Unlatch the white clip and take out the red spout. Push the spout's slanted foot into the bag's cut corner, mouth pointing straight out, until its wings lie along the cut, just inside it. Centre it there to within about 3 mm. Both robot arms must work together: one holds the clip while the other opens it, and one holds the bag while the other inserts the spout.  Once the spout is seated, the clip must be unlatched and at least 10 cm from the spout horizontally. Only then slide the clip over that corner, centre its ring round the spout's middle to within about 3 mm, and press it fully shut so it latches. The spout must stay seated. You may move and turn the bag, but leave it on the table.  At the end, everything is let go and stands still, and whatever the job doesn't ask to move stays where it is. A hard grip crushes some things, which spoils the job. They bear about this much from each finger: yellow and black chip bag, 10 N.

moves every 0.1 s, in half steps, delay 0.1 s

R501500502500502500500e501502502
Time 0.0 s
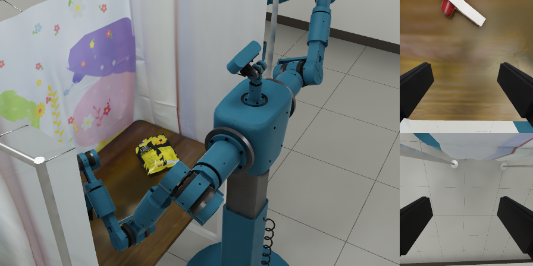C538 R551793730499600504413497549072e622690734 L388860562498600502551500586072e432835527

R506502506497508499500e504504502 L502498503
R508504514492514498500e509510506 L502498503
R511504521487520498500e512516512
R513506525483528499500e519520512
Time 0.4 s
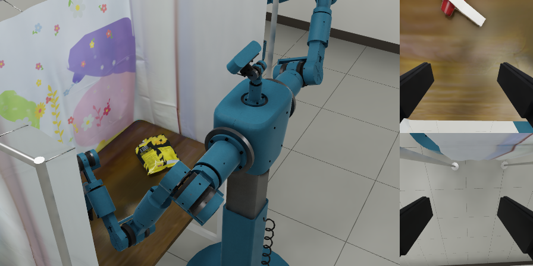C538 R552793732499600499417500556072e623691735 L388860562498600502551500586072e432835527

R516508530478534499500e522526517
R518508536474538500500e526534519
R518508541472542501500e530538522
R519512547469546503500e533544522
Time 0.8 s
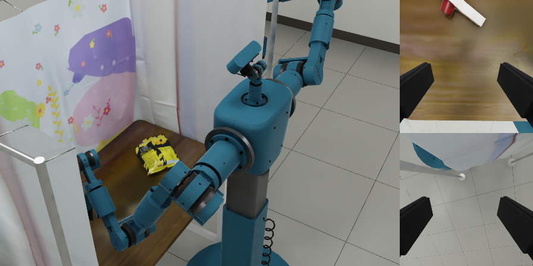C538 R555795740495598479438514577072e629699739 L388860562498600502551500586072e432835527

R523514552464550503500e535552523
R527516559463552504500e536556525
R525518564460554508500e540564523
R530520571460556511500e540570523
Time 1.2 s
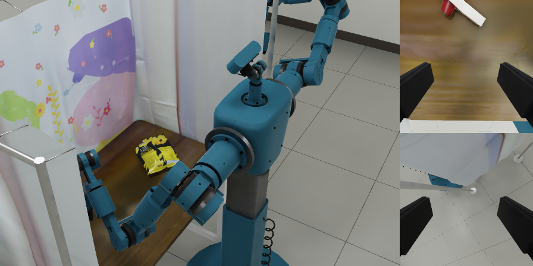C538 R560797753478587457471536588072e637711744 L388860562498600502551500586072e432835527

R538526580461556512500e540574520
R544532590463556516500e538580519
R552538595464556518500e536586516
R563544595467554518500e534590514
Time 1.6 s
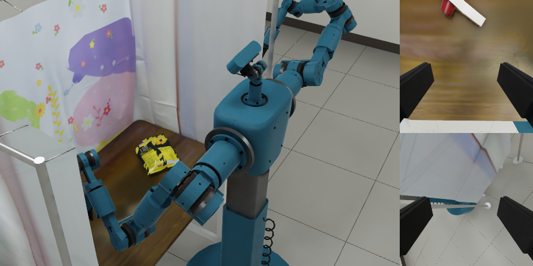C538 R567802769451571449498557582072e644726748 L388860562498600502551500586072e432835527

R573548599472554520500e533594508
R584558594477552519500e531600504
R593562586483548518500e528602499
R599568573487544517500e525604494
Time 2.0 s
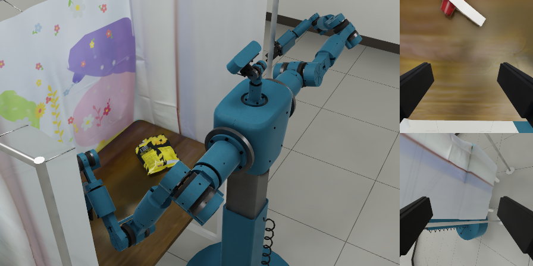C538 R584812791423551463518574565072e651746749 L388860562498600502551500586072e432835527

R598564564493540516500e523608488
R598568545497536514500e518610484
R592564530502530511500e512606478
R585560516505524509500e506606475
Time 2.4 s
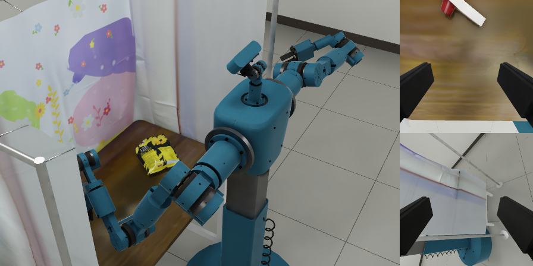C538 R605825804409540486526579556072e655769747 L388860562498600502551500586072e432835527

R571556501510516505500e499604472
R553546486513510506500e496600470
R536542471513504506500e490604464
R517544459515496502500e490596461
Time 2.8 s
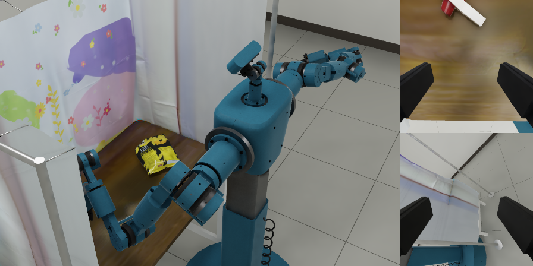C538 R620834804406535500528575560072e655790740 L388860562498600502551500586072e432835527

R503530451518492506500e488586461
R489522444518488506500e486578459
R477522436515484505500e484574456
R469518430515480505500e482566459
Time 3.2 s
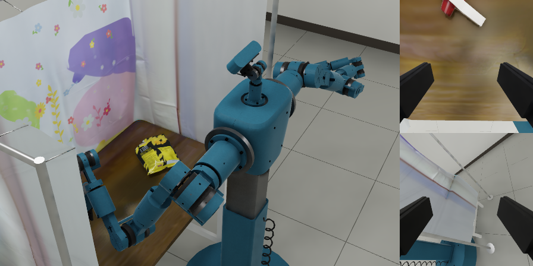C538 R620839793405531498520566572072e653809731 L388860562498600502551500586072e432835527

R463514429516480507500e481562458
R460510428514480508500e482556459
R460506428512478509500e482546464
R462506432511478507500e483540468
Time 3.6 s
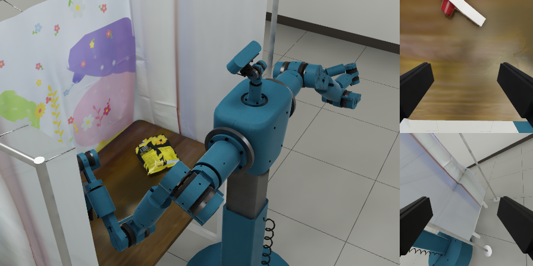C538 R612841778404526487505557582072e649821723 L388860562498600502551500586072e432835527

R468504440509480506500e485534472
R472502447509484506500e487526475
R478502457506486506500e489522479
R483502468502490503500e493514488
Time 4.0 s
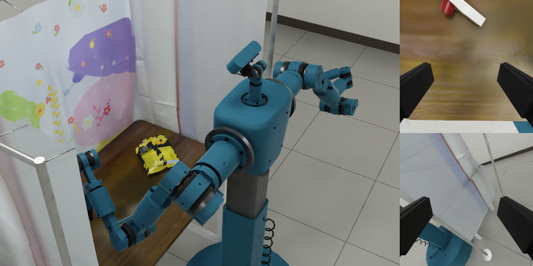C538 R605841765406523476490550586072e646828717 L388860562498600502551500586072e432835527

R490500483e495508491
R496502493e497502499
hold
hold
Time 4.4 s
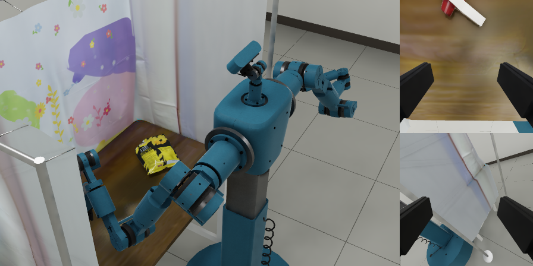C538 R603841762406522473487549586072e645830715 L388860562498600502551500586072e432835527

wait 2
R500504500502498499500e503498501
R499514498504500495500e508500490
R495530496506504491500e515504474
R495542491510504489500e522504463
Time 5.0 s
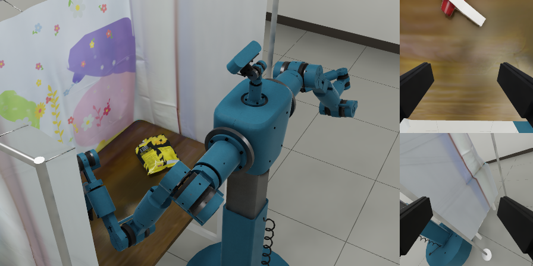C538 R603844762407526475489547588072e647830712 L388860562498600502551500586072e432835527

R495552484512502485500e529502452
R491558475514502484500e536500440
R488562465516502483500e542496427
R488564451515500486500e547490420
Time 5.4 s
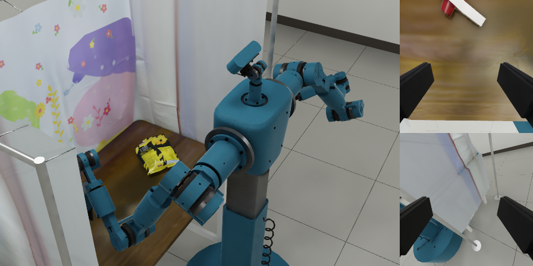C538 R601854759409537480495538592072e653830701 L388860562498600502551500586072e432835527

R484562437514498489500e550482413
R478556422513498490500e553472406
R475548405509498495500e554460401
R472538390504500500500e556448397
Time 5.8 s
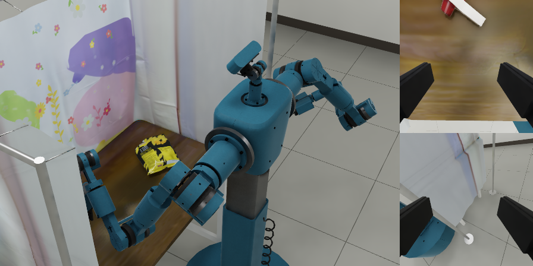C538 R596866745412545485497527596072e664825683 L388860562498600502551500586072e432835527

R471526381501504502500e554436396
R472514379498508504500e549428400
R470502375493512504500e542418404
R474492378489516505500e538410409
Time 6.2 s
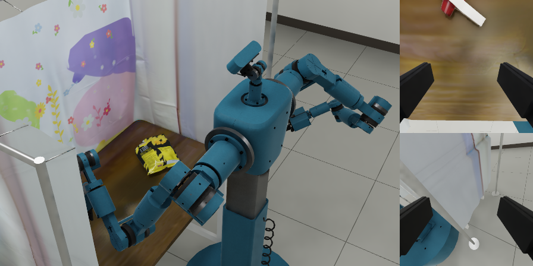C538 R588870718410543492503525597072e675809659 L388860562498600502551500586072e432835527

R480484383486520504500e530406416
R485480396484524501500e523404423
R487478407481524500500e516408434
R491478416480524498500e510412444
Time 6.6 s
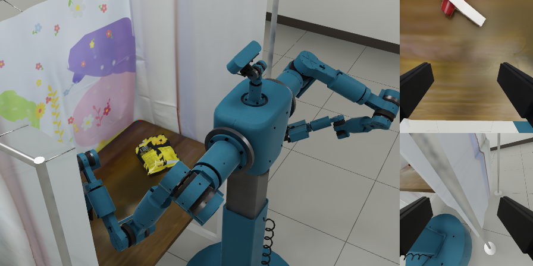C538 R584866699409541502518534592072e680792644 L388860562498600502551500586072e432835527

R495480435481524495500e504422453
R498482443482520494500e499432461
R502486457485516495500e498444471
R502492468489512497500e497458480
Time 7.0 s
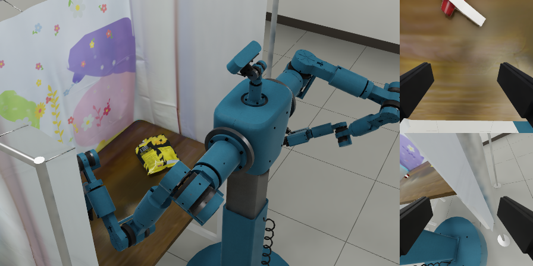C538 R583862686411544512534545583072e681777634 L388860562498600502551500586072e432835527

R500496481494508499500e498476489
R500498493e500488496
hold
hold
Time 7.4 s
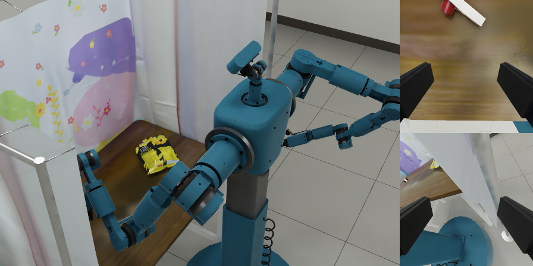C538 R583861683412546515538548579072e681772632 L388860562498600502551500586072e432835527

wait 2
R499502498e500500500
R491502494500498500500e498506497
R480504487500496500500e496514493
R470506481501494502500e492522491
R462506476499494503500e490530487
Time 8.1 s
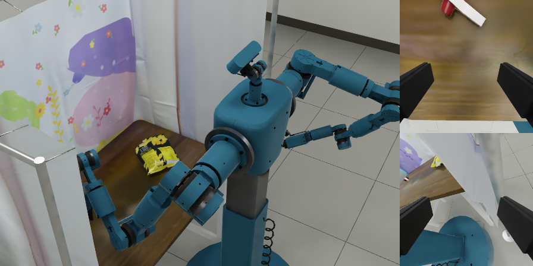C538 R580862681412546513537547580072e680774631 L388860562498600502551500586072e432835527

R454508472499492503500e485536483
R445510468501490502500e482544483
R440510467501490502500e480548482
R434510465502490503500e474552481
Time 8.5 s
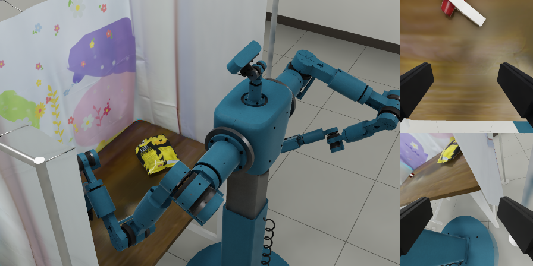C538 R570864674411545507531548582072e677782628 L388860562498600502551500586072e432835527

R428510467504490502500e469558479
R425510466504490502500e466560479
R422512468506490501500e462562481
R417510471507490500500e456564482
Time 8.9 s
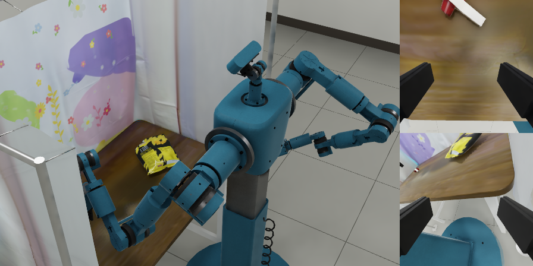C538 R554867667410544501524546585072e670794623 L388860562498600502551500586072e432835527

R414508475507492500500e452564483
R415506480509494499500e449562482
R414504487512494500500e444562485
R414500494512498500500e441560487
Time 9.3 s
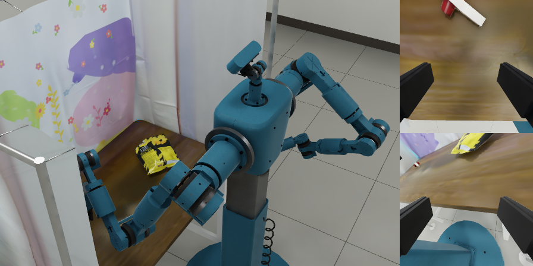C538 R536870661411545498519541589072e660808620 L388860562498600502551500586072e432835527

R413498500513498499500e439558488
R413492504513500499500e435556490
R416488512514502501500e435552493
R421484516514504501500e435548493
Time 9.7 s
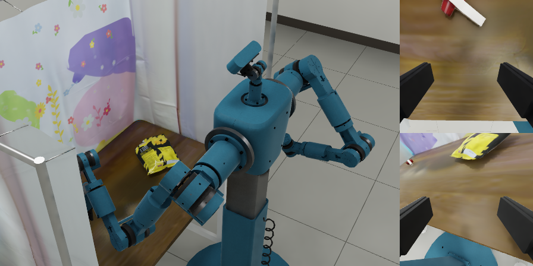C538 R518870662412547502519531593072e646820617 L388860562498600502551500586072e432835527

R422478522514506501500e433544494
R424474528514508501500e432540497
R430470531514510501500e435536498
R436464533514510503500e438530498
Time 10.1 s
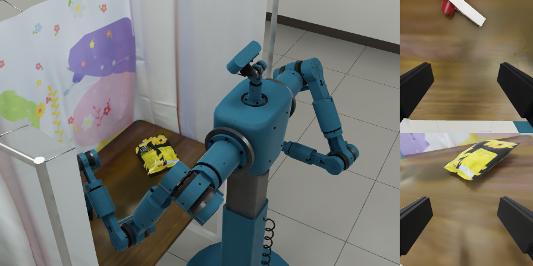C538 R502866667413547512525521595072e632829616 L388860562498600502551500586072e432835527

R443464533514510503500e442526498
R447462533514510503500e443522500
R453460531511510503500e449518501
R460460530509510504500e452516502
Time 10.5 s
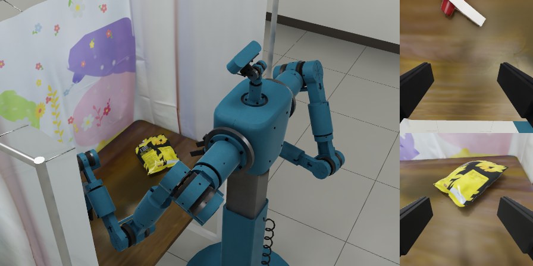C538 R490857675414544525533511594072e619835616 L388860562498600502551500586072e432835527

R467464527509508504500e461512501
R471468522508508505500e468510501
R478474518505506504500e475508501
R487482513504504502500e481504500
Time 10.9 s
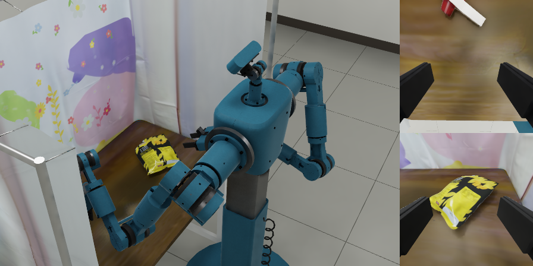C538 R484851680414540532538508592072e613837616 L388860562498600502551500586072e432835527

R491488508e488502500
R497496502e496502500
hold
hold
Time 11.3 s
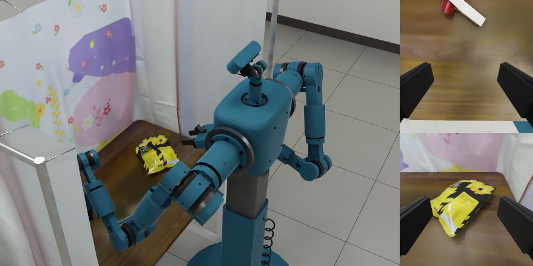C538 R483849681414539534539507592072e610838617 L388860562498600502551500586072e432835527

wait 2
R493502497e496502500
R479510496e490512514
R463520497498500501500e481528533
R449526496e475538551
R438532503e466544563
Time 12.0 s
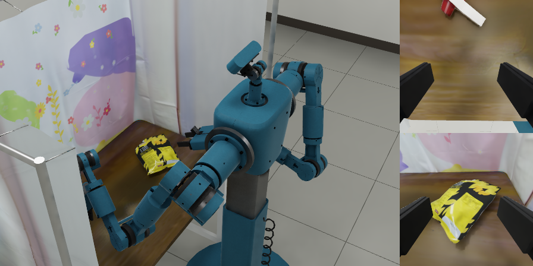C538 R477852680414539534540509591072e607841621 L388860562498600502551500586072e432835527

R431534510e458546573
R429532518506500501500e453544580
R428530528509502504500e451540584
R435526535511502503500e452532582
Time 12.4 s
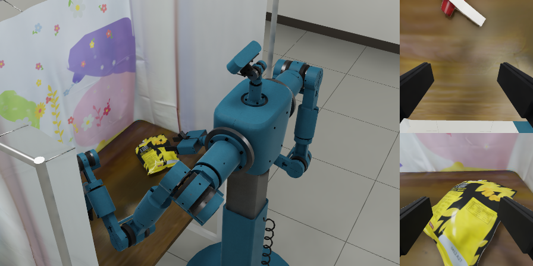C538 R460861684414537535541507591072e597851638 L388860562498600502551500586072e432835527

R441520538513502502500e453524576
R450512540511504503500e458518566
R463506532507504503500e468512550
R478502521e481506530
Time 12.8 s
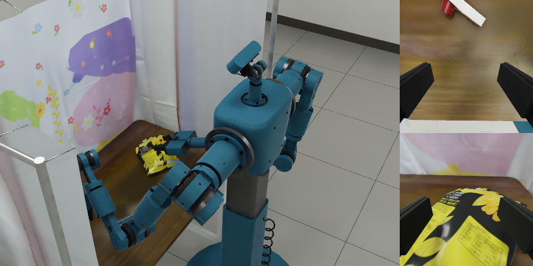C538 R451864691414533540543502590072e589855651 L388860562498600502551500586072e432835527

R491500508e492502510
hold
hold
hold
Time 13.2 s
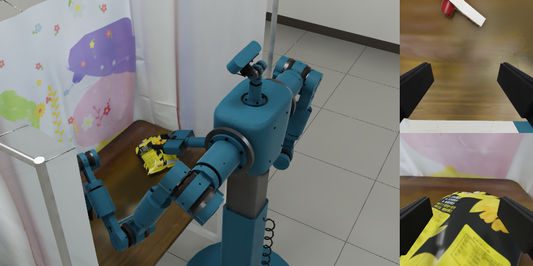C538 R449864693415532540543501590072e587856654 L388860562498600502551500586072e432835527

hold
R500506500502500499460 L500500500500500500463
R500510500502500499460 L500500500500500500463
R500510500500500500460 L500500500500500500476
R500510500500500500460 L500500500500500500491
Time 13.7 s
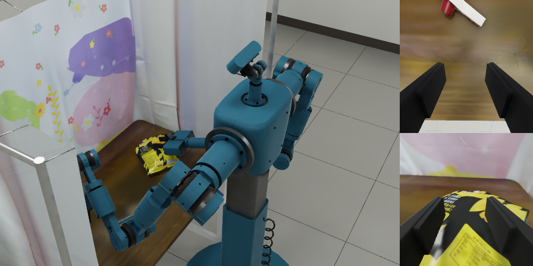C538 R448865693414532541543500590037e587856654 L388860562498600502551500586042e432835527

R503510501500500500471
R501508502500500500486
R500508500
R500506500e503504512
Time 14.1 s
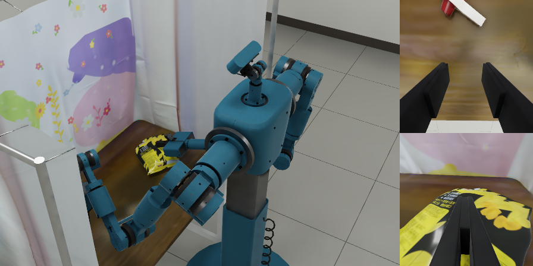C538 R448867693414532541543500590000e588856654 L388860562498600502551500586036e432835527

R500506500e502504515
R501506502
R501506502
R500504500
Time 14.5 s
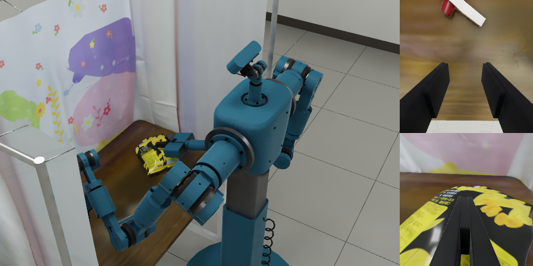C538 R449869693415532541543500590000e588856656 L388860562498600502551500586036e432835527

R500504500
R500504500
R500504500
R500504500
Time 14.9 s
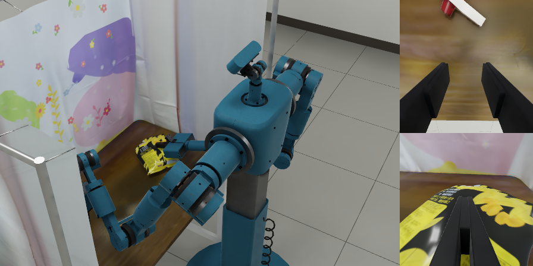C538 R449869693414532541543500590000e588856656 L388860562498600502551500586036e432835527

R501504502
R500504500
R500506500
R500506500e502502511
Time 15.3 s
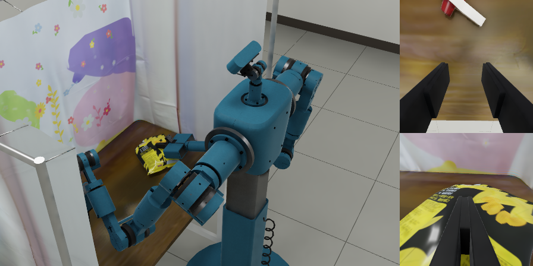C538 R448870693414532541543500590000e588857656 L388860562498600502551500586036e432835527

R501506502e503502512
hold
hold
hold
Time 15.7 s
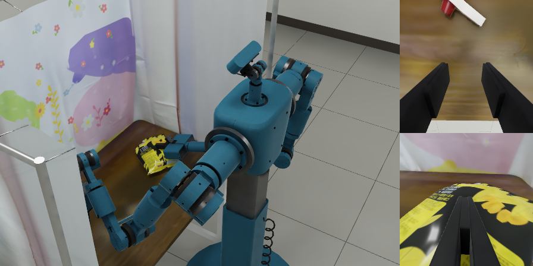C538 R449871693414532540543501590000e589857657 L388860562498600502551500586036e432835527

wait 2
R502498496
R505498492
R509500485500496500500
R515500479500494500500
R517500478500492500500
R517502478500492500500
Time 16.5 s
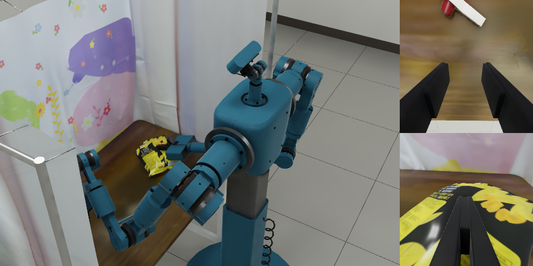C538 R451871689413532538540500592000e592857657 L388860562498600502551500586036e432835527

R512500485
R511500484500494500500
R515500479500492500500
R516500481500494500500
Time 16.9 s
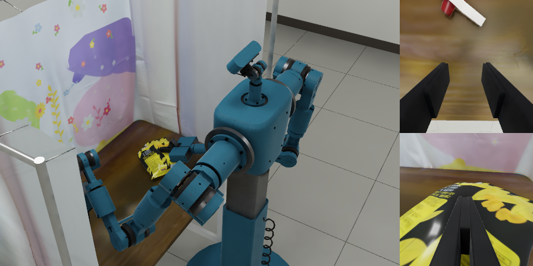C538 R454871685411532534536501593000e596857660 L388860562498600502551500586036e432835527

R517500478500492500500
R511500484500494500500
R512500485500496500500
R515500479500494500500
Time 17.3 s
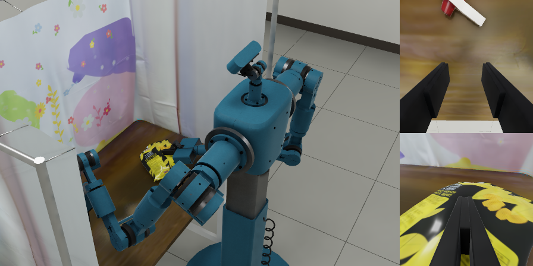C538 R457871681410532529531501595000e600858663 L388860562498600502551500586036e432835527

R517502478502492499500
R517500478502492499500
R511500484
R511500484500494500500
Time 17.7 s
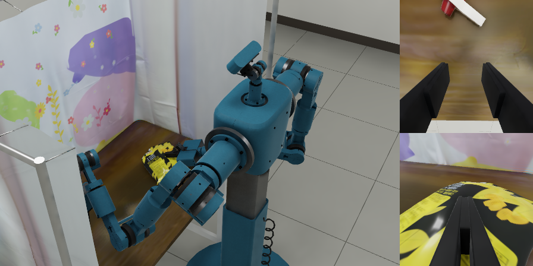C538 R460871677409532525526500597000e604858665 L388860562498600502551500586036e432835527

R515500479499492498500
R518500480499492498500
R517500478500492500500
R512502485
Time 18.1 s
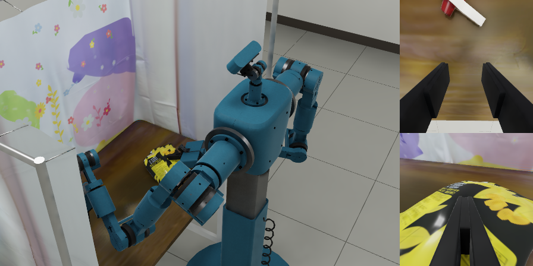C538 R463871672408533519521500598000e608858668 L388860562498600502551500586036e432835527

R511500484500496500500
R515500479500492500500
R517500478500492500500
R517500478500492500500
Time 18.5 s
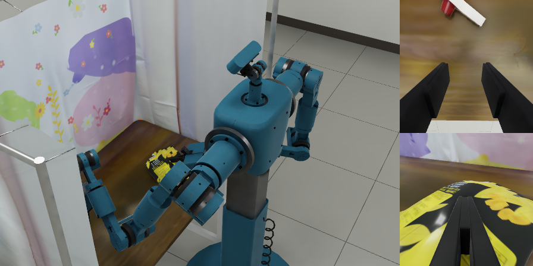C538 R467871667407533515516500599000e611857670 L388860562498600502551500586036e432835527

R511500484
R512500485500496500500
R515502479500492500500
R516502476500492500500
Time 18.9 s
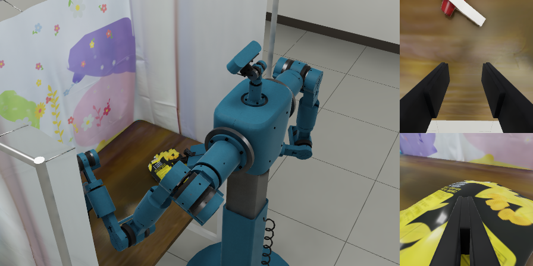C538 R469871664406533511511501599000e614857672 L388860562498600502551500586036e432835527

R517500478502494499500
R513500483502494499500
R511500484500494500500
R515500482500494500500
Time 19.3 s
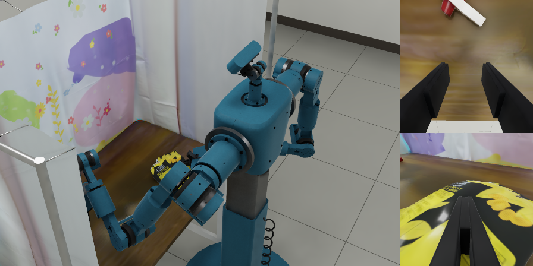C538 R472871659406533506506500600000e616856675 L388860562498600502551500586036e432835527

R517500478500492500500
R517500478500492500500
R511500484e511498498
R505452492500498500536e496500493
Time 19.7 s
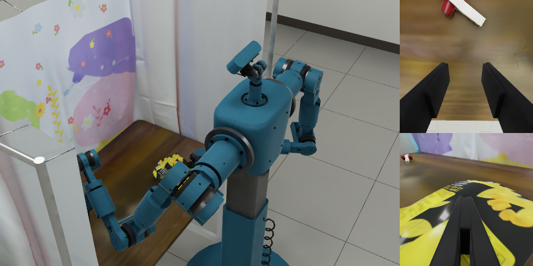C538 R475871655406533501501500600000e618856677 L388860562498600502551500586036e432835527

R502404499499498498536
R498434501498500501526
R497480499499500503510e498500492
hold
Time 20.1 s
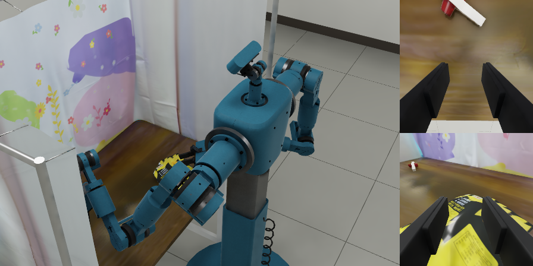C538 R476859655406534500500500600036e616856677 L388860562498600502551500586036e432835527

hold
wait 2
L500502500e500500500
L497502502500506500500e497498499
L493502504500512500500e494496499
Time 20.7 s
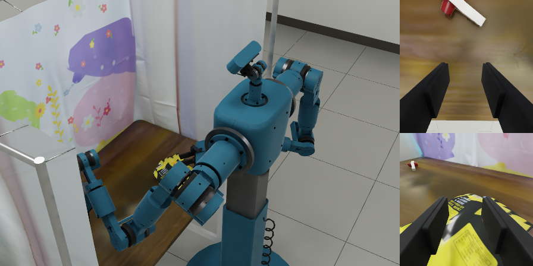C538 R476859655406534500500500600036e617856676 L388860563498600502552500586036e432835527

L490504506500516500500e492494498
L488504507497522499500e490492499
L486506508497528499500e487490498
L483506510500530500500e486490497
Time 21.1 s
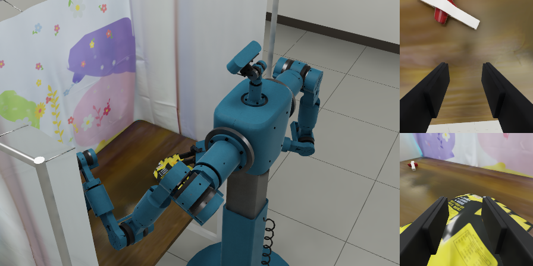C538 R476859655406534500500500600036e617856676 L386861565499600502564499577036e431833528

L480508510500534500500e486488497
L479508511499538498500e483486496
L477510512499540498500e481482495
L474510511499542498500e481482495
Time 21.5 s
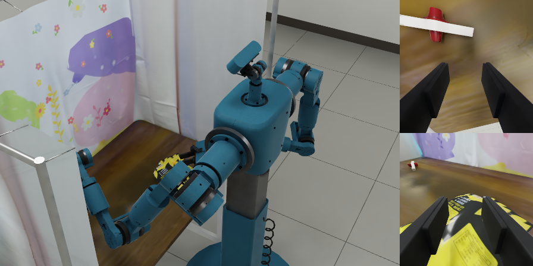C538 R476859655406534500500500600036e617856676 L381863568500600502585499552036e427830527

L475510509499544498500e481482495
L474512507499546498500e480482494
L474514507499546498500e480480494
L471514506501546497500e480480494
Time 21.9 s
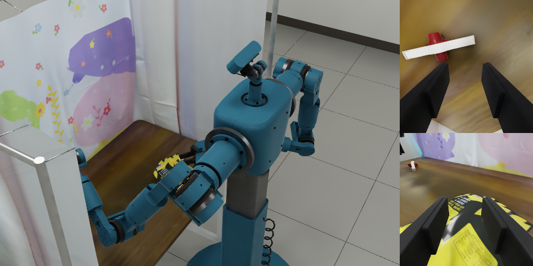C538 R476859655406534500500500600036e617856676 L376866570502600501597498523036e423827526

L472514503501548497500e479478492
L472512501502548499500e479478492
L471512499502546499500e480478494
L470514497501544497500e480476494
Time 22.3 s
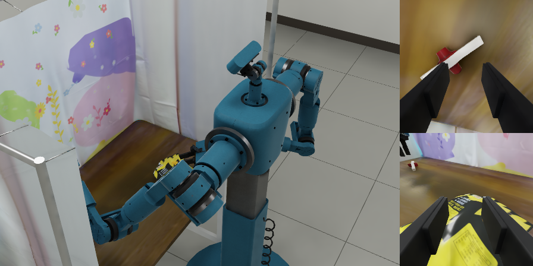C538 R476859655406534500500500600036e617856676 L369869571504600502598496480036e418822524

L472514496501544497500e480476494
L471512495503544498500e481478493
L471512492503542498500e483478492
L473510491502540499500e483478492
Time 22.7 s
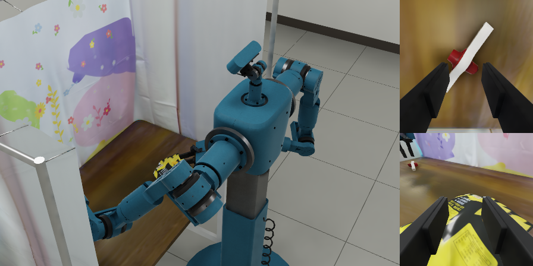C538 R476859655406534500500500600036e617856676 L364872570506600502587495452036e414817523

L473510491504538500500e483480492
L475510490504534500500e486482492
L475510487502532499500e486480492
L478508488503530501500e487480494
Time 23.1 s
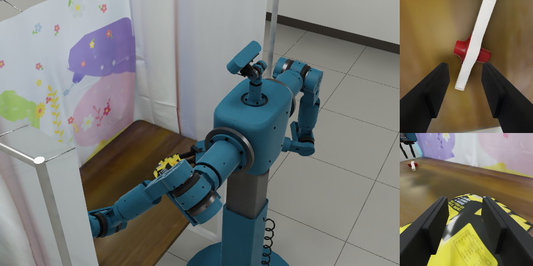C538 R476859655406534500500500600036e617856676 L358874568507600503570497428036e411813521

L479506489503526501500e490486492
L481506488503524501500e491484496
L484504489503520501500e492488495
L488504491502516499500e493488497
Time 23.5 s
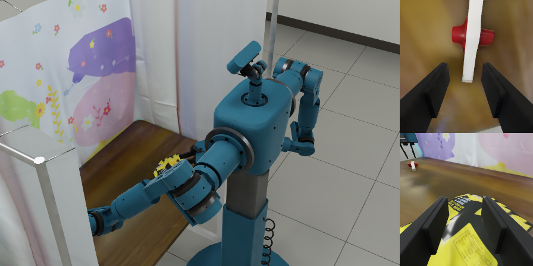C538 R476859655406534500500500600036e617856676 L354876566508600504554499416036e409809520

L489504493502514499500e493490497
L491502494501510502500e496494498
L495500496e498498497
Le500498500
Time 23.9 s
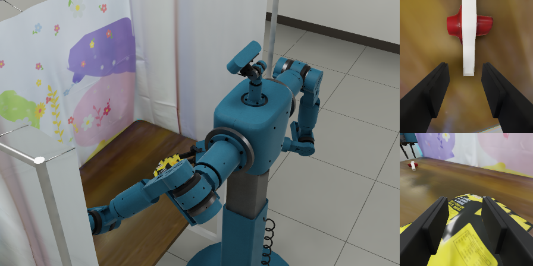C538 R476859655406534500500500600036e617856676 L352876565508600504546501411036e407808519

hold
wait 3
L501512497
L501522497
L500524496
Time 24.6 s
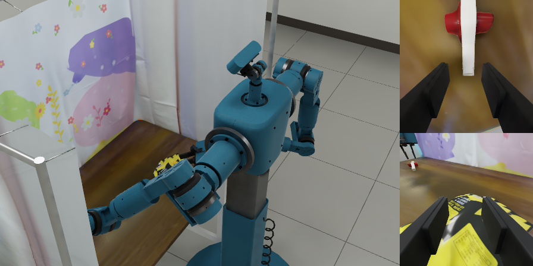C538 R476859655406534500500500600036e617856676 L352877564507600504546500411036e408808519

L498522497
L499520498
L501516497
L501514497500498500500
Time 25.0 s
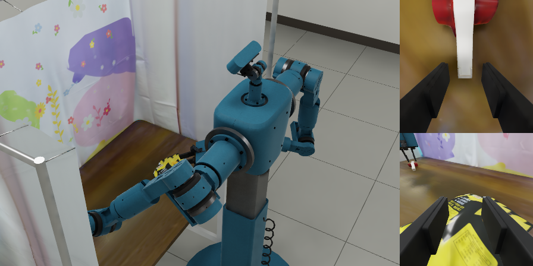C538 R476859655406534500500500600036e617856676 L351882563507600504546500411036e408809519

L501514497
L502508499499500498464
L500502500499500498464
L498500501500500500477
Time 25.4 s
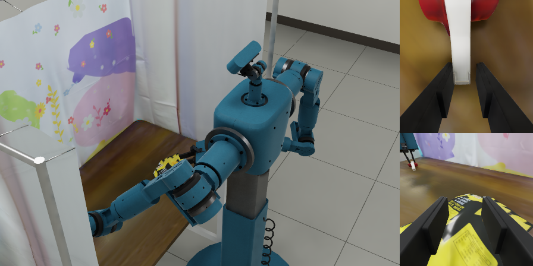C538 R476859655406534500500500600036e617856676 L351884562508600504547500412015e408809519

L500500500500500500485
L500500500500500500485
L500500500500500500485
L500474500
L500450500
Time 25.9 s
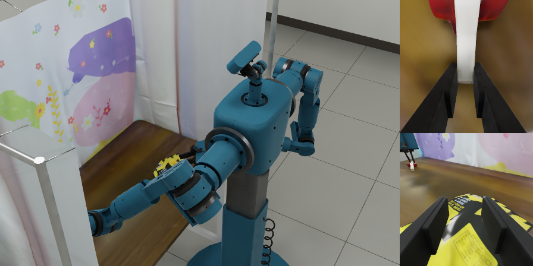C538 R476859655406534500500500600036e617856676 L352882563508600504546499411015e408809519

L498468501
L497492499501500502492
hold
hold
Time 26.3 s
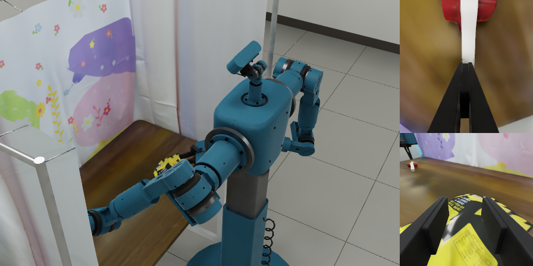C538 R476859655406534500500500600036e617856676 L351878563508600504545500411000e408808519

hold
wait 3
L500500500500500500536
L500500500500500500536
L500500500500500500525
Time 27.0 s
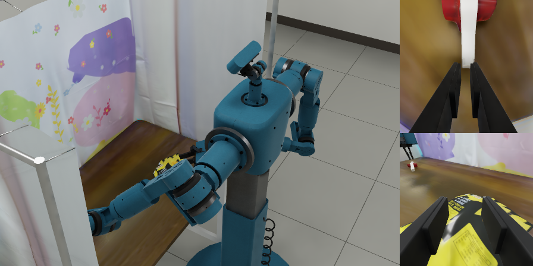C538 R476859655406534500500500600036e617856676 L351878563507600504545500411018e408808519

L500500500500500500510
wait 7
L501504502
L503508501
L504510500
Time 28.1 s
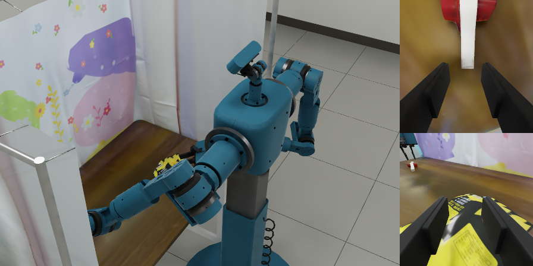C538 R476859655406534500500500600036e617856676 L352878563508600504545500411035e408808518

L506510501
L503508501
L503508501
L503506501
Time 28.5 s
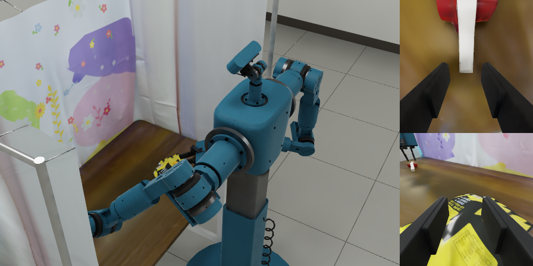C538 R476859655406534500500500600036e617856676 L352880563508600504546500411035e408809518

L503506501
L503506501
L503506501
L501504502
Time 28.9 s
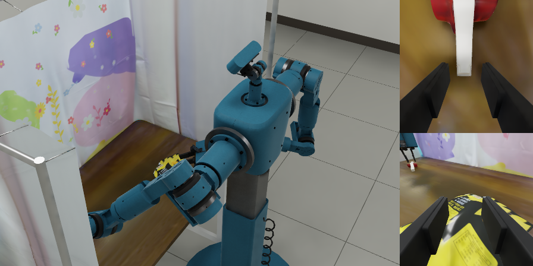C538 R476859655406534500500500600036e617856676 L353882563508600504546500411035e409810518

L501504502
L503504501
L502504499
L502504499
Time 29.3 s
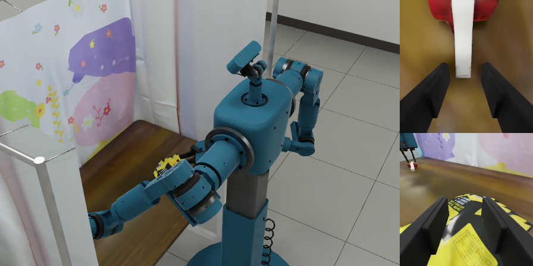C538 R476859655406534500500500600036e617856676 L353882563508600504546500411035e409811518

L503504501
L503506501
L500504500
L501504502
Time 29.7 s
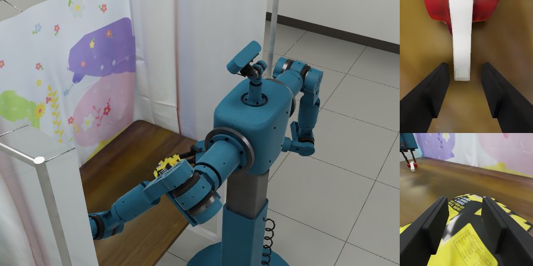C538 R476859655406534500500500600036e617856676 L353883563508600504546500411035e409811517

hold
L500502500500502500464
L500500500500502500464
L500500500500500500477
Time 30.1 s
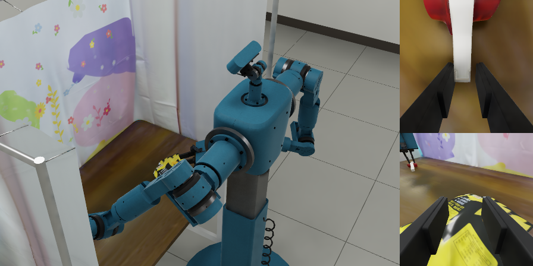C538 R476859655406534500500500600036e617856676 L353884563507600504546500411019e409811518

L500500500500500500485
L500500500500500500485
L500500500500500500485
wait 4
L500474500
L500450500
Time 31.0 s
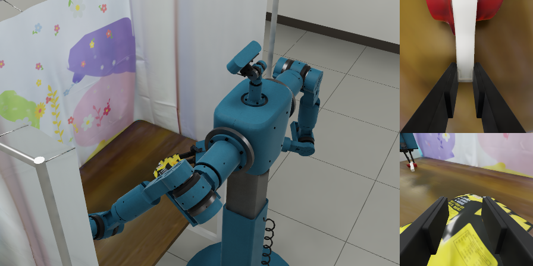C538 R476859655406534500500500600036e617856676 L354883563508600504546500411015e409811518

L498468501
L498492501
hold
hold
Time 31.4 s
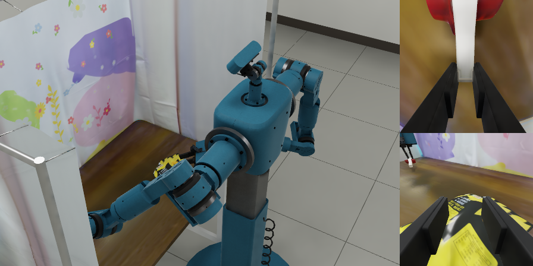C538 R476859655406534500500500600036e617856676 L354878564508600504545500411015e409810517

L507500507e503502501
L529496524e508514502
L557492543e517526504
L583492555499498498490e522534505
L602490559e528540507
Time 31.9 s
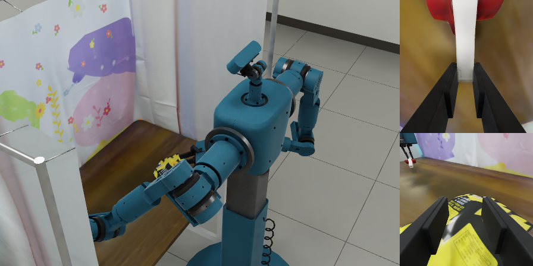C538 R476859655406534500500500600036e617856676 L365876571508600504547499412015e412815517

L606488554e529540505
L602490543501500497490e528536504
L584490530e524528504
L553494517e515518502
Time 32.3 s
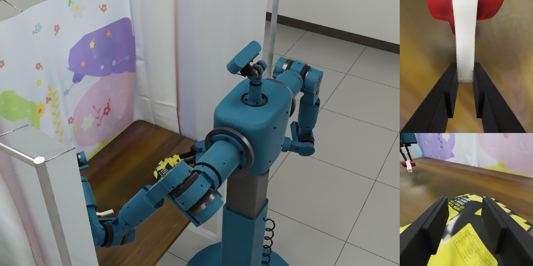C538 R476859655406534500500500600036e617856676 L386873580509600503548499412015e416822519

L519498507e507508500
hold
hold
hold
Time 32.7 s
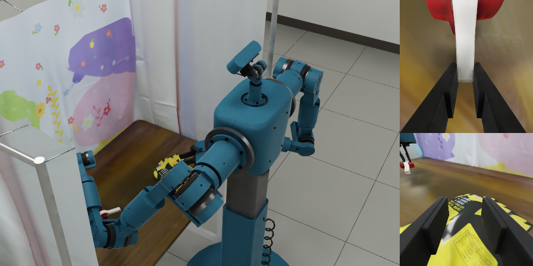C538 R476859655406534500500500600036e617856676 L388873581509600504547499412015e419824520

hold
L514498508e505504504
L550496528500498500490e514514515
L593494551e523522530
L623490563501498497490e533528543
L643482564502498496490e540530550
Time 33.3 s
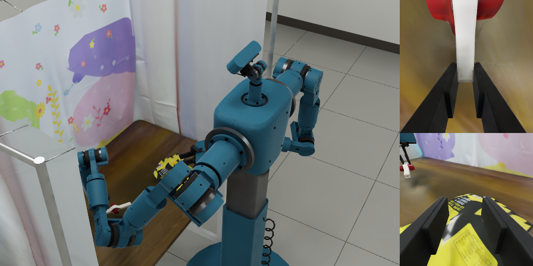C538 R476859655406534500500500600036e617856676 L406872591510599503550498413015e423828525

L646476558505498497490e544530548
L634474546505498497490e542526545
L606478531505498497490e534518536
L564484517e522512520
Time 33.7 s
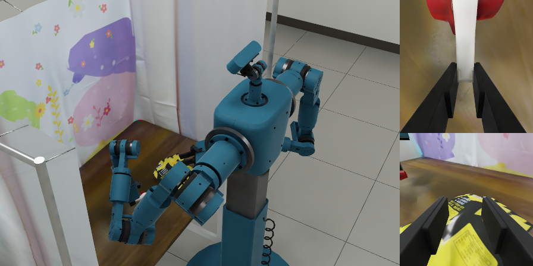C538 R476859655406534500500500600036e617856676 L435866601512599507552500414015e430832533

L525494506e508504509
L504500502
hold
hold
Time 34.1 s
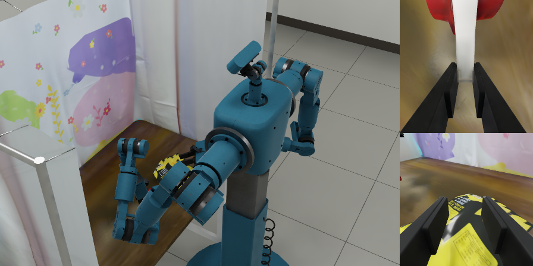C538 R476859655406534500500500600036e617856676 L438866601512599507552500414015e432834535

hold
R498502497e500500496
R496506486501494497500e496500490
R497510472501488494500e496502486
R493510462500484496500e493502481
R492506456498480497500e491502477
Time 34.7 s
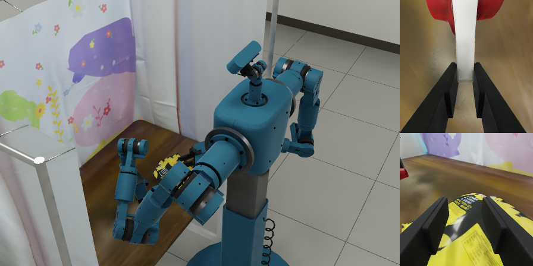C538 R475861649407536492491499600036e615856673 L438866601512599507552500414015e432834535

R492502453497480499500e491502477
R492496456497482502500e491502477
R492492465497484502500e489500479
R493490474497488502500e492500484
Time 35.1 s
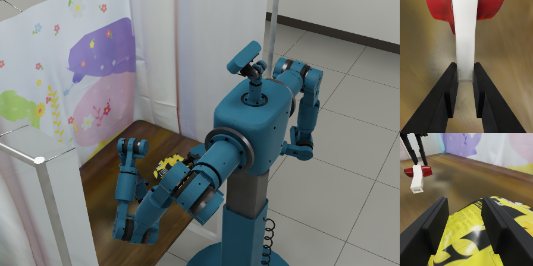C538 R474861641409536480478500598036e614857669 L438866601512599507552500414015e432834535

R495494484498494501500e494500490
R499498494e498500497
hold
hold
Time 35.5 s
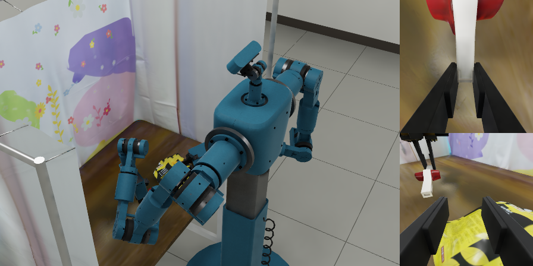C538 R473859638409535476475501597036e612857667 L438866601512599507552500414015e432834535

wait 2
R500502496500498500500e498500501
R498506485500492500500e495500496
R497512472500486500500e489500490
R494510464500482500500e484502486
R493506458499478503500e481502481
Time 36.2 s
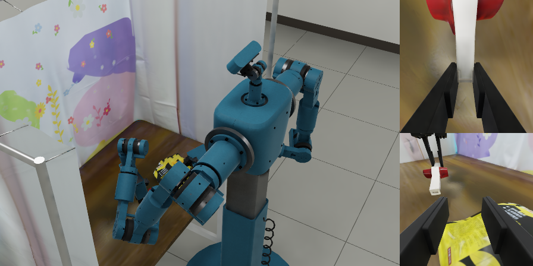C538 R472861633412535469467501594036e611857666 L438866601512599507552500414015e432834535

R492500456497478507500e483500480
R491496459495482508500e484500482
R491492466495484508500e485500483
R494492475495488508500e487500487
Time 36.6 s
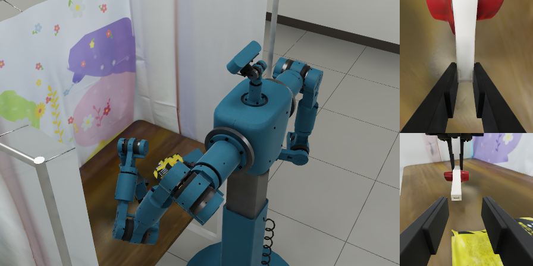C538 R471861624416530455452500588036e608857662 L438866601512599507552500414015e432834535

R496494486497494507500e493500493
R499498494e496500498
hold
hold
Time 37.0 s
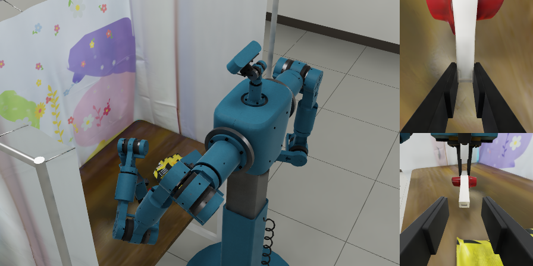C538 R470861621417527450448499586036e606857661 L438866601512599507552500414015e432834535

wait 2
R492504495
R486508490
R484508489
R484508489
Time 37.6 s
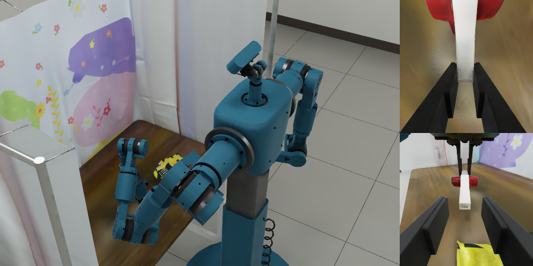C538 R468862620417527450448500586036e604857660 L438866601512599507552500414015e432834535

R484508489
R484508489
R491504494
hold
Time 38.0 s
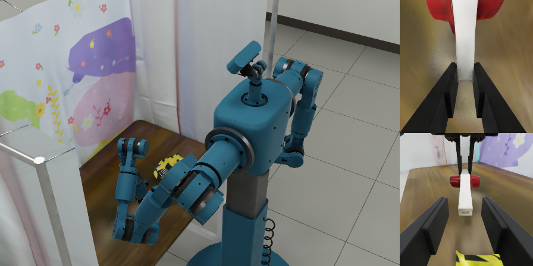C538 R465863618417527450448500586036e602857659 L438866601512599507552500414015e432834535

hold
R500500500500498500494
R500500500500498500494
R500500500500500500489
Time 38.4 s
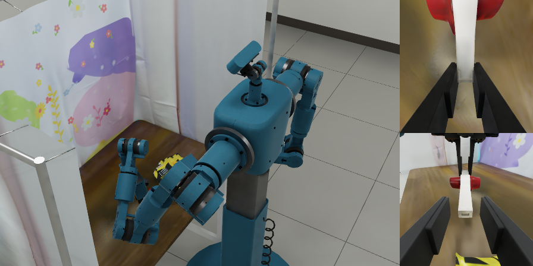C538 R465863618418526450448500585032e601857659 L438866601512599507552500414015e432834535

R500500500500500500489
R500500500500500500489
R500500500500500500489
R500500500500500500490
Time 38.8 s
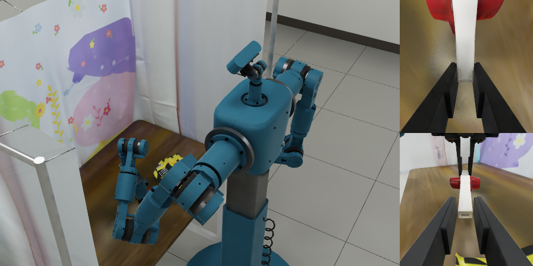C538 R465863618418526450448500585017e601857659 L438866601512599507552500414015e432834535

R500500500500500500492
R500500500500500500492
R500500500500500500495
R500500500500500500504
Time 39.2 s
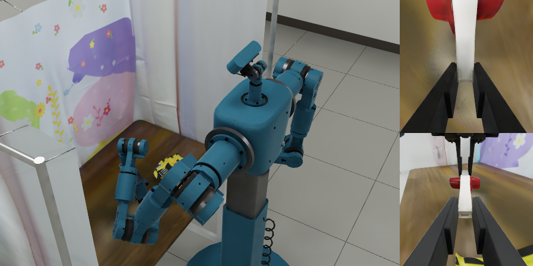C538 R465863618418526450448500585015e601857659 L438866601512599507551500414015e432834535

R500490500502500496500
R499480498505500492500
R497478499505500492500
R496476500506500494500
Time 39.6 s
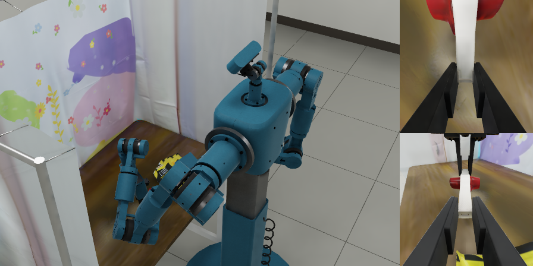C538 R465862618419532451448500585015e599857657 L438866601513599508551500414015e432834535

R494474499504500495500
R496476498503500493500
R495476496505500492500
R493474497504500495500
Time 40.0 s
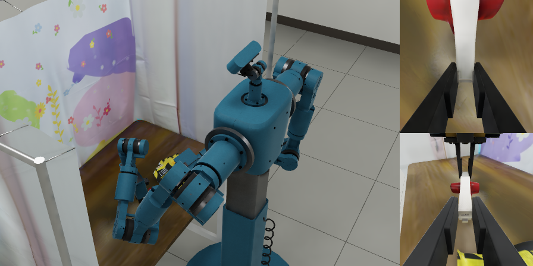C538 R464857618421539452448500586015e594856653 L438865601512599508551500414015e432833535

R494484499
R497494499
hold
hold
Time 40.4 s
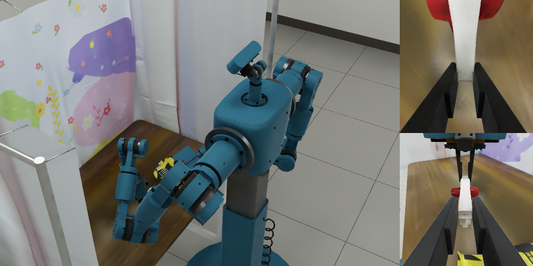C538 R464855617422540452448500585015e592856651 L437865601512599508551500414015e432833535

R500498500500500500517
R500500500500500500517
R500500500500500500509
hold
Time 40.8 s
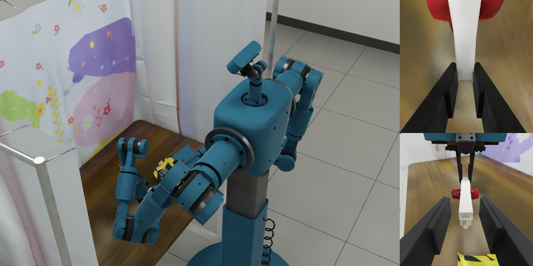C538 R463855617422540452448500585031e593856652 L437865601512599508552500414015e432834535

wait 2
R522482512491500512500
R544464525485500526500
R532486518491500512500
R510504505
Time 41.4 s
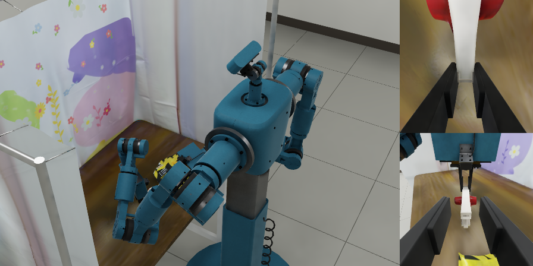C538 R468850620418528450448500585031e600857655 L437866601512599508552500414015e432834535

hold
hold
L475518497498476501490e505508490
L414560483491426505490e512522467
L371592455487396510490e519530451
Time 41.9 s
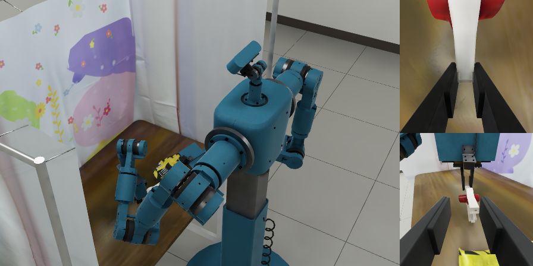C538 R469850620418528450448500585031e601857656 L433869601510599508565500424015e433835534

L396578449489420509490e517524459
L459536471493468504490e508510483
L495508491
hold
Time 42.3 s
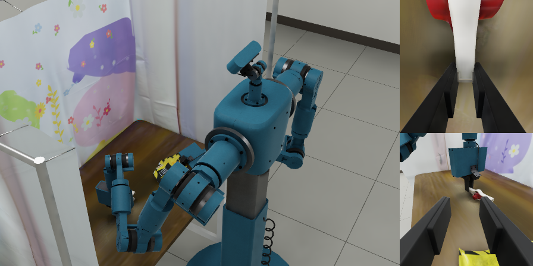C538 R469850620418528450448500585031e601857656 L416882593502600504592500461015e436839527

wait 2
L500502500
L500504500
L500504500
L501504502
L500504500
L500506500
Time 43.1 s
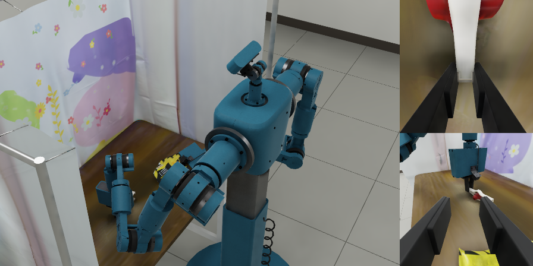C538 R469850620418528450448500585031e601857656 L416882594502600504592500461015e436839527

L500504500
L500504500
L500504500
L500504500
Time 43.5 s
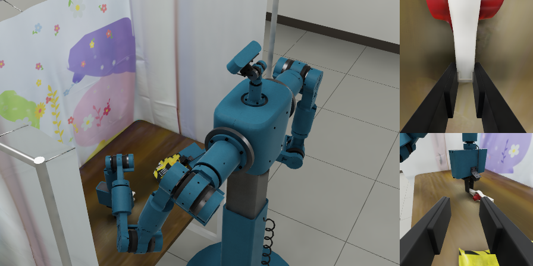C538 R469850620418528450448500585031e601857656 L416883594502600505592500462015e436839527

L500506500
L502506499
L500500500
L500500500
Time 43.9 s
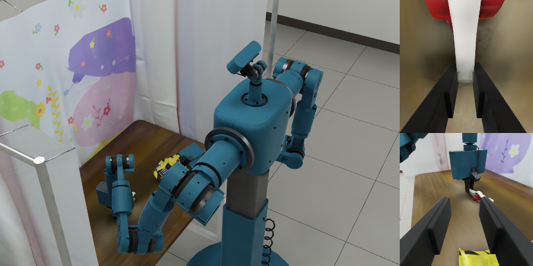C538 R469850620418528450448500585031e601857656 L416884594501600505592501461015e436839526

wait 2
L500500500500500500517
L500500500500500500517
L500500500500500500511
hold
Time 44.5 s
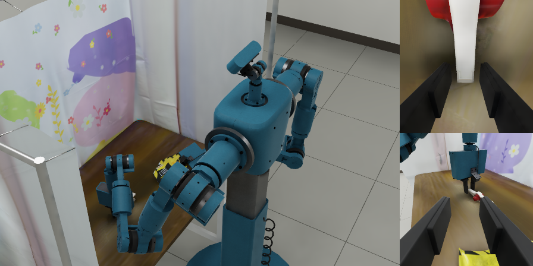C538 R469850620418528450448500585031e601857656 L416884594501600505592500461031e436839527

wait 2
L500456500
L502412499
L499440506
L498486504
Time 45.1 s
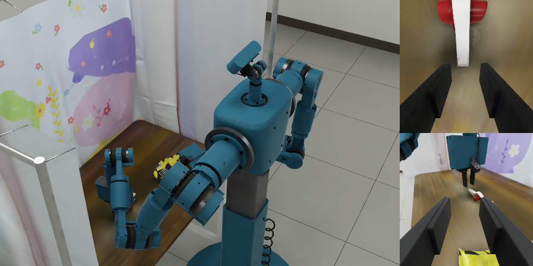C538 R469850620418528450448500585031e601857656 L416874593502600504592500461031e434837529

hold
hold
R500500500497502499500e503500498
R504504502493504497500e510498494
R509510504488510491500e518496487
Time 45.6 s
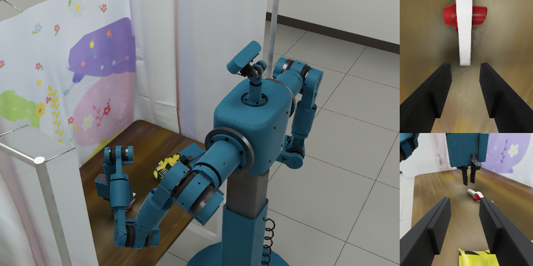C538 R469850620418527450449501586031e602857656 L416873594501600504592500461031e434836530

R513514506480516487500e528494480
R519518507475518482500e534490475
R522520510469522479500e539488469
R526522512466526479500e546484464
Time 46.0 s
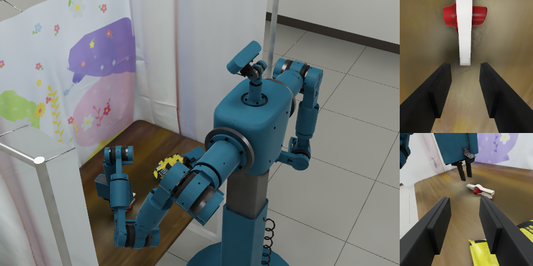C538 R472853622415529456461522589031e608855652 L416873594501600504592500461031e434836530

R531526512465528477500e550480462
R535528511462530476500e553476460
R539526514459530476500e555472459
R542526514458532477500e555468459
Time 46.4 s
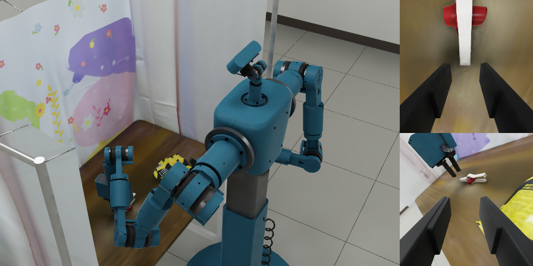C538 R479859625412533466487552585031e619850644 L416873594501600504592500461031e434836530

R543526516459534479500e556466461
R544526515461532479500e552464463
R544524515463532483500e550462462
R546522514464530484500e547460466
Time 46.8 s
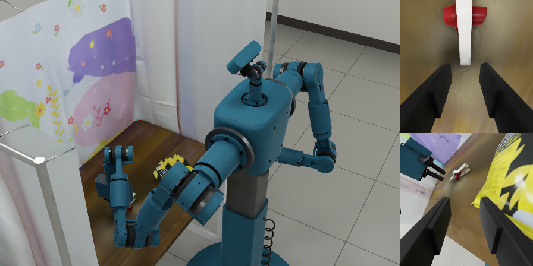C538 R489865630410539479520577560031e631842635 L416873594501600504592500461031e434836530

R543520513467528485500e540464470
R539516514473526486500e535466474
R534512510477522489500e530470477
R528510507481518493500e523474481
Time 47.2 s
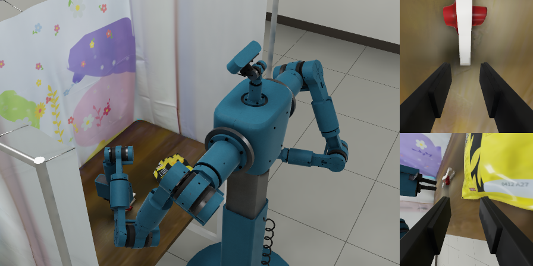C538 R497868632411544487536585539031e638836629 L416873594501600504592500461031e434836530

R520508506485514495500e518480487
R512504504491508496500e509490492
R504500500e503496498
hold
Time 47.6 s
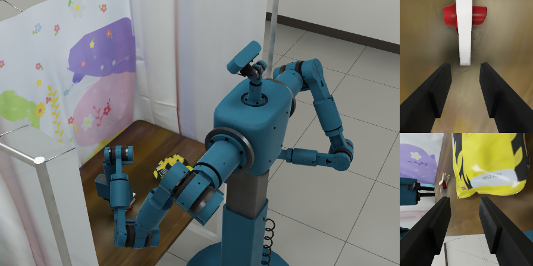C538 R500869634412546490542586528031e642832627 L416873594501600504592500461031e434836530

hold
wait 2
R503504505497504499500e503498501
R508516514491512496500e507494500
R517528520484522493500e511490498
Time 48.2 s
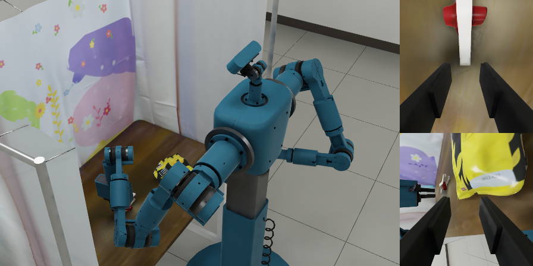C538 R500870634412546492543587525031e642832627 L416873594501600504592500461031e434836530

R523532526480528491500e515488498
R525532525479528492500e515488498
R520524521483522496500e513490499
R515516512492514498500e509492499
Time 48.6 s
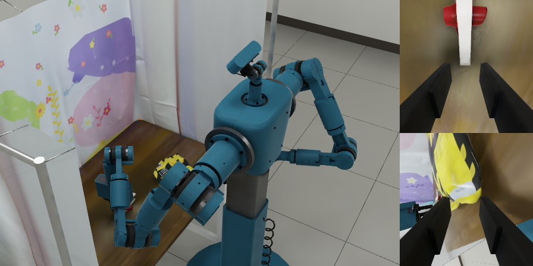C538 R505876640414550502550586502031e645830626 L416873594501600504592500461031e434836530

R505506504497506499500e503496498
hold
hold
hold
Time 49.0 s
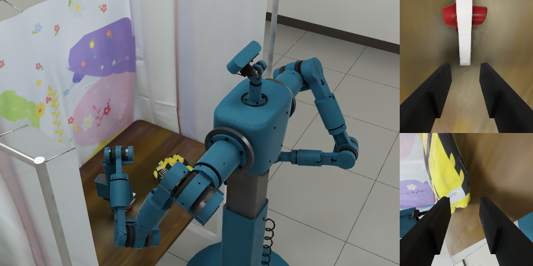C538 R506877641414551505551586498031e646829626 L416873594501600504592500461031e433836530

hold
L500500500500502500500e499500498
L499498503501512502500e496498500
L497498507501522502500e493494500
L495498510501532502500e487490501
L494496513503540501500e484488501
L494494513504544502500e483486499
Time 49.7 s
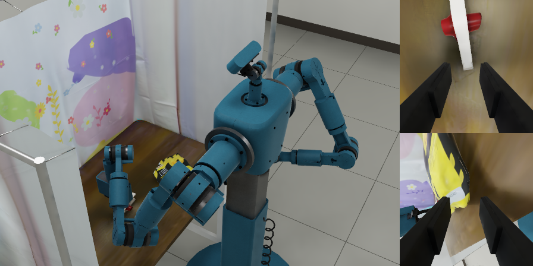C538 R506877641414551505551586498031e646829626 L416872596502600506583502444031e432835531

L492494514502548503500e480484498
L492494514502550503500e479482501
L492494514502550503500e481484500
L494496513502548503500e481484500
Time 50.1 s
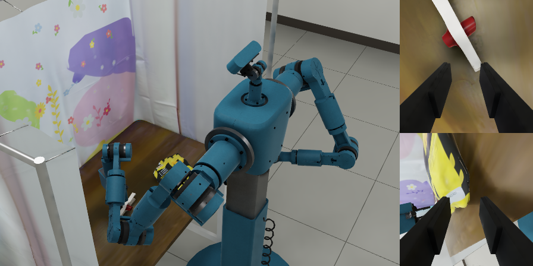C538 R506877641414551505551586498031e646829626 L414871600502600507552505414031e428831530

L493496511504544502500e482484497
L494496509502540503500e485486498
L495496508502532503500e488488500
L497496507501524502500e491490501
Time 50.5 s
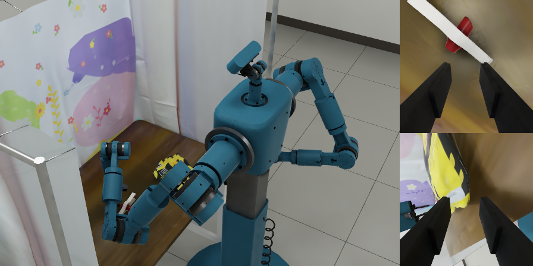C538 R506877641414551505551586498031e646829626 L413870602503600509526508404031e425828530

L497498502500514500500e494494501
Le497498499
hold
hold
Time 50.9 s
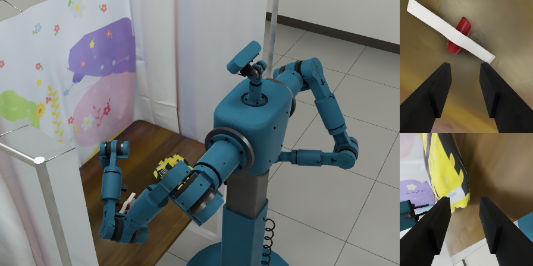C538 R506877641414551505551586498031e646829626 L413870603503600509517508402031e424827530

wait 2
L501502502500506500500e500500500
L504510510503518501500e500500496
L503516517507530500500e498500492
L505522520510540501500e498500489
L505526523510544501500e497500488
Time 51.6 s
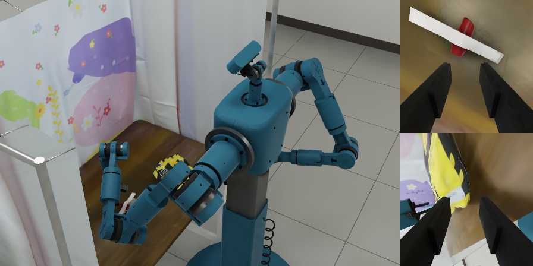C538 R506877641414551505551586498031e646829626 L413872606504599513500513401031e423827529

L505526523511546503500e496500490
L505522520511542503500e498500489
L504518514508532502500e498500492
L501510509504520502500e497500495
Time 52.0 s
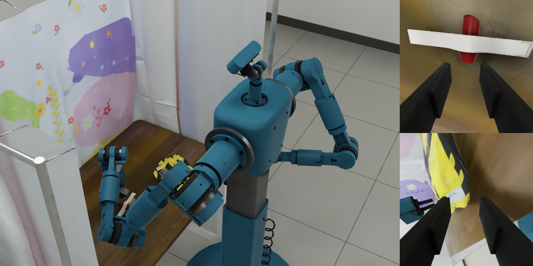C538 R506877641414551505551586498031e646829626 L414877610508598519469520407031e422827527

L501504502501508502500e499500498
hold
hold
hold
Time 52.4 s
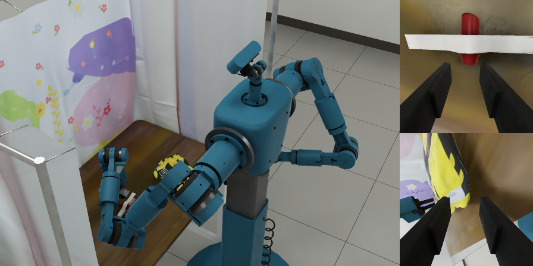C538 R506877641414551505551586498031e646829626 L415878611508598520463521409031e422827526

hold
R498506501500500500495 L502512499
R494510501500500500495 L503524498
R491510501500500500495 L506528499
R491510501500500500495 L506528499
R491508501 L505524497
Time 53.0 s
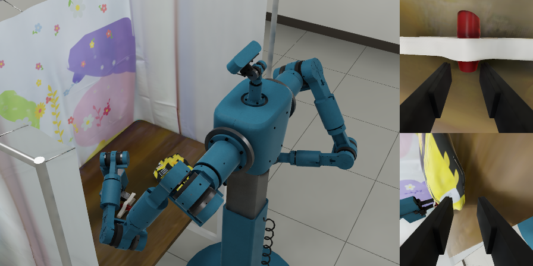C538 R505879641414551505551586498025e644830626 L415882611508598520463521410031e424829526

R484504501 L502512499
R475502501
R482500502
R494500501500500500495 L500500500500502500468e508508505
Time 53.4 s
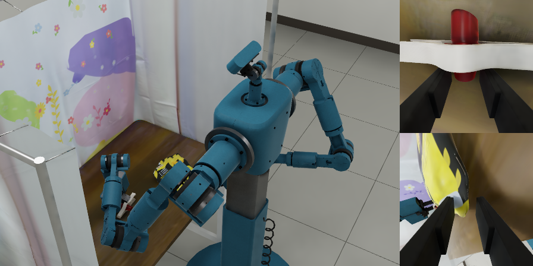C538 R501880641414551505551586497023e641832626 L416885611508598520463521410031e425830525

R497500499500500500495 L500498500500502500468e509508506
R500500500 L500500500500500500478
L500500500500500500478
L502500499500500500478
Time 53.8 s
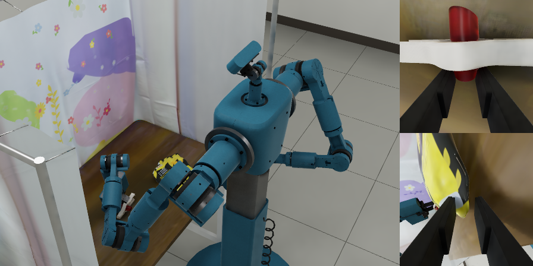C538 R501880641414551505551586497020e641832626 L415885610508598519462521410022e425830525

hold
L500492500
L500486500
L500492500
hold
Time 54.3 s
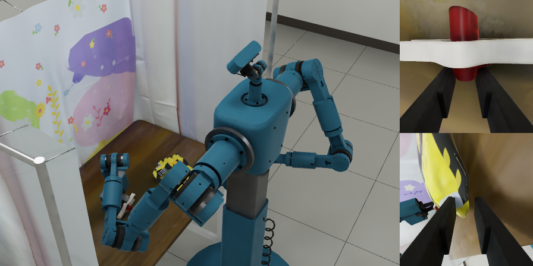C538 R501880641414551505551586497020e641832626 L415884610508598519462520410022e425830525

R500500500500500500495 L489498505
R500500500500500500495 L477500509
R500500500500500500495 L479500511
R499500498500500500495 L480498510
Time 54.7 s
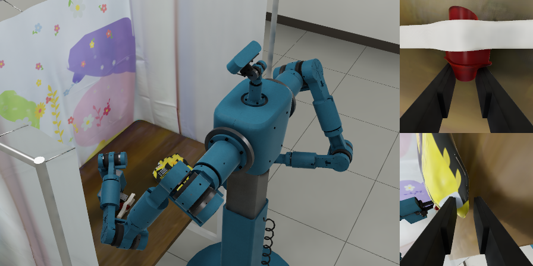C538 R501880641414551505551586497018e641832626 L412884611508598519462520410022e424829526

R500500500500500500495 L479498508
R500500500500500500509 L479500508
L487500506
L489500505
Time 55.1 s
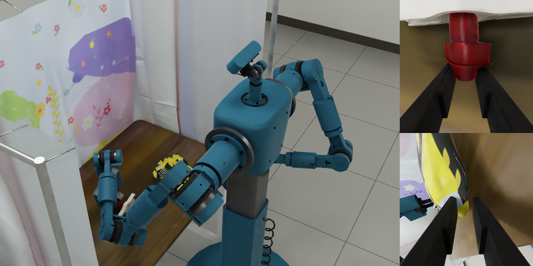C538 R501880641414551505551586497017e641832626 L408884613508598519462520410022e423827528

L485500507
L485498507
L487498506
L491500505
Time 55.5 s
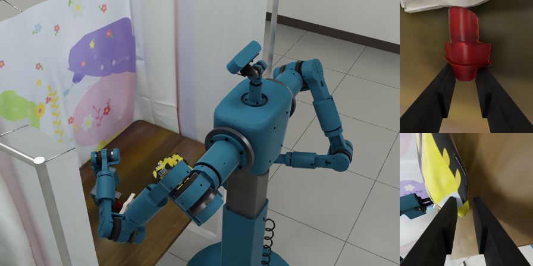C538 R501880641414551505551586497017e641832626 L405883614508598519462520410022e422825530

L497494502
L498490501
L500490500
L500490500
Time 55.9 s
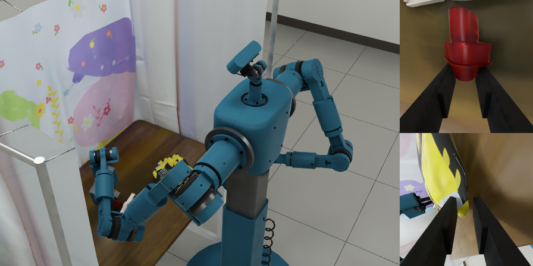C538 R501880641414551505551586497017e641832626 L405882614508598519462520410022e421825531

L500492500
L500492500
L500492500
L500494500
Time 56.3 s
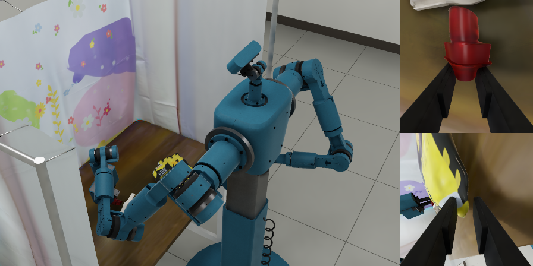C538 R501880641414551505551586497017e641832626 L405880614508598519462521410022e421824531

L500494500
L500494500
L500496500
L500496500
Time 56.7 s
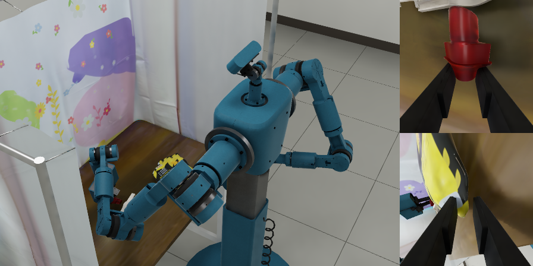C538 R501880641414551505551586497017e641832626 L405879615508598519462521410022e421824531

L500494500
L500494500
L500496500
L500496500
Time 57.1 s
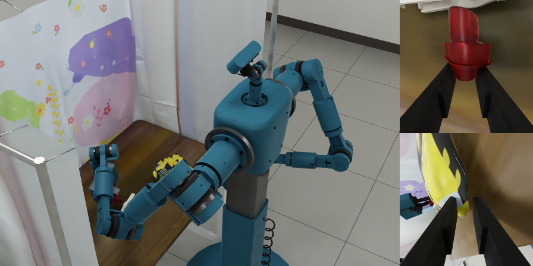C538 R501880641414551505551586497017e641832626 L405878615508598519462521410022e420823531

L500496500
L500496500
L500494500
L500496500
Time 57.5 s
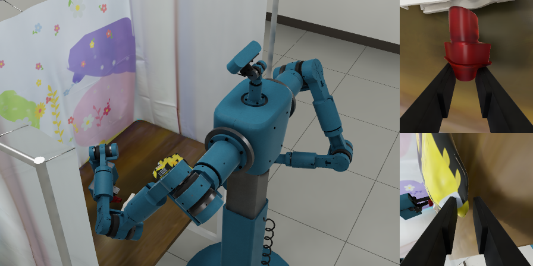C538 R501880641414551505551586497017e641832626 L405877615508598519462521410022e420823531

hold
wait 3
L513502537503500498490e505496523
L538502603511500495490e514488564
L544498614513500494490e518486571
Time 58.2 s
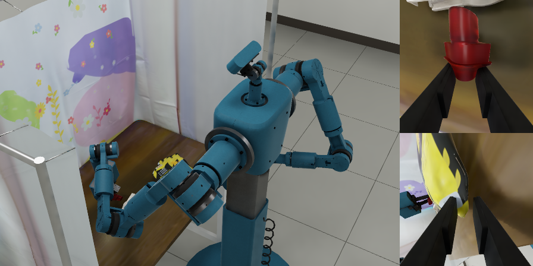C538 R501880641414551505551586497017e641832626 L407877621509597522463523410022e421822534

L523498552e509494534
L506498510
hold
hold
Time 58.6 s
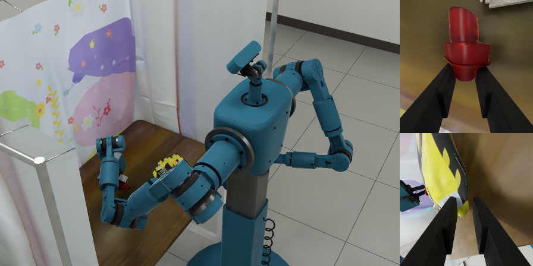C538 R501880641414551505551586497017e641832626 L412877633511596526462528412022e423821544

hold
L513506520e505498516
L542518573502500496490e521490553
L578528623507500493490e538482589
L595528639507500496490e549474602
L590518623506502499490e551470593
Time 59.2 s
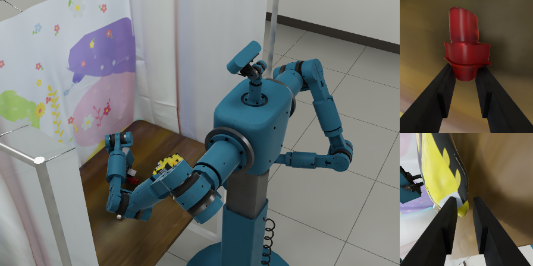C538 R501880641414551505551586497017e641832626 L422882650514595529465532412022e428818554

L557510578e534478559
L525502529e515492524
L506498506
hold
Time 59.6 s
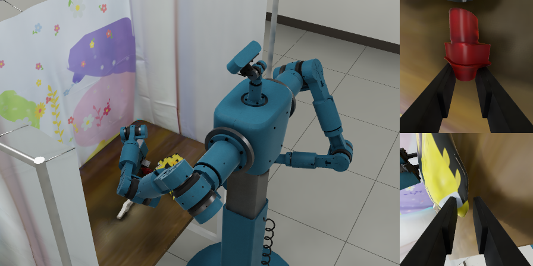C538 R501880641414551505551586497017e641832626 L433883665515594531464534413022e435814567

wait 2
L511498495503500501490e500512488
L532492487e501526476
L534494483502498499490e504524479
L516498492e501512490
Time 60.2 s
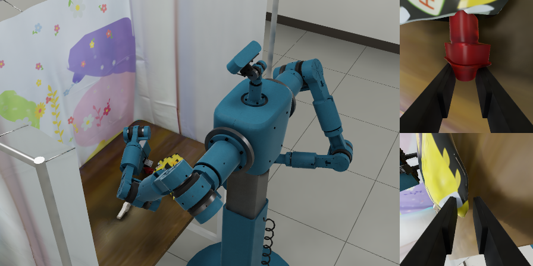C538 R501880641414551505551586497017e641832626 L438881663514593533465536414022e435817564

L503500498
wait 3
L502500499
L503502498
L504502500
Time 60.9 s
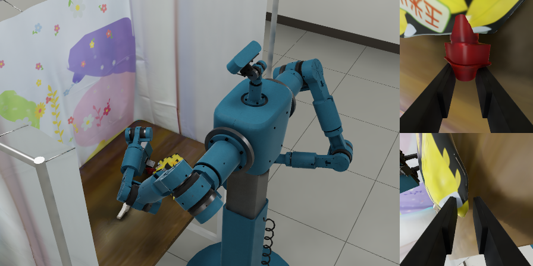C538 R501880641414551505551586497017e641832626 L439881663514593533465536414022e435818563

L506500499e521516504
L505500497e523518502
L506500499
L506500499499502498490
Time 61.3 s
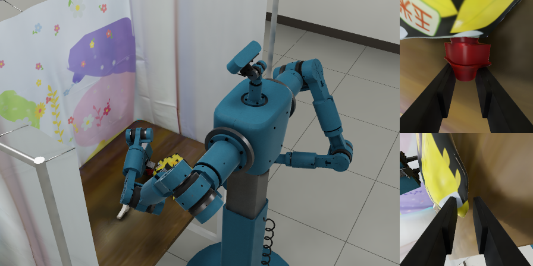C538 R501880641414551505551586497017e641832626 L439882662514594533466535413022e437821563

hold
L502502499
L503500498e512510500
L506500499e513512499
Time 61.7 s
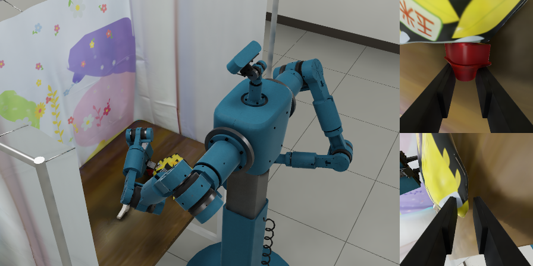C538 R501880641414551505551586497017e641832626 L439882661514594532465535413022e438821563

L507500500
hold
L503500498
L505500497
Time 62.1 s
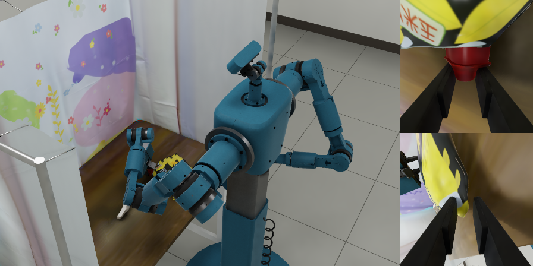C538 R501880641414551505551586497017e641832626 L440882661515594532465535413022e439822563

L503500498
L503500498
L503500498
L504500500
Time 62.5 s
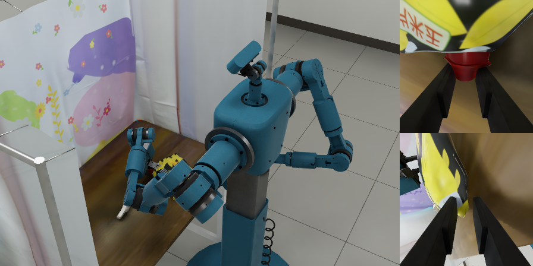C538 R501880641414551505551586497017e641832626 L441882661514594532464535414022e440823563

L504500500
L505500497
L505502497
hold
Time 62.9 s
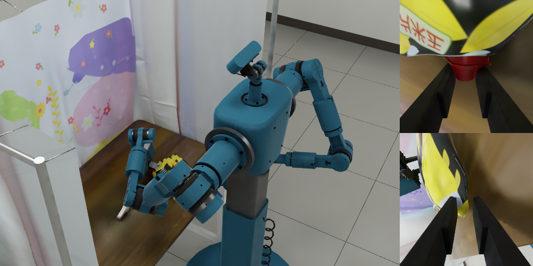C538 R501880641414551505551586497017e641832626 L442882661514594532465535413022e440823562

L504500500
L506500499
L505500497e511510498
L505500497e511510498
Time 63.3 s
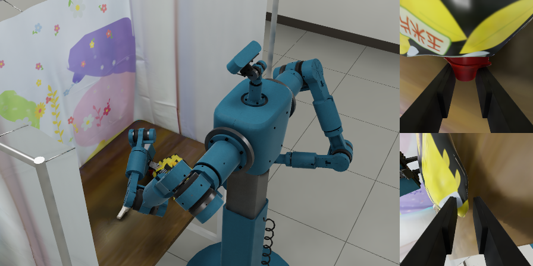C538 R501880641414551505551586497017e641832626 L442882660514594532465535413022e440824562

L506502499
L500500500
hold
hold
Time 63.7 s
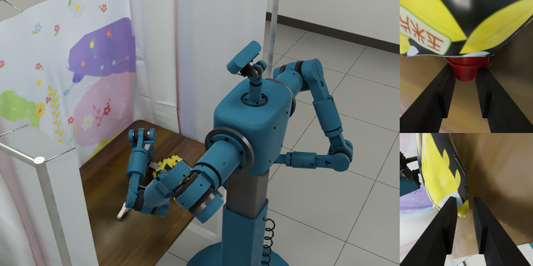C538 R501880641414551504551586497017e641832626 L442882660514594532465535413022e441825562

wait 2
L504500500
L506500499
L506500499
L505500497
L505502497
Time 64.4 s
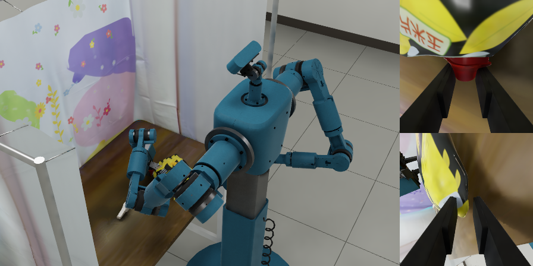C538 R501881641414551504551586497017e641832626 L442882660514594533465535413022e441825562

L500500500
L500500500
L500500500
hold
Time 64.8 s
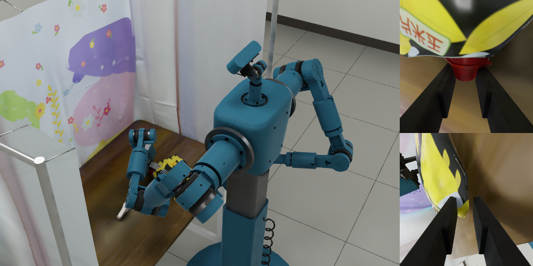C538 R501881641414551504551586497017e641832626 L442882660514594532465535413022e441825562

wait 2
L504500500
L506500499
L505500497
L505500497
L503502498
L503502498
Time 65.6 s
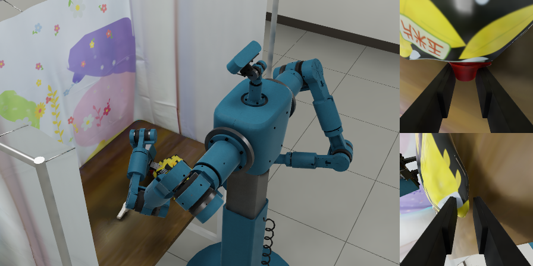C538 R501881641414551504551586497017e641832626 L443882660514594533465535413022e441825562

L506500499
L506500499
L507502496500500500490
L500500500
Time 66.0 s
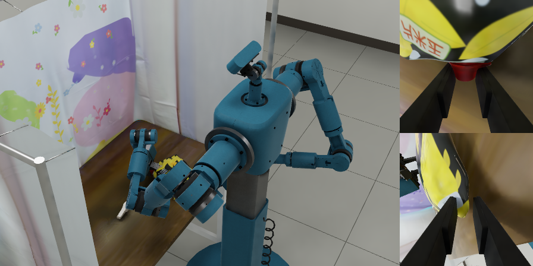C538 R501881641414551504551586497017e641832626 L443882659513594533466535413022e441825561

L500500500
L502500499
hold
hold
L498500501500500500514
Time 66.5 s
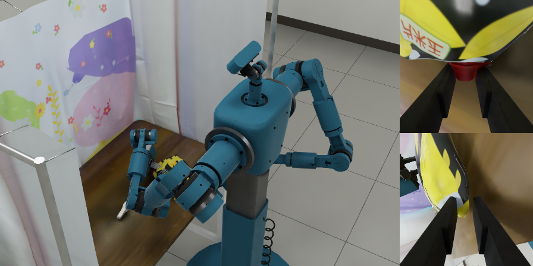C538 R501881641414552504551586497017e641832626 L443882659514594533466535413022e441825561

L497500502500500500510
L498500501500500500505
hold
L490458504
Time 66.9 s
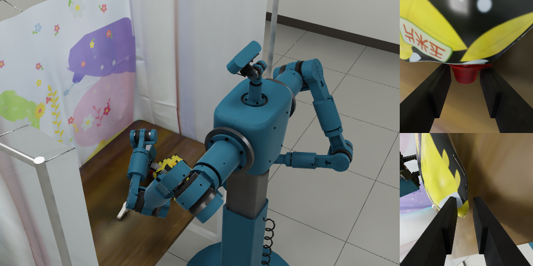C538 R501881641414551504551586497017e641832626 L443882659514594532466535413032e441824562

L479416508
L485442509
L496484505
hold
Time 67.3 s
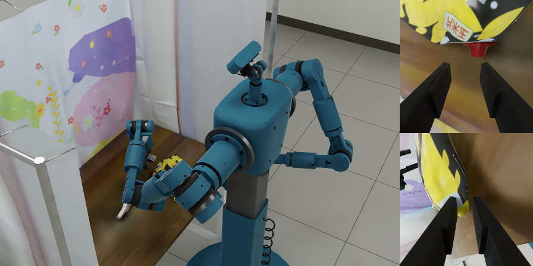C538 R501881641414551504551586497017e641832626 L441871661514594533465535413032e438821564

hold
L494500487499494494500e499508491
L482500459495476480500e499524472
L467500427493456466500e502542450
L455500401491444459500e503552432
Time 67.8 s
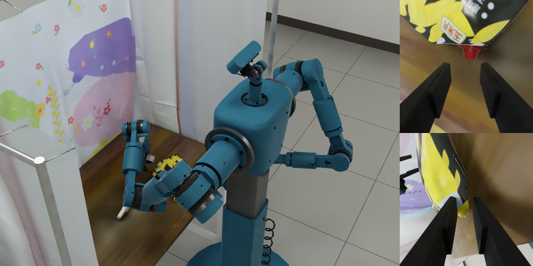C538 R501881641414551504551586497017e641832626 L439871655520592533480536409032e439824561

L450502388488444458500e506552430
L457502400489454467500e510542440
L471504433493470481500e508526460
L487502475499488494500e504512483
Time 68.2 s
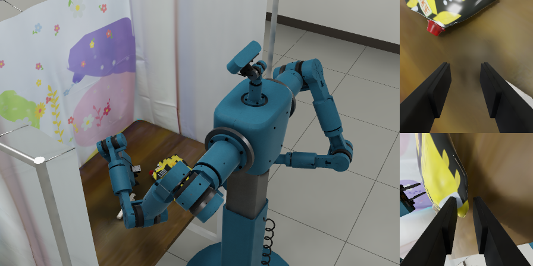C538 R501881641414551504551586497017e641832626 L430871634532588535524528407032e440833548

L498500497
hold
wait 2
L499500494501496497500e504506495
L493500481502482487500e516518483
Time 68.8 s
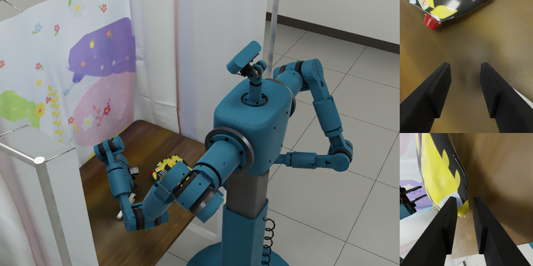C538 R501881641414551504551586497017e641832626 L429871632532587536528527408032e441835546

L486500462504464476500e528532469
L476504442504450469500e540542454
L468510421502442466500e550546448
L465514404501440467500e555546445
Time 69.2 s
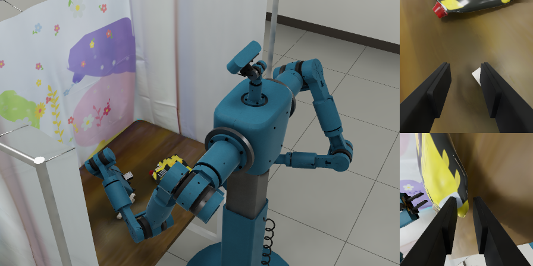C538 R501881641414551504551586497017e641832626 L424871620535579551564519426032e449842538

L465518397499440468500e556540447
L472518402499448472500e552532451
L479516417499458479500e544524461
L486510447498474489500e527514479
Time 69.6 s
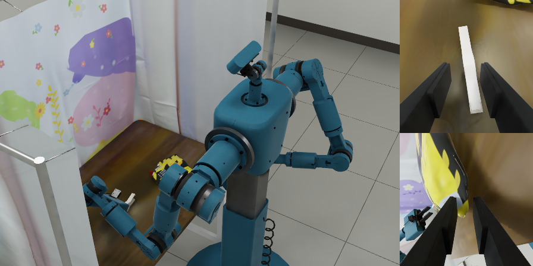C538 R501881641414551504551586497017e641832626 L418874601529572562589504454032e458849529

L495504480500492496500e509504492
L500502496
hold
hold
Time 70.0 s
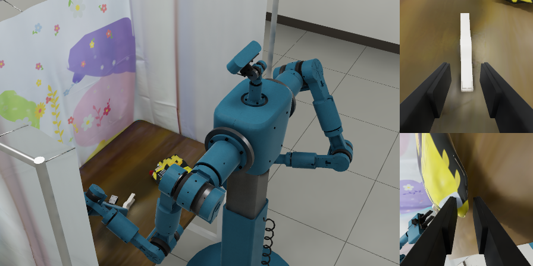C538 R501881641414551504551586497017e641832626 L417875596528572564592500461032e461851526

hold
L500510500
L501520497500498500500
L500522496
L501520497500498500500
L501518497
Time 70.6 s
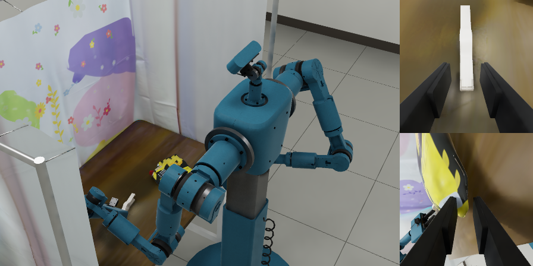C538 R501881641414551504551586497017e641832626 L417879596527571565592500462032e462851525

L501516497500498500500
L501514497
L502512499e502504485
L502506499500500500467e501502486
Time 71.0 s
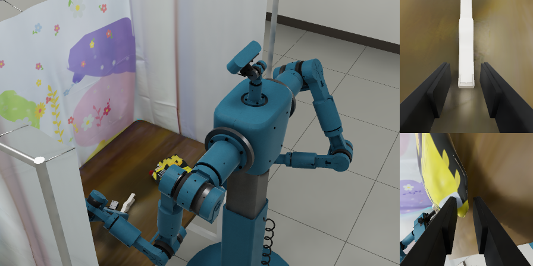C538 R501881641414551504551586497017e641832626 L417882596526571565593500463032e464852524

L502502499500500500467
L500500500500500500480
L500500500500500500485
L500500500500500500485
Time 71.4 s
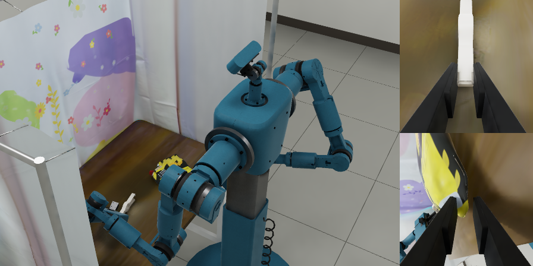C538 R501881641414551504551586497017e641832626 L417883595526572565593500463015e464852523

L500500500500500500485
L500474500
L500450500
L498468501
L498492501
hold
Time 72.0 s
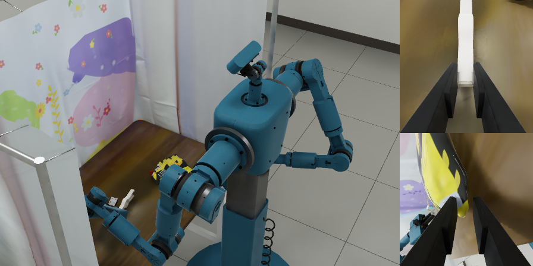C538 R501881641414551504551586497017e641832626 L416876595525572565593500463015e462851524

hold
L501500513e499500503
L503502550e494498509
L509506591503498498490e488494515
L523508622e484492519
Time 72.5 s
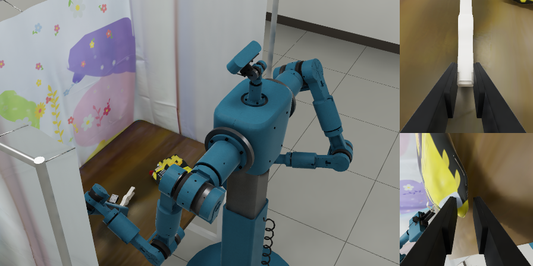C538 R501881641414551504551586497017e641832626 L417877605525571566593500464015e460851525

L538510638503502498490e478490525
L550514643506502499490e479488527
L557516631e481488526
L558516610503502501490e482488525
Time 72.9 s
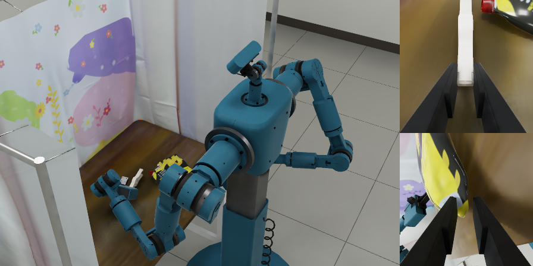C538 R501881641414551504551586497017e641832626 L426880636526568568594500465015e456849530

L553512582e488490522
L536508546e492494514
L512504516e498498504
hold
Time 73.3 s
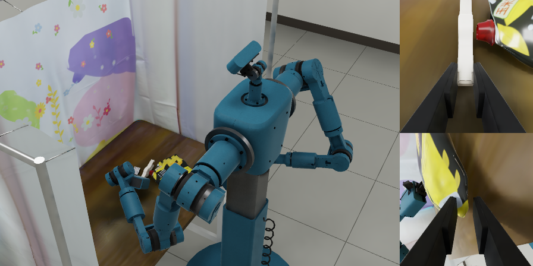C538 R501881641414551504551586497017e641832626 L434882647526568569593500464015e454847533

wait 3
L502500499
L503500498502502499490
L506500499
L503500498
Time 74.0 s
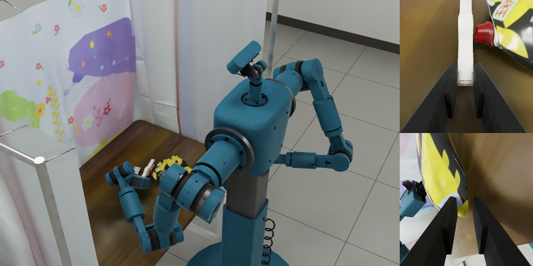C538 R501881641414551504551586497017e641832626 L434882647527567569593500464015e454847533

L503500498e492500486
L505500497e488500484
L505504497
L503502498
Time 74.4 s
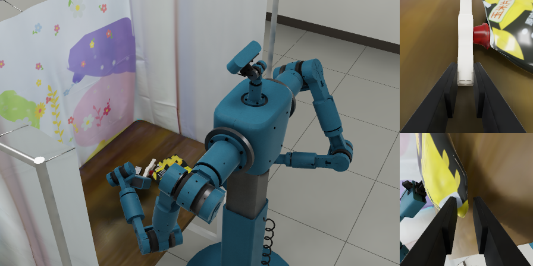C538 R501881641414551504551586497017e641832626 L436881648527567569593500463015e453847532

L503500498
L506500499
L505500497
L505500497
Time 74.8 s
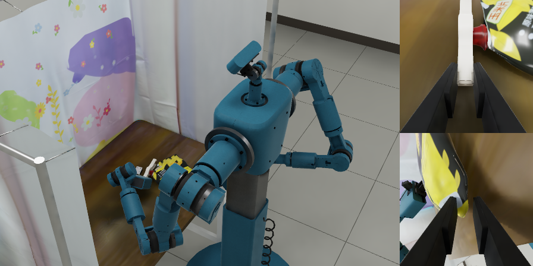C538 R501881641414551504551586497017e641832626 L436881647527567569593500463015e453847532

L505500497
L503502498e493500488
L504500500e492500486
L505500497
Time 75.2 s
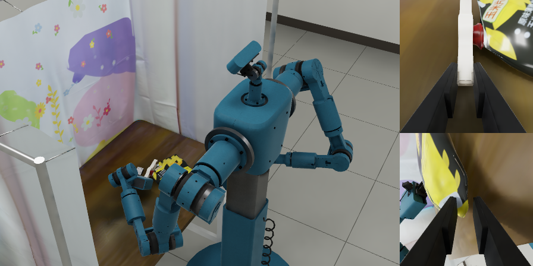C538 R501881641414551504551586497017e641832626 L437882647527567569593500463015e453848530

L505500497
L503500498
L503500498
L506500499
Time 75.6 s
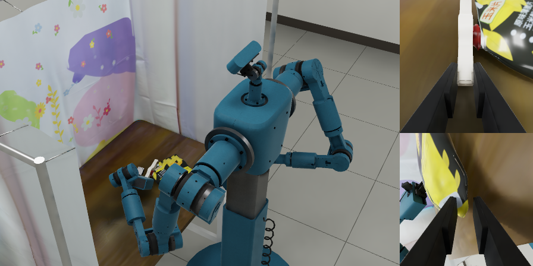C538 R501881641414551504551586497017e641832626 L438881647527567569593500463015e453848530

L506500499
L505500497
L503502498
L504500500
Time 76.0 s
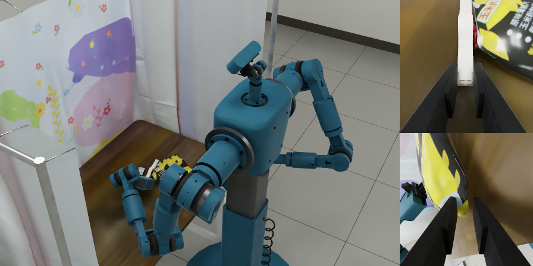C538 R501881641414551504551586497017e641832626 L439881646527567569593500463015e454848529

L505500497
L505500497
L506500499
L506500499
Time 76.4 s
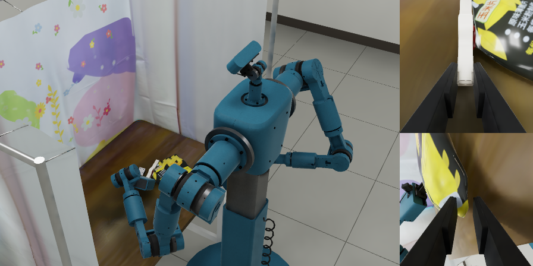C538 R501881641414551504551586497017e641832626 L440881646527567570593500464015e454849529

L500500500
L500500500
hold
hold
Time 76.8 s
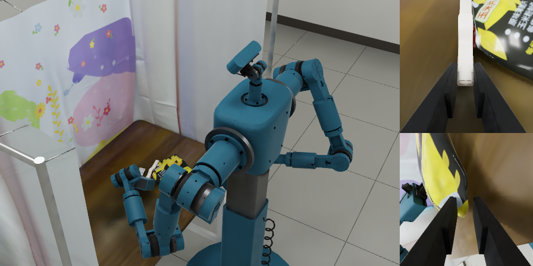C538 R501881641414551504551586497017e641832626 L440881646527567569593500464015e454849529

hold
L499500498
L497500499
L496500500
L496500500500498500490
L494500499
L494500499
L494502499
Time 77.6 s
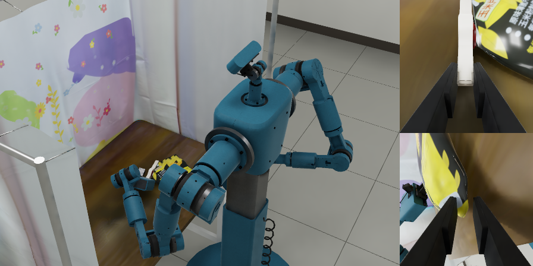C538 R501881641414551504551586497017e641832626 L439882645527567569593500464015e454849529

L496500500
L496500500500498500490
L496500500
hold
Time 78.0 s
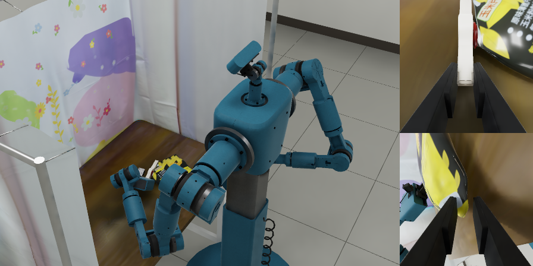C538 R501881641414551504551586497017e641832626 L439882645526567569593500464015e454849529

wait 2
L501500497
L502500496
L503502498
L503502498
L502502496
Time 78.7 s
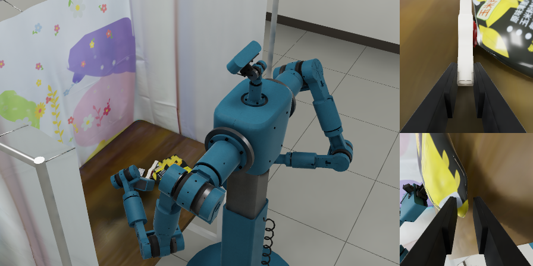C538 R501881641414551504551586497017e641832626 L439882645526567570594500465015e455849528

L502502496500498500490
hold
L502500499
L503500498
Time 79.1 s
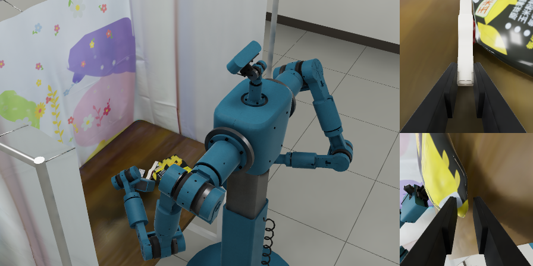C538 R501881641414551504551586497017e641832626 L439882644526567570594500465015e456850527

L504500500
L504500500
L503500498
L505500497
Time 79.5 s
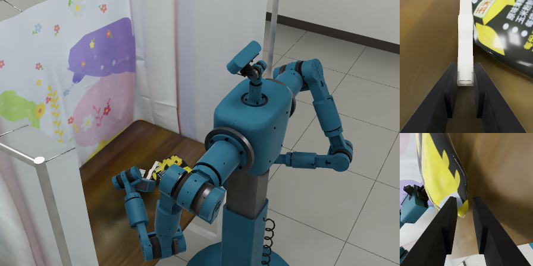C538 R501881641414551504551586497017e641832626 L440882644525567570594500466015e456850527

L506500499
L504500500
L504500500
hold
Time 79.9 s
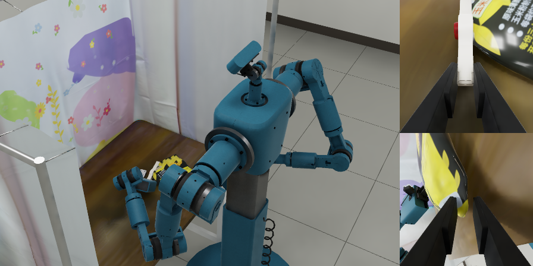C538 R501881641414551504551586497017e641832626 L441882644525567570594500466015e457850527

L502500499
L504500500
L506500499
L506500499502500499490
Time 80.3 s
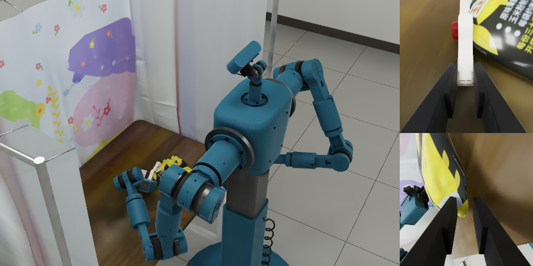C538 R501881641414551504551586497017e641832626 L442882643525567570594500466015e457850526

L504500500
L503502498
L504500500
L504500500503500501490
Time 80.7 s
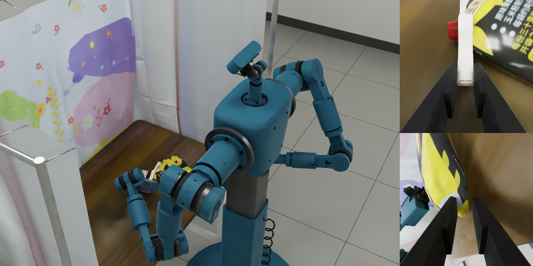C538 R501881641414551504551586497017e641832626 L443882643526566570594500466015e458851526

L504500500
L504502500
L504500500
hold
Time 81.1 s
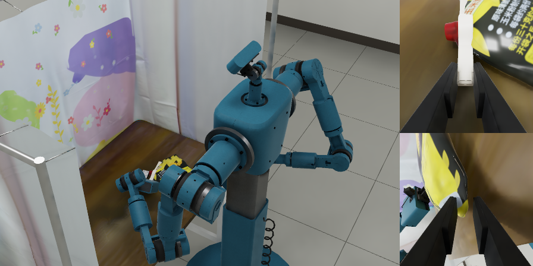C538 R501881641414551504551586497017e641832626 L444882643526565571594500466015e459851525

hold
hold
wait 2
R500500500500500500514 L503498501506500499490
R500500500500500500509 L504498502511500495490
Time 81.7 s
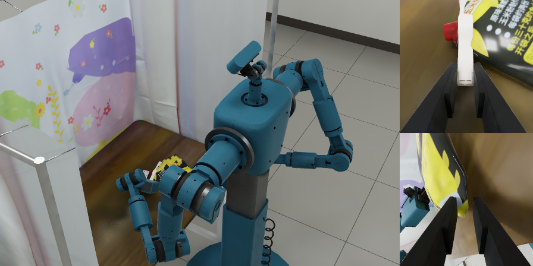C538 R501881641414551504551586497021e641832626 L444882643526565572594501466015e460852525

R510494501 L503502501505500497490
R519488500
R520490497
R518490498
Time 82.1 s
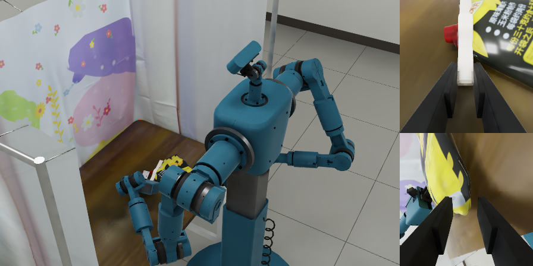C538 R503879641414551505551586498026e643831626 L445882644527562574594500466015e461852523

R512492500
R506492499
R504488500
R503486501
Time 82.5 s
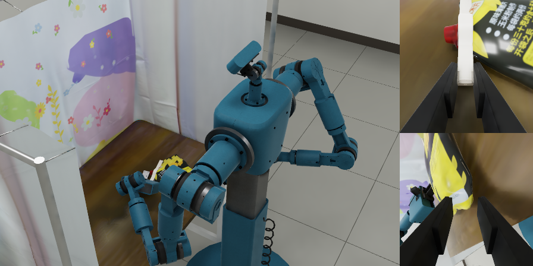C538 R505877641414551505551586498026e645829625 L445882644527562574594500466015e461852523

R503488501
R503490501
R502490499
R502490499e499488484
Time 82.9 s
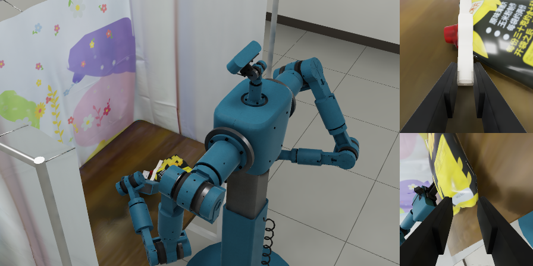C538 R506874641414551505551586498026e646828624 L445882644527562574594500466015e461852523

R502494499e498490485
R502494499499500498482
R500492500500500500482
R501494502500500500493
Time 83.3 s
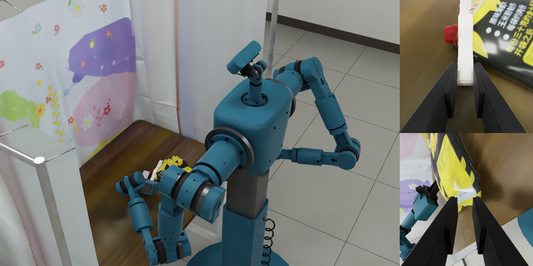C538 R506873641414552505551586498012e645826622 L445882644527562574594500466015e461852523

R500496500
R500494500
R500494500
R500496500
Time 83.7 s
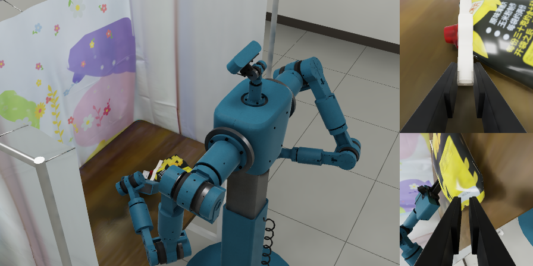C538 R506871641414552504551586498008e645826621 L445882644527562574594500466015e461852523

R500496500
R500496500
R500494500
R500494500
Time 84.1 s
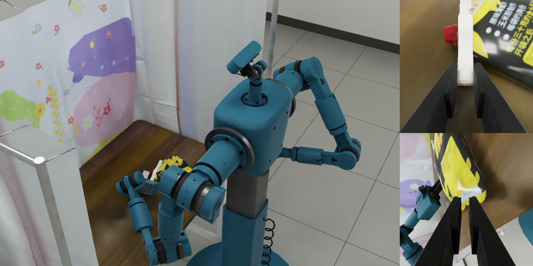C538 R506870641414552504552586498008e645825621 L445882644527562574594500466015e461852523

R500496500
R500496500
R500496500e497492488
Re497492488
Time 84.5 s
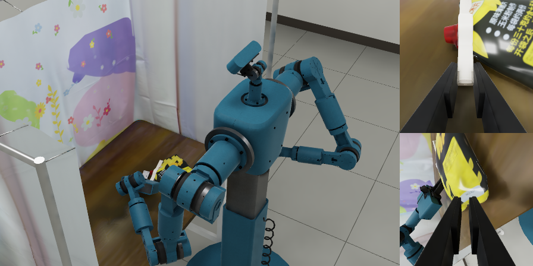C538 R506869641414552504552586498008e645825620 L445882644527562574594500466015e461852523

hold
hold
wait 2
R496496500504496502500e500504504
R483484503517488504500e491516512
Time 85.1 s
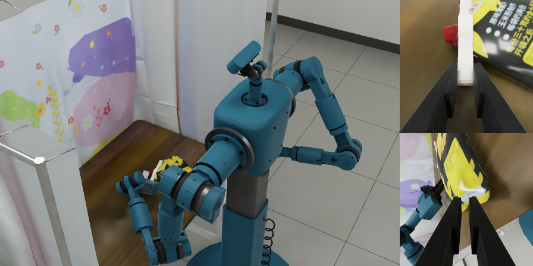C538 R506869641414551504551586499008e644825619 L445882644527562574594500466015e461852523

R470474509534480505500e481530519
R458464512546472507500e471538522
R455458514551470506500e464542525
R456454516552470508500e463542528
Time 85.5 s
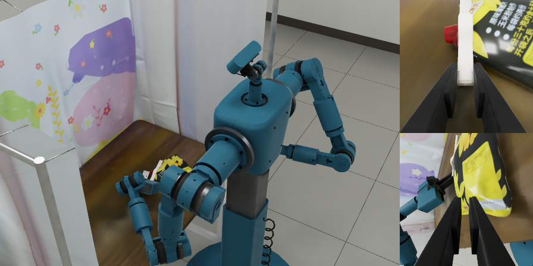C538 R498862643412547503544582537008e639831623 L445882644527562574594500466015e461852523

R462458514548474506500e465538526
R471466513538480505500e471530522
R481478507524488504500e482516513
R492492502508496502500e494506506
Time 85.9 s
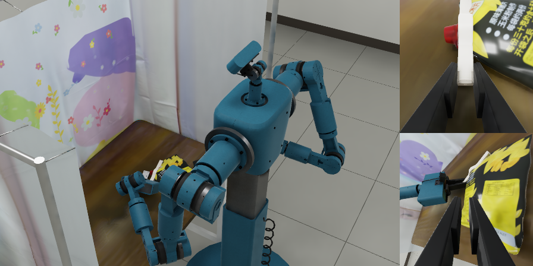C538 R492856645410544502535569564008e633837627 L445882644527562574594500466015e461852523

hold
hold
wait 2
R489508502504498500500e491508505
R459524506521490499500e460530520
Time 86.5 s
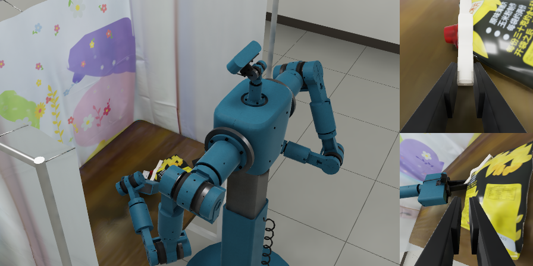C538 R491855645410543502533567566008e631839629 L445882644527562574594500466015e461852523

R421540513539478499500e421552539
R390544521551472499500e389564557
R370542529560470498500e367562570
R365530536562468497500e360548574
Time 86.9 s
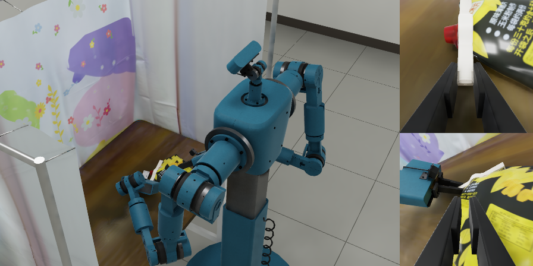C538 R473864649410545500521541589008e614849638 L445882644527562574594500466015e461852523

R373514541557472498500e366532568
R397504535547478499500e394516556
R438498522528486499500e435506535
R475494509510496501500e473502514
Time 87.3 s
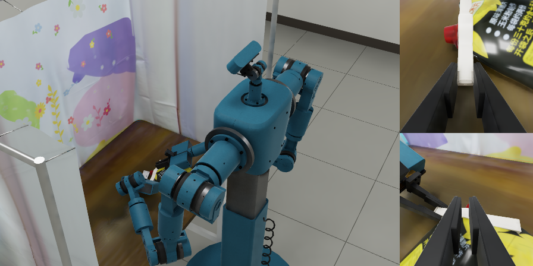C538 R449868656411547501502501600008e590855650 L445882644527562574594500466015e461852523

R496498500
hold
hold
hold
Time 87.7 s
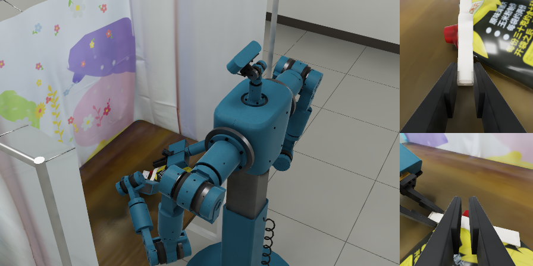C538 R448868656411546501501500600008e587856652 L445882644527562574594500466015e461852523

R501504502500500500492
R501512502500500500492
R500510500 L500498500
R503508501
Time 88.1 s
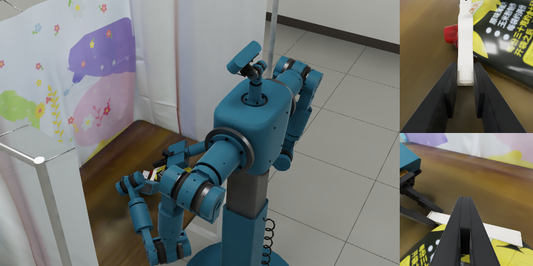C538 R448869656411546501501500600000e588856652 L445882644527562574594500466015e461852523

R502510499
R500510500e502504518
R500506500e498504520
R501506502
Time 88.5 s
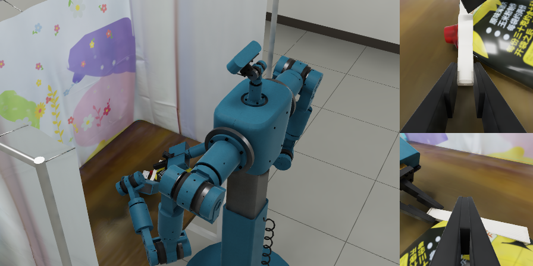C538 R448871656411546501501501600000e589856654 L445882644527562574594501466015e461852523

R500506500
R500506500
R500506500 L500498500
R500506500
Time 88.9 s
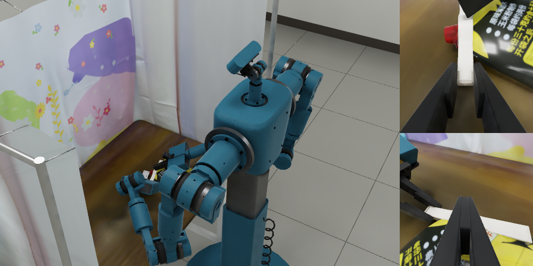C538 R448872656411546501501500600000e589856655 L445882644527562574594501466015e461852523

R500504500 L500496500
R500504500 L500496500
R500504500 L500496500
R500506500e499502514 L500494500
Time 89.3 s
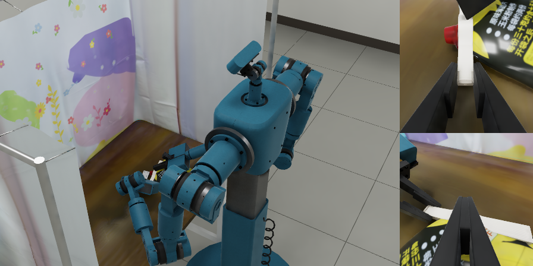C538 R448872656411546501501501600000e589857655 L445882643527562574594501466015e461852523

R500506500e499502514 L500494500
R501506502 L500494500
R501504502 L500496500
L499496503
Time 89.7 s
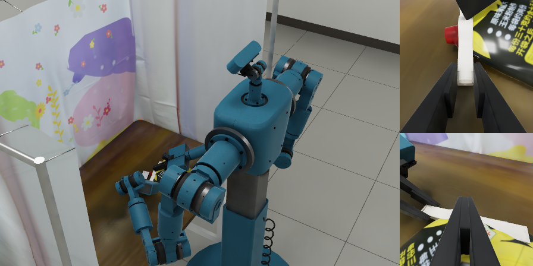C538 R448873656411545501501501600000e589857657 L444882642526563573594500466015e460852523

R500504500 L499494503
R500504500 L500492500
R500504500 L500492500
R501504502 L501494502
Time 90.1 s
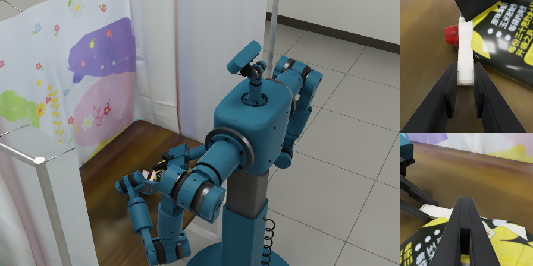C538 R448873656411545501501501600000e589857657 L444881642526563573594500466015e460852523

L499496503
hold
hold
R500504500 L500496500
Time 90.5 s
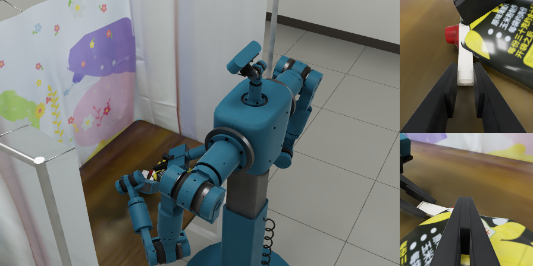C538 R448874656411545501502501600000e589857657 L444880643526563573594500466015e460852523

R500506500 L500496500
R500504500 L500496500
L500496500
hold
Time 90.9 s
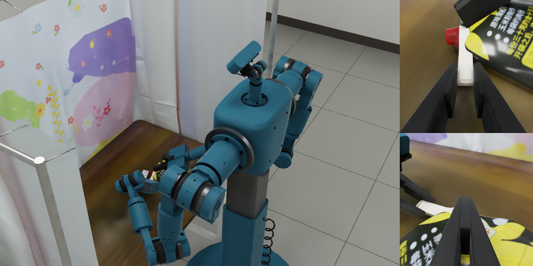C538 R448874656411545501502501600000e589857657 L444880642526563573594500466015e460852523

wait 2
R506490499500500500530 L500504500
R512480500500500500530 L500508500
R512476500500500500520 L500510500
R512474500500500500505 L499512498
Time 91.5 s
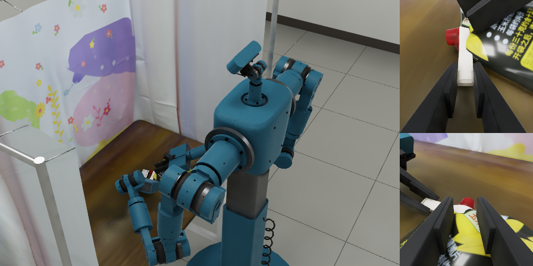C538 R450872656411546501501501600030e590857657 L444880643526562574594501466015e460852523

R513474502 L499512498
R512476500 L499512498
R512476500 L500512500
R510476501 L500512500499500498490
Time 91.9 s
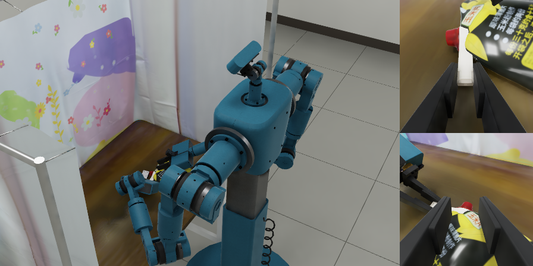C538 R452868656412547501501500600030e591857656 L444882643526562574594501466015e460852523

R507482500 L501510497
R503492501 L501506497500500500521
L499504498500502500521
L501502497500502500514
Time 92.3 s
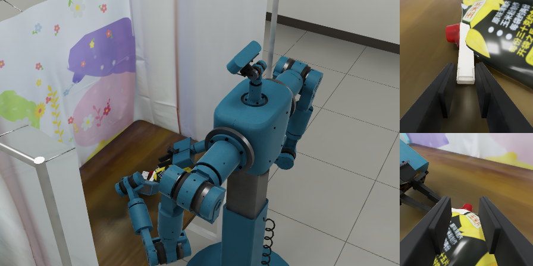C538 R454865656411546501501501600030e592857655 L444883644527561574594500466028e460852523

L499502498
hold
hold
L500492500
L501484502
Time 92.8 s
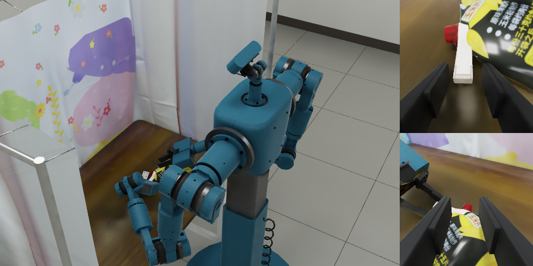C538 R454865656411546501501500600030e592857655 L445883644528561574594500465035e460852523

L499484503
Re497502511 L498484501
Re498502513 L498486501
L499488503
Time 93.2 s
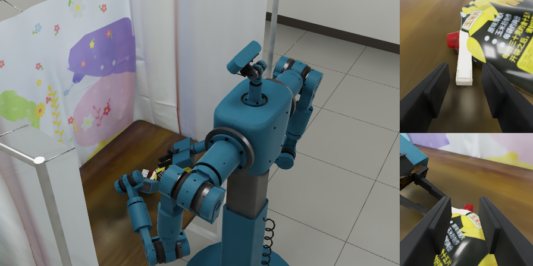C538 R454865656411546501501501600030e592857656 L444880644528561574594500465035e459852524

L498488501
L498490501
L501492502
L501492502
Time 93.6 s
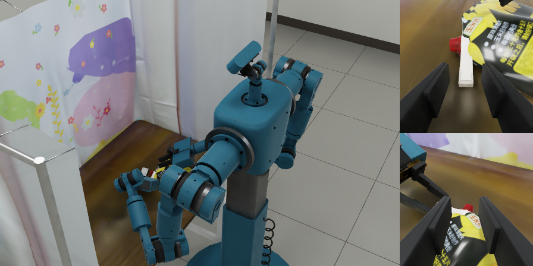C538 R454865656411546501501501600030e592857656 L444877644527561574594500465035e459851524

L498492501
L498492501
L500494500
L500496500
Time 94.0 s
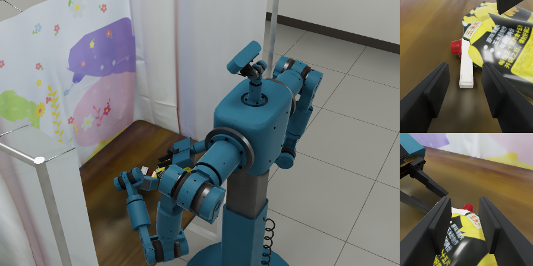C538 R454865656411546501501501600030e591857656 L444876644527561574594500465035e458851525

L500496500
L500494500
L498494501
L498496501
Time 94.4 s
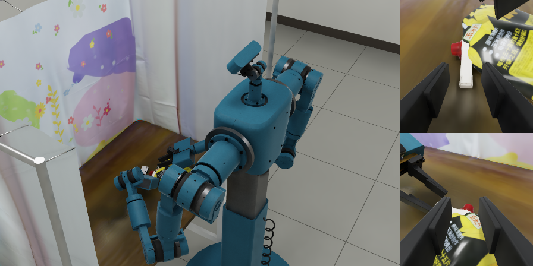C538 R454865656411546501501501600030e591857656 L444875644527562574594500465035e458851525

L500496500
L500496500
L501494502
L501494502
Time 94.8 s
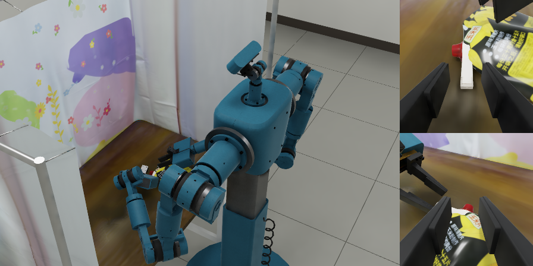C538 R454865656411546501501501600030e591857656 L444874644527562574594500465035e458851525

L498496501
L498496501
hold
Re499502510
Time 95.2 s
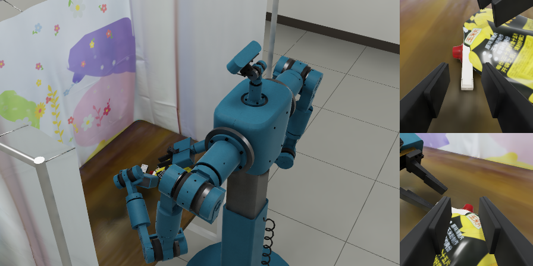C538 R454865656411546501501501600030e591857657 L444873644527562574594500465035e457851525

Re499502510
hold
hold
hold
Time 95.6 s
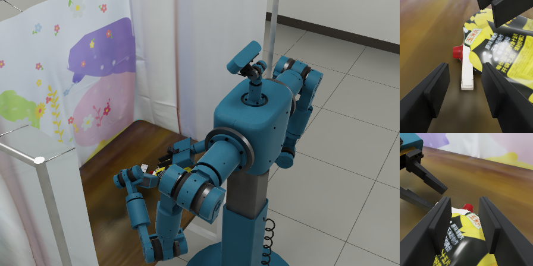C538 R454865656411546501501501600030e591857658 L444873644527562574594500465035e457851525

hold
hold
hold
hold
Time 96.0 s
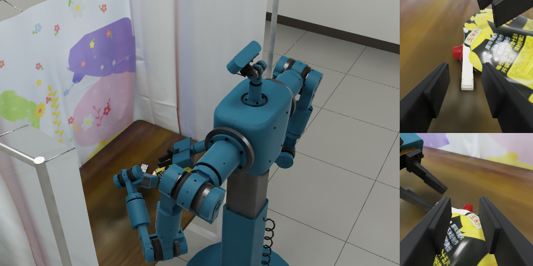C538 R454865656411546501501501600030e591857658 L444873644527562574594500465035e457851525

hold
hold
hold
hold
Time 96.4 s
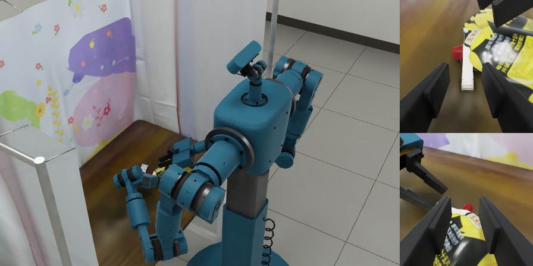C538 R454865656411546501501501600030e591857658 L444873644527562574594500465035e457851525

hold
hold
hold
hold
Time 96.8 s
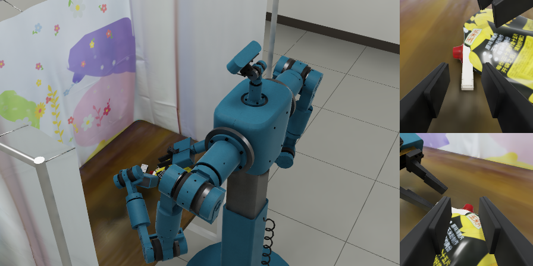C538 R454865656411546501501501600030e591857658 L444873644527562574594500465035e457851525

done
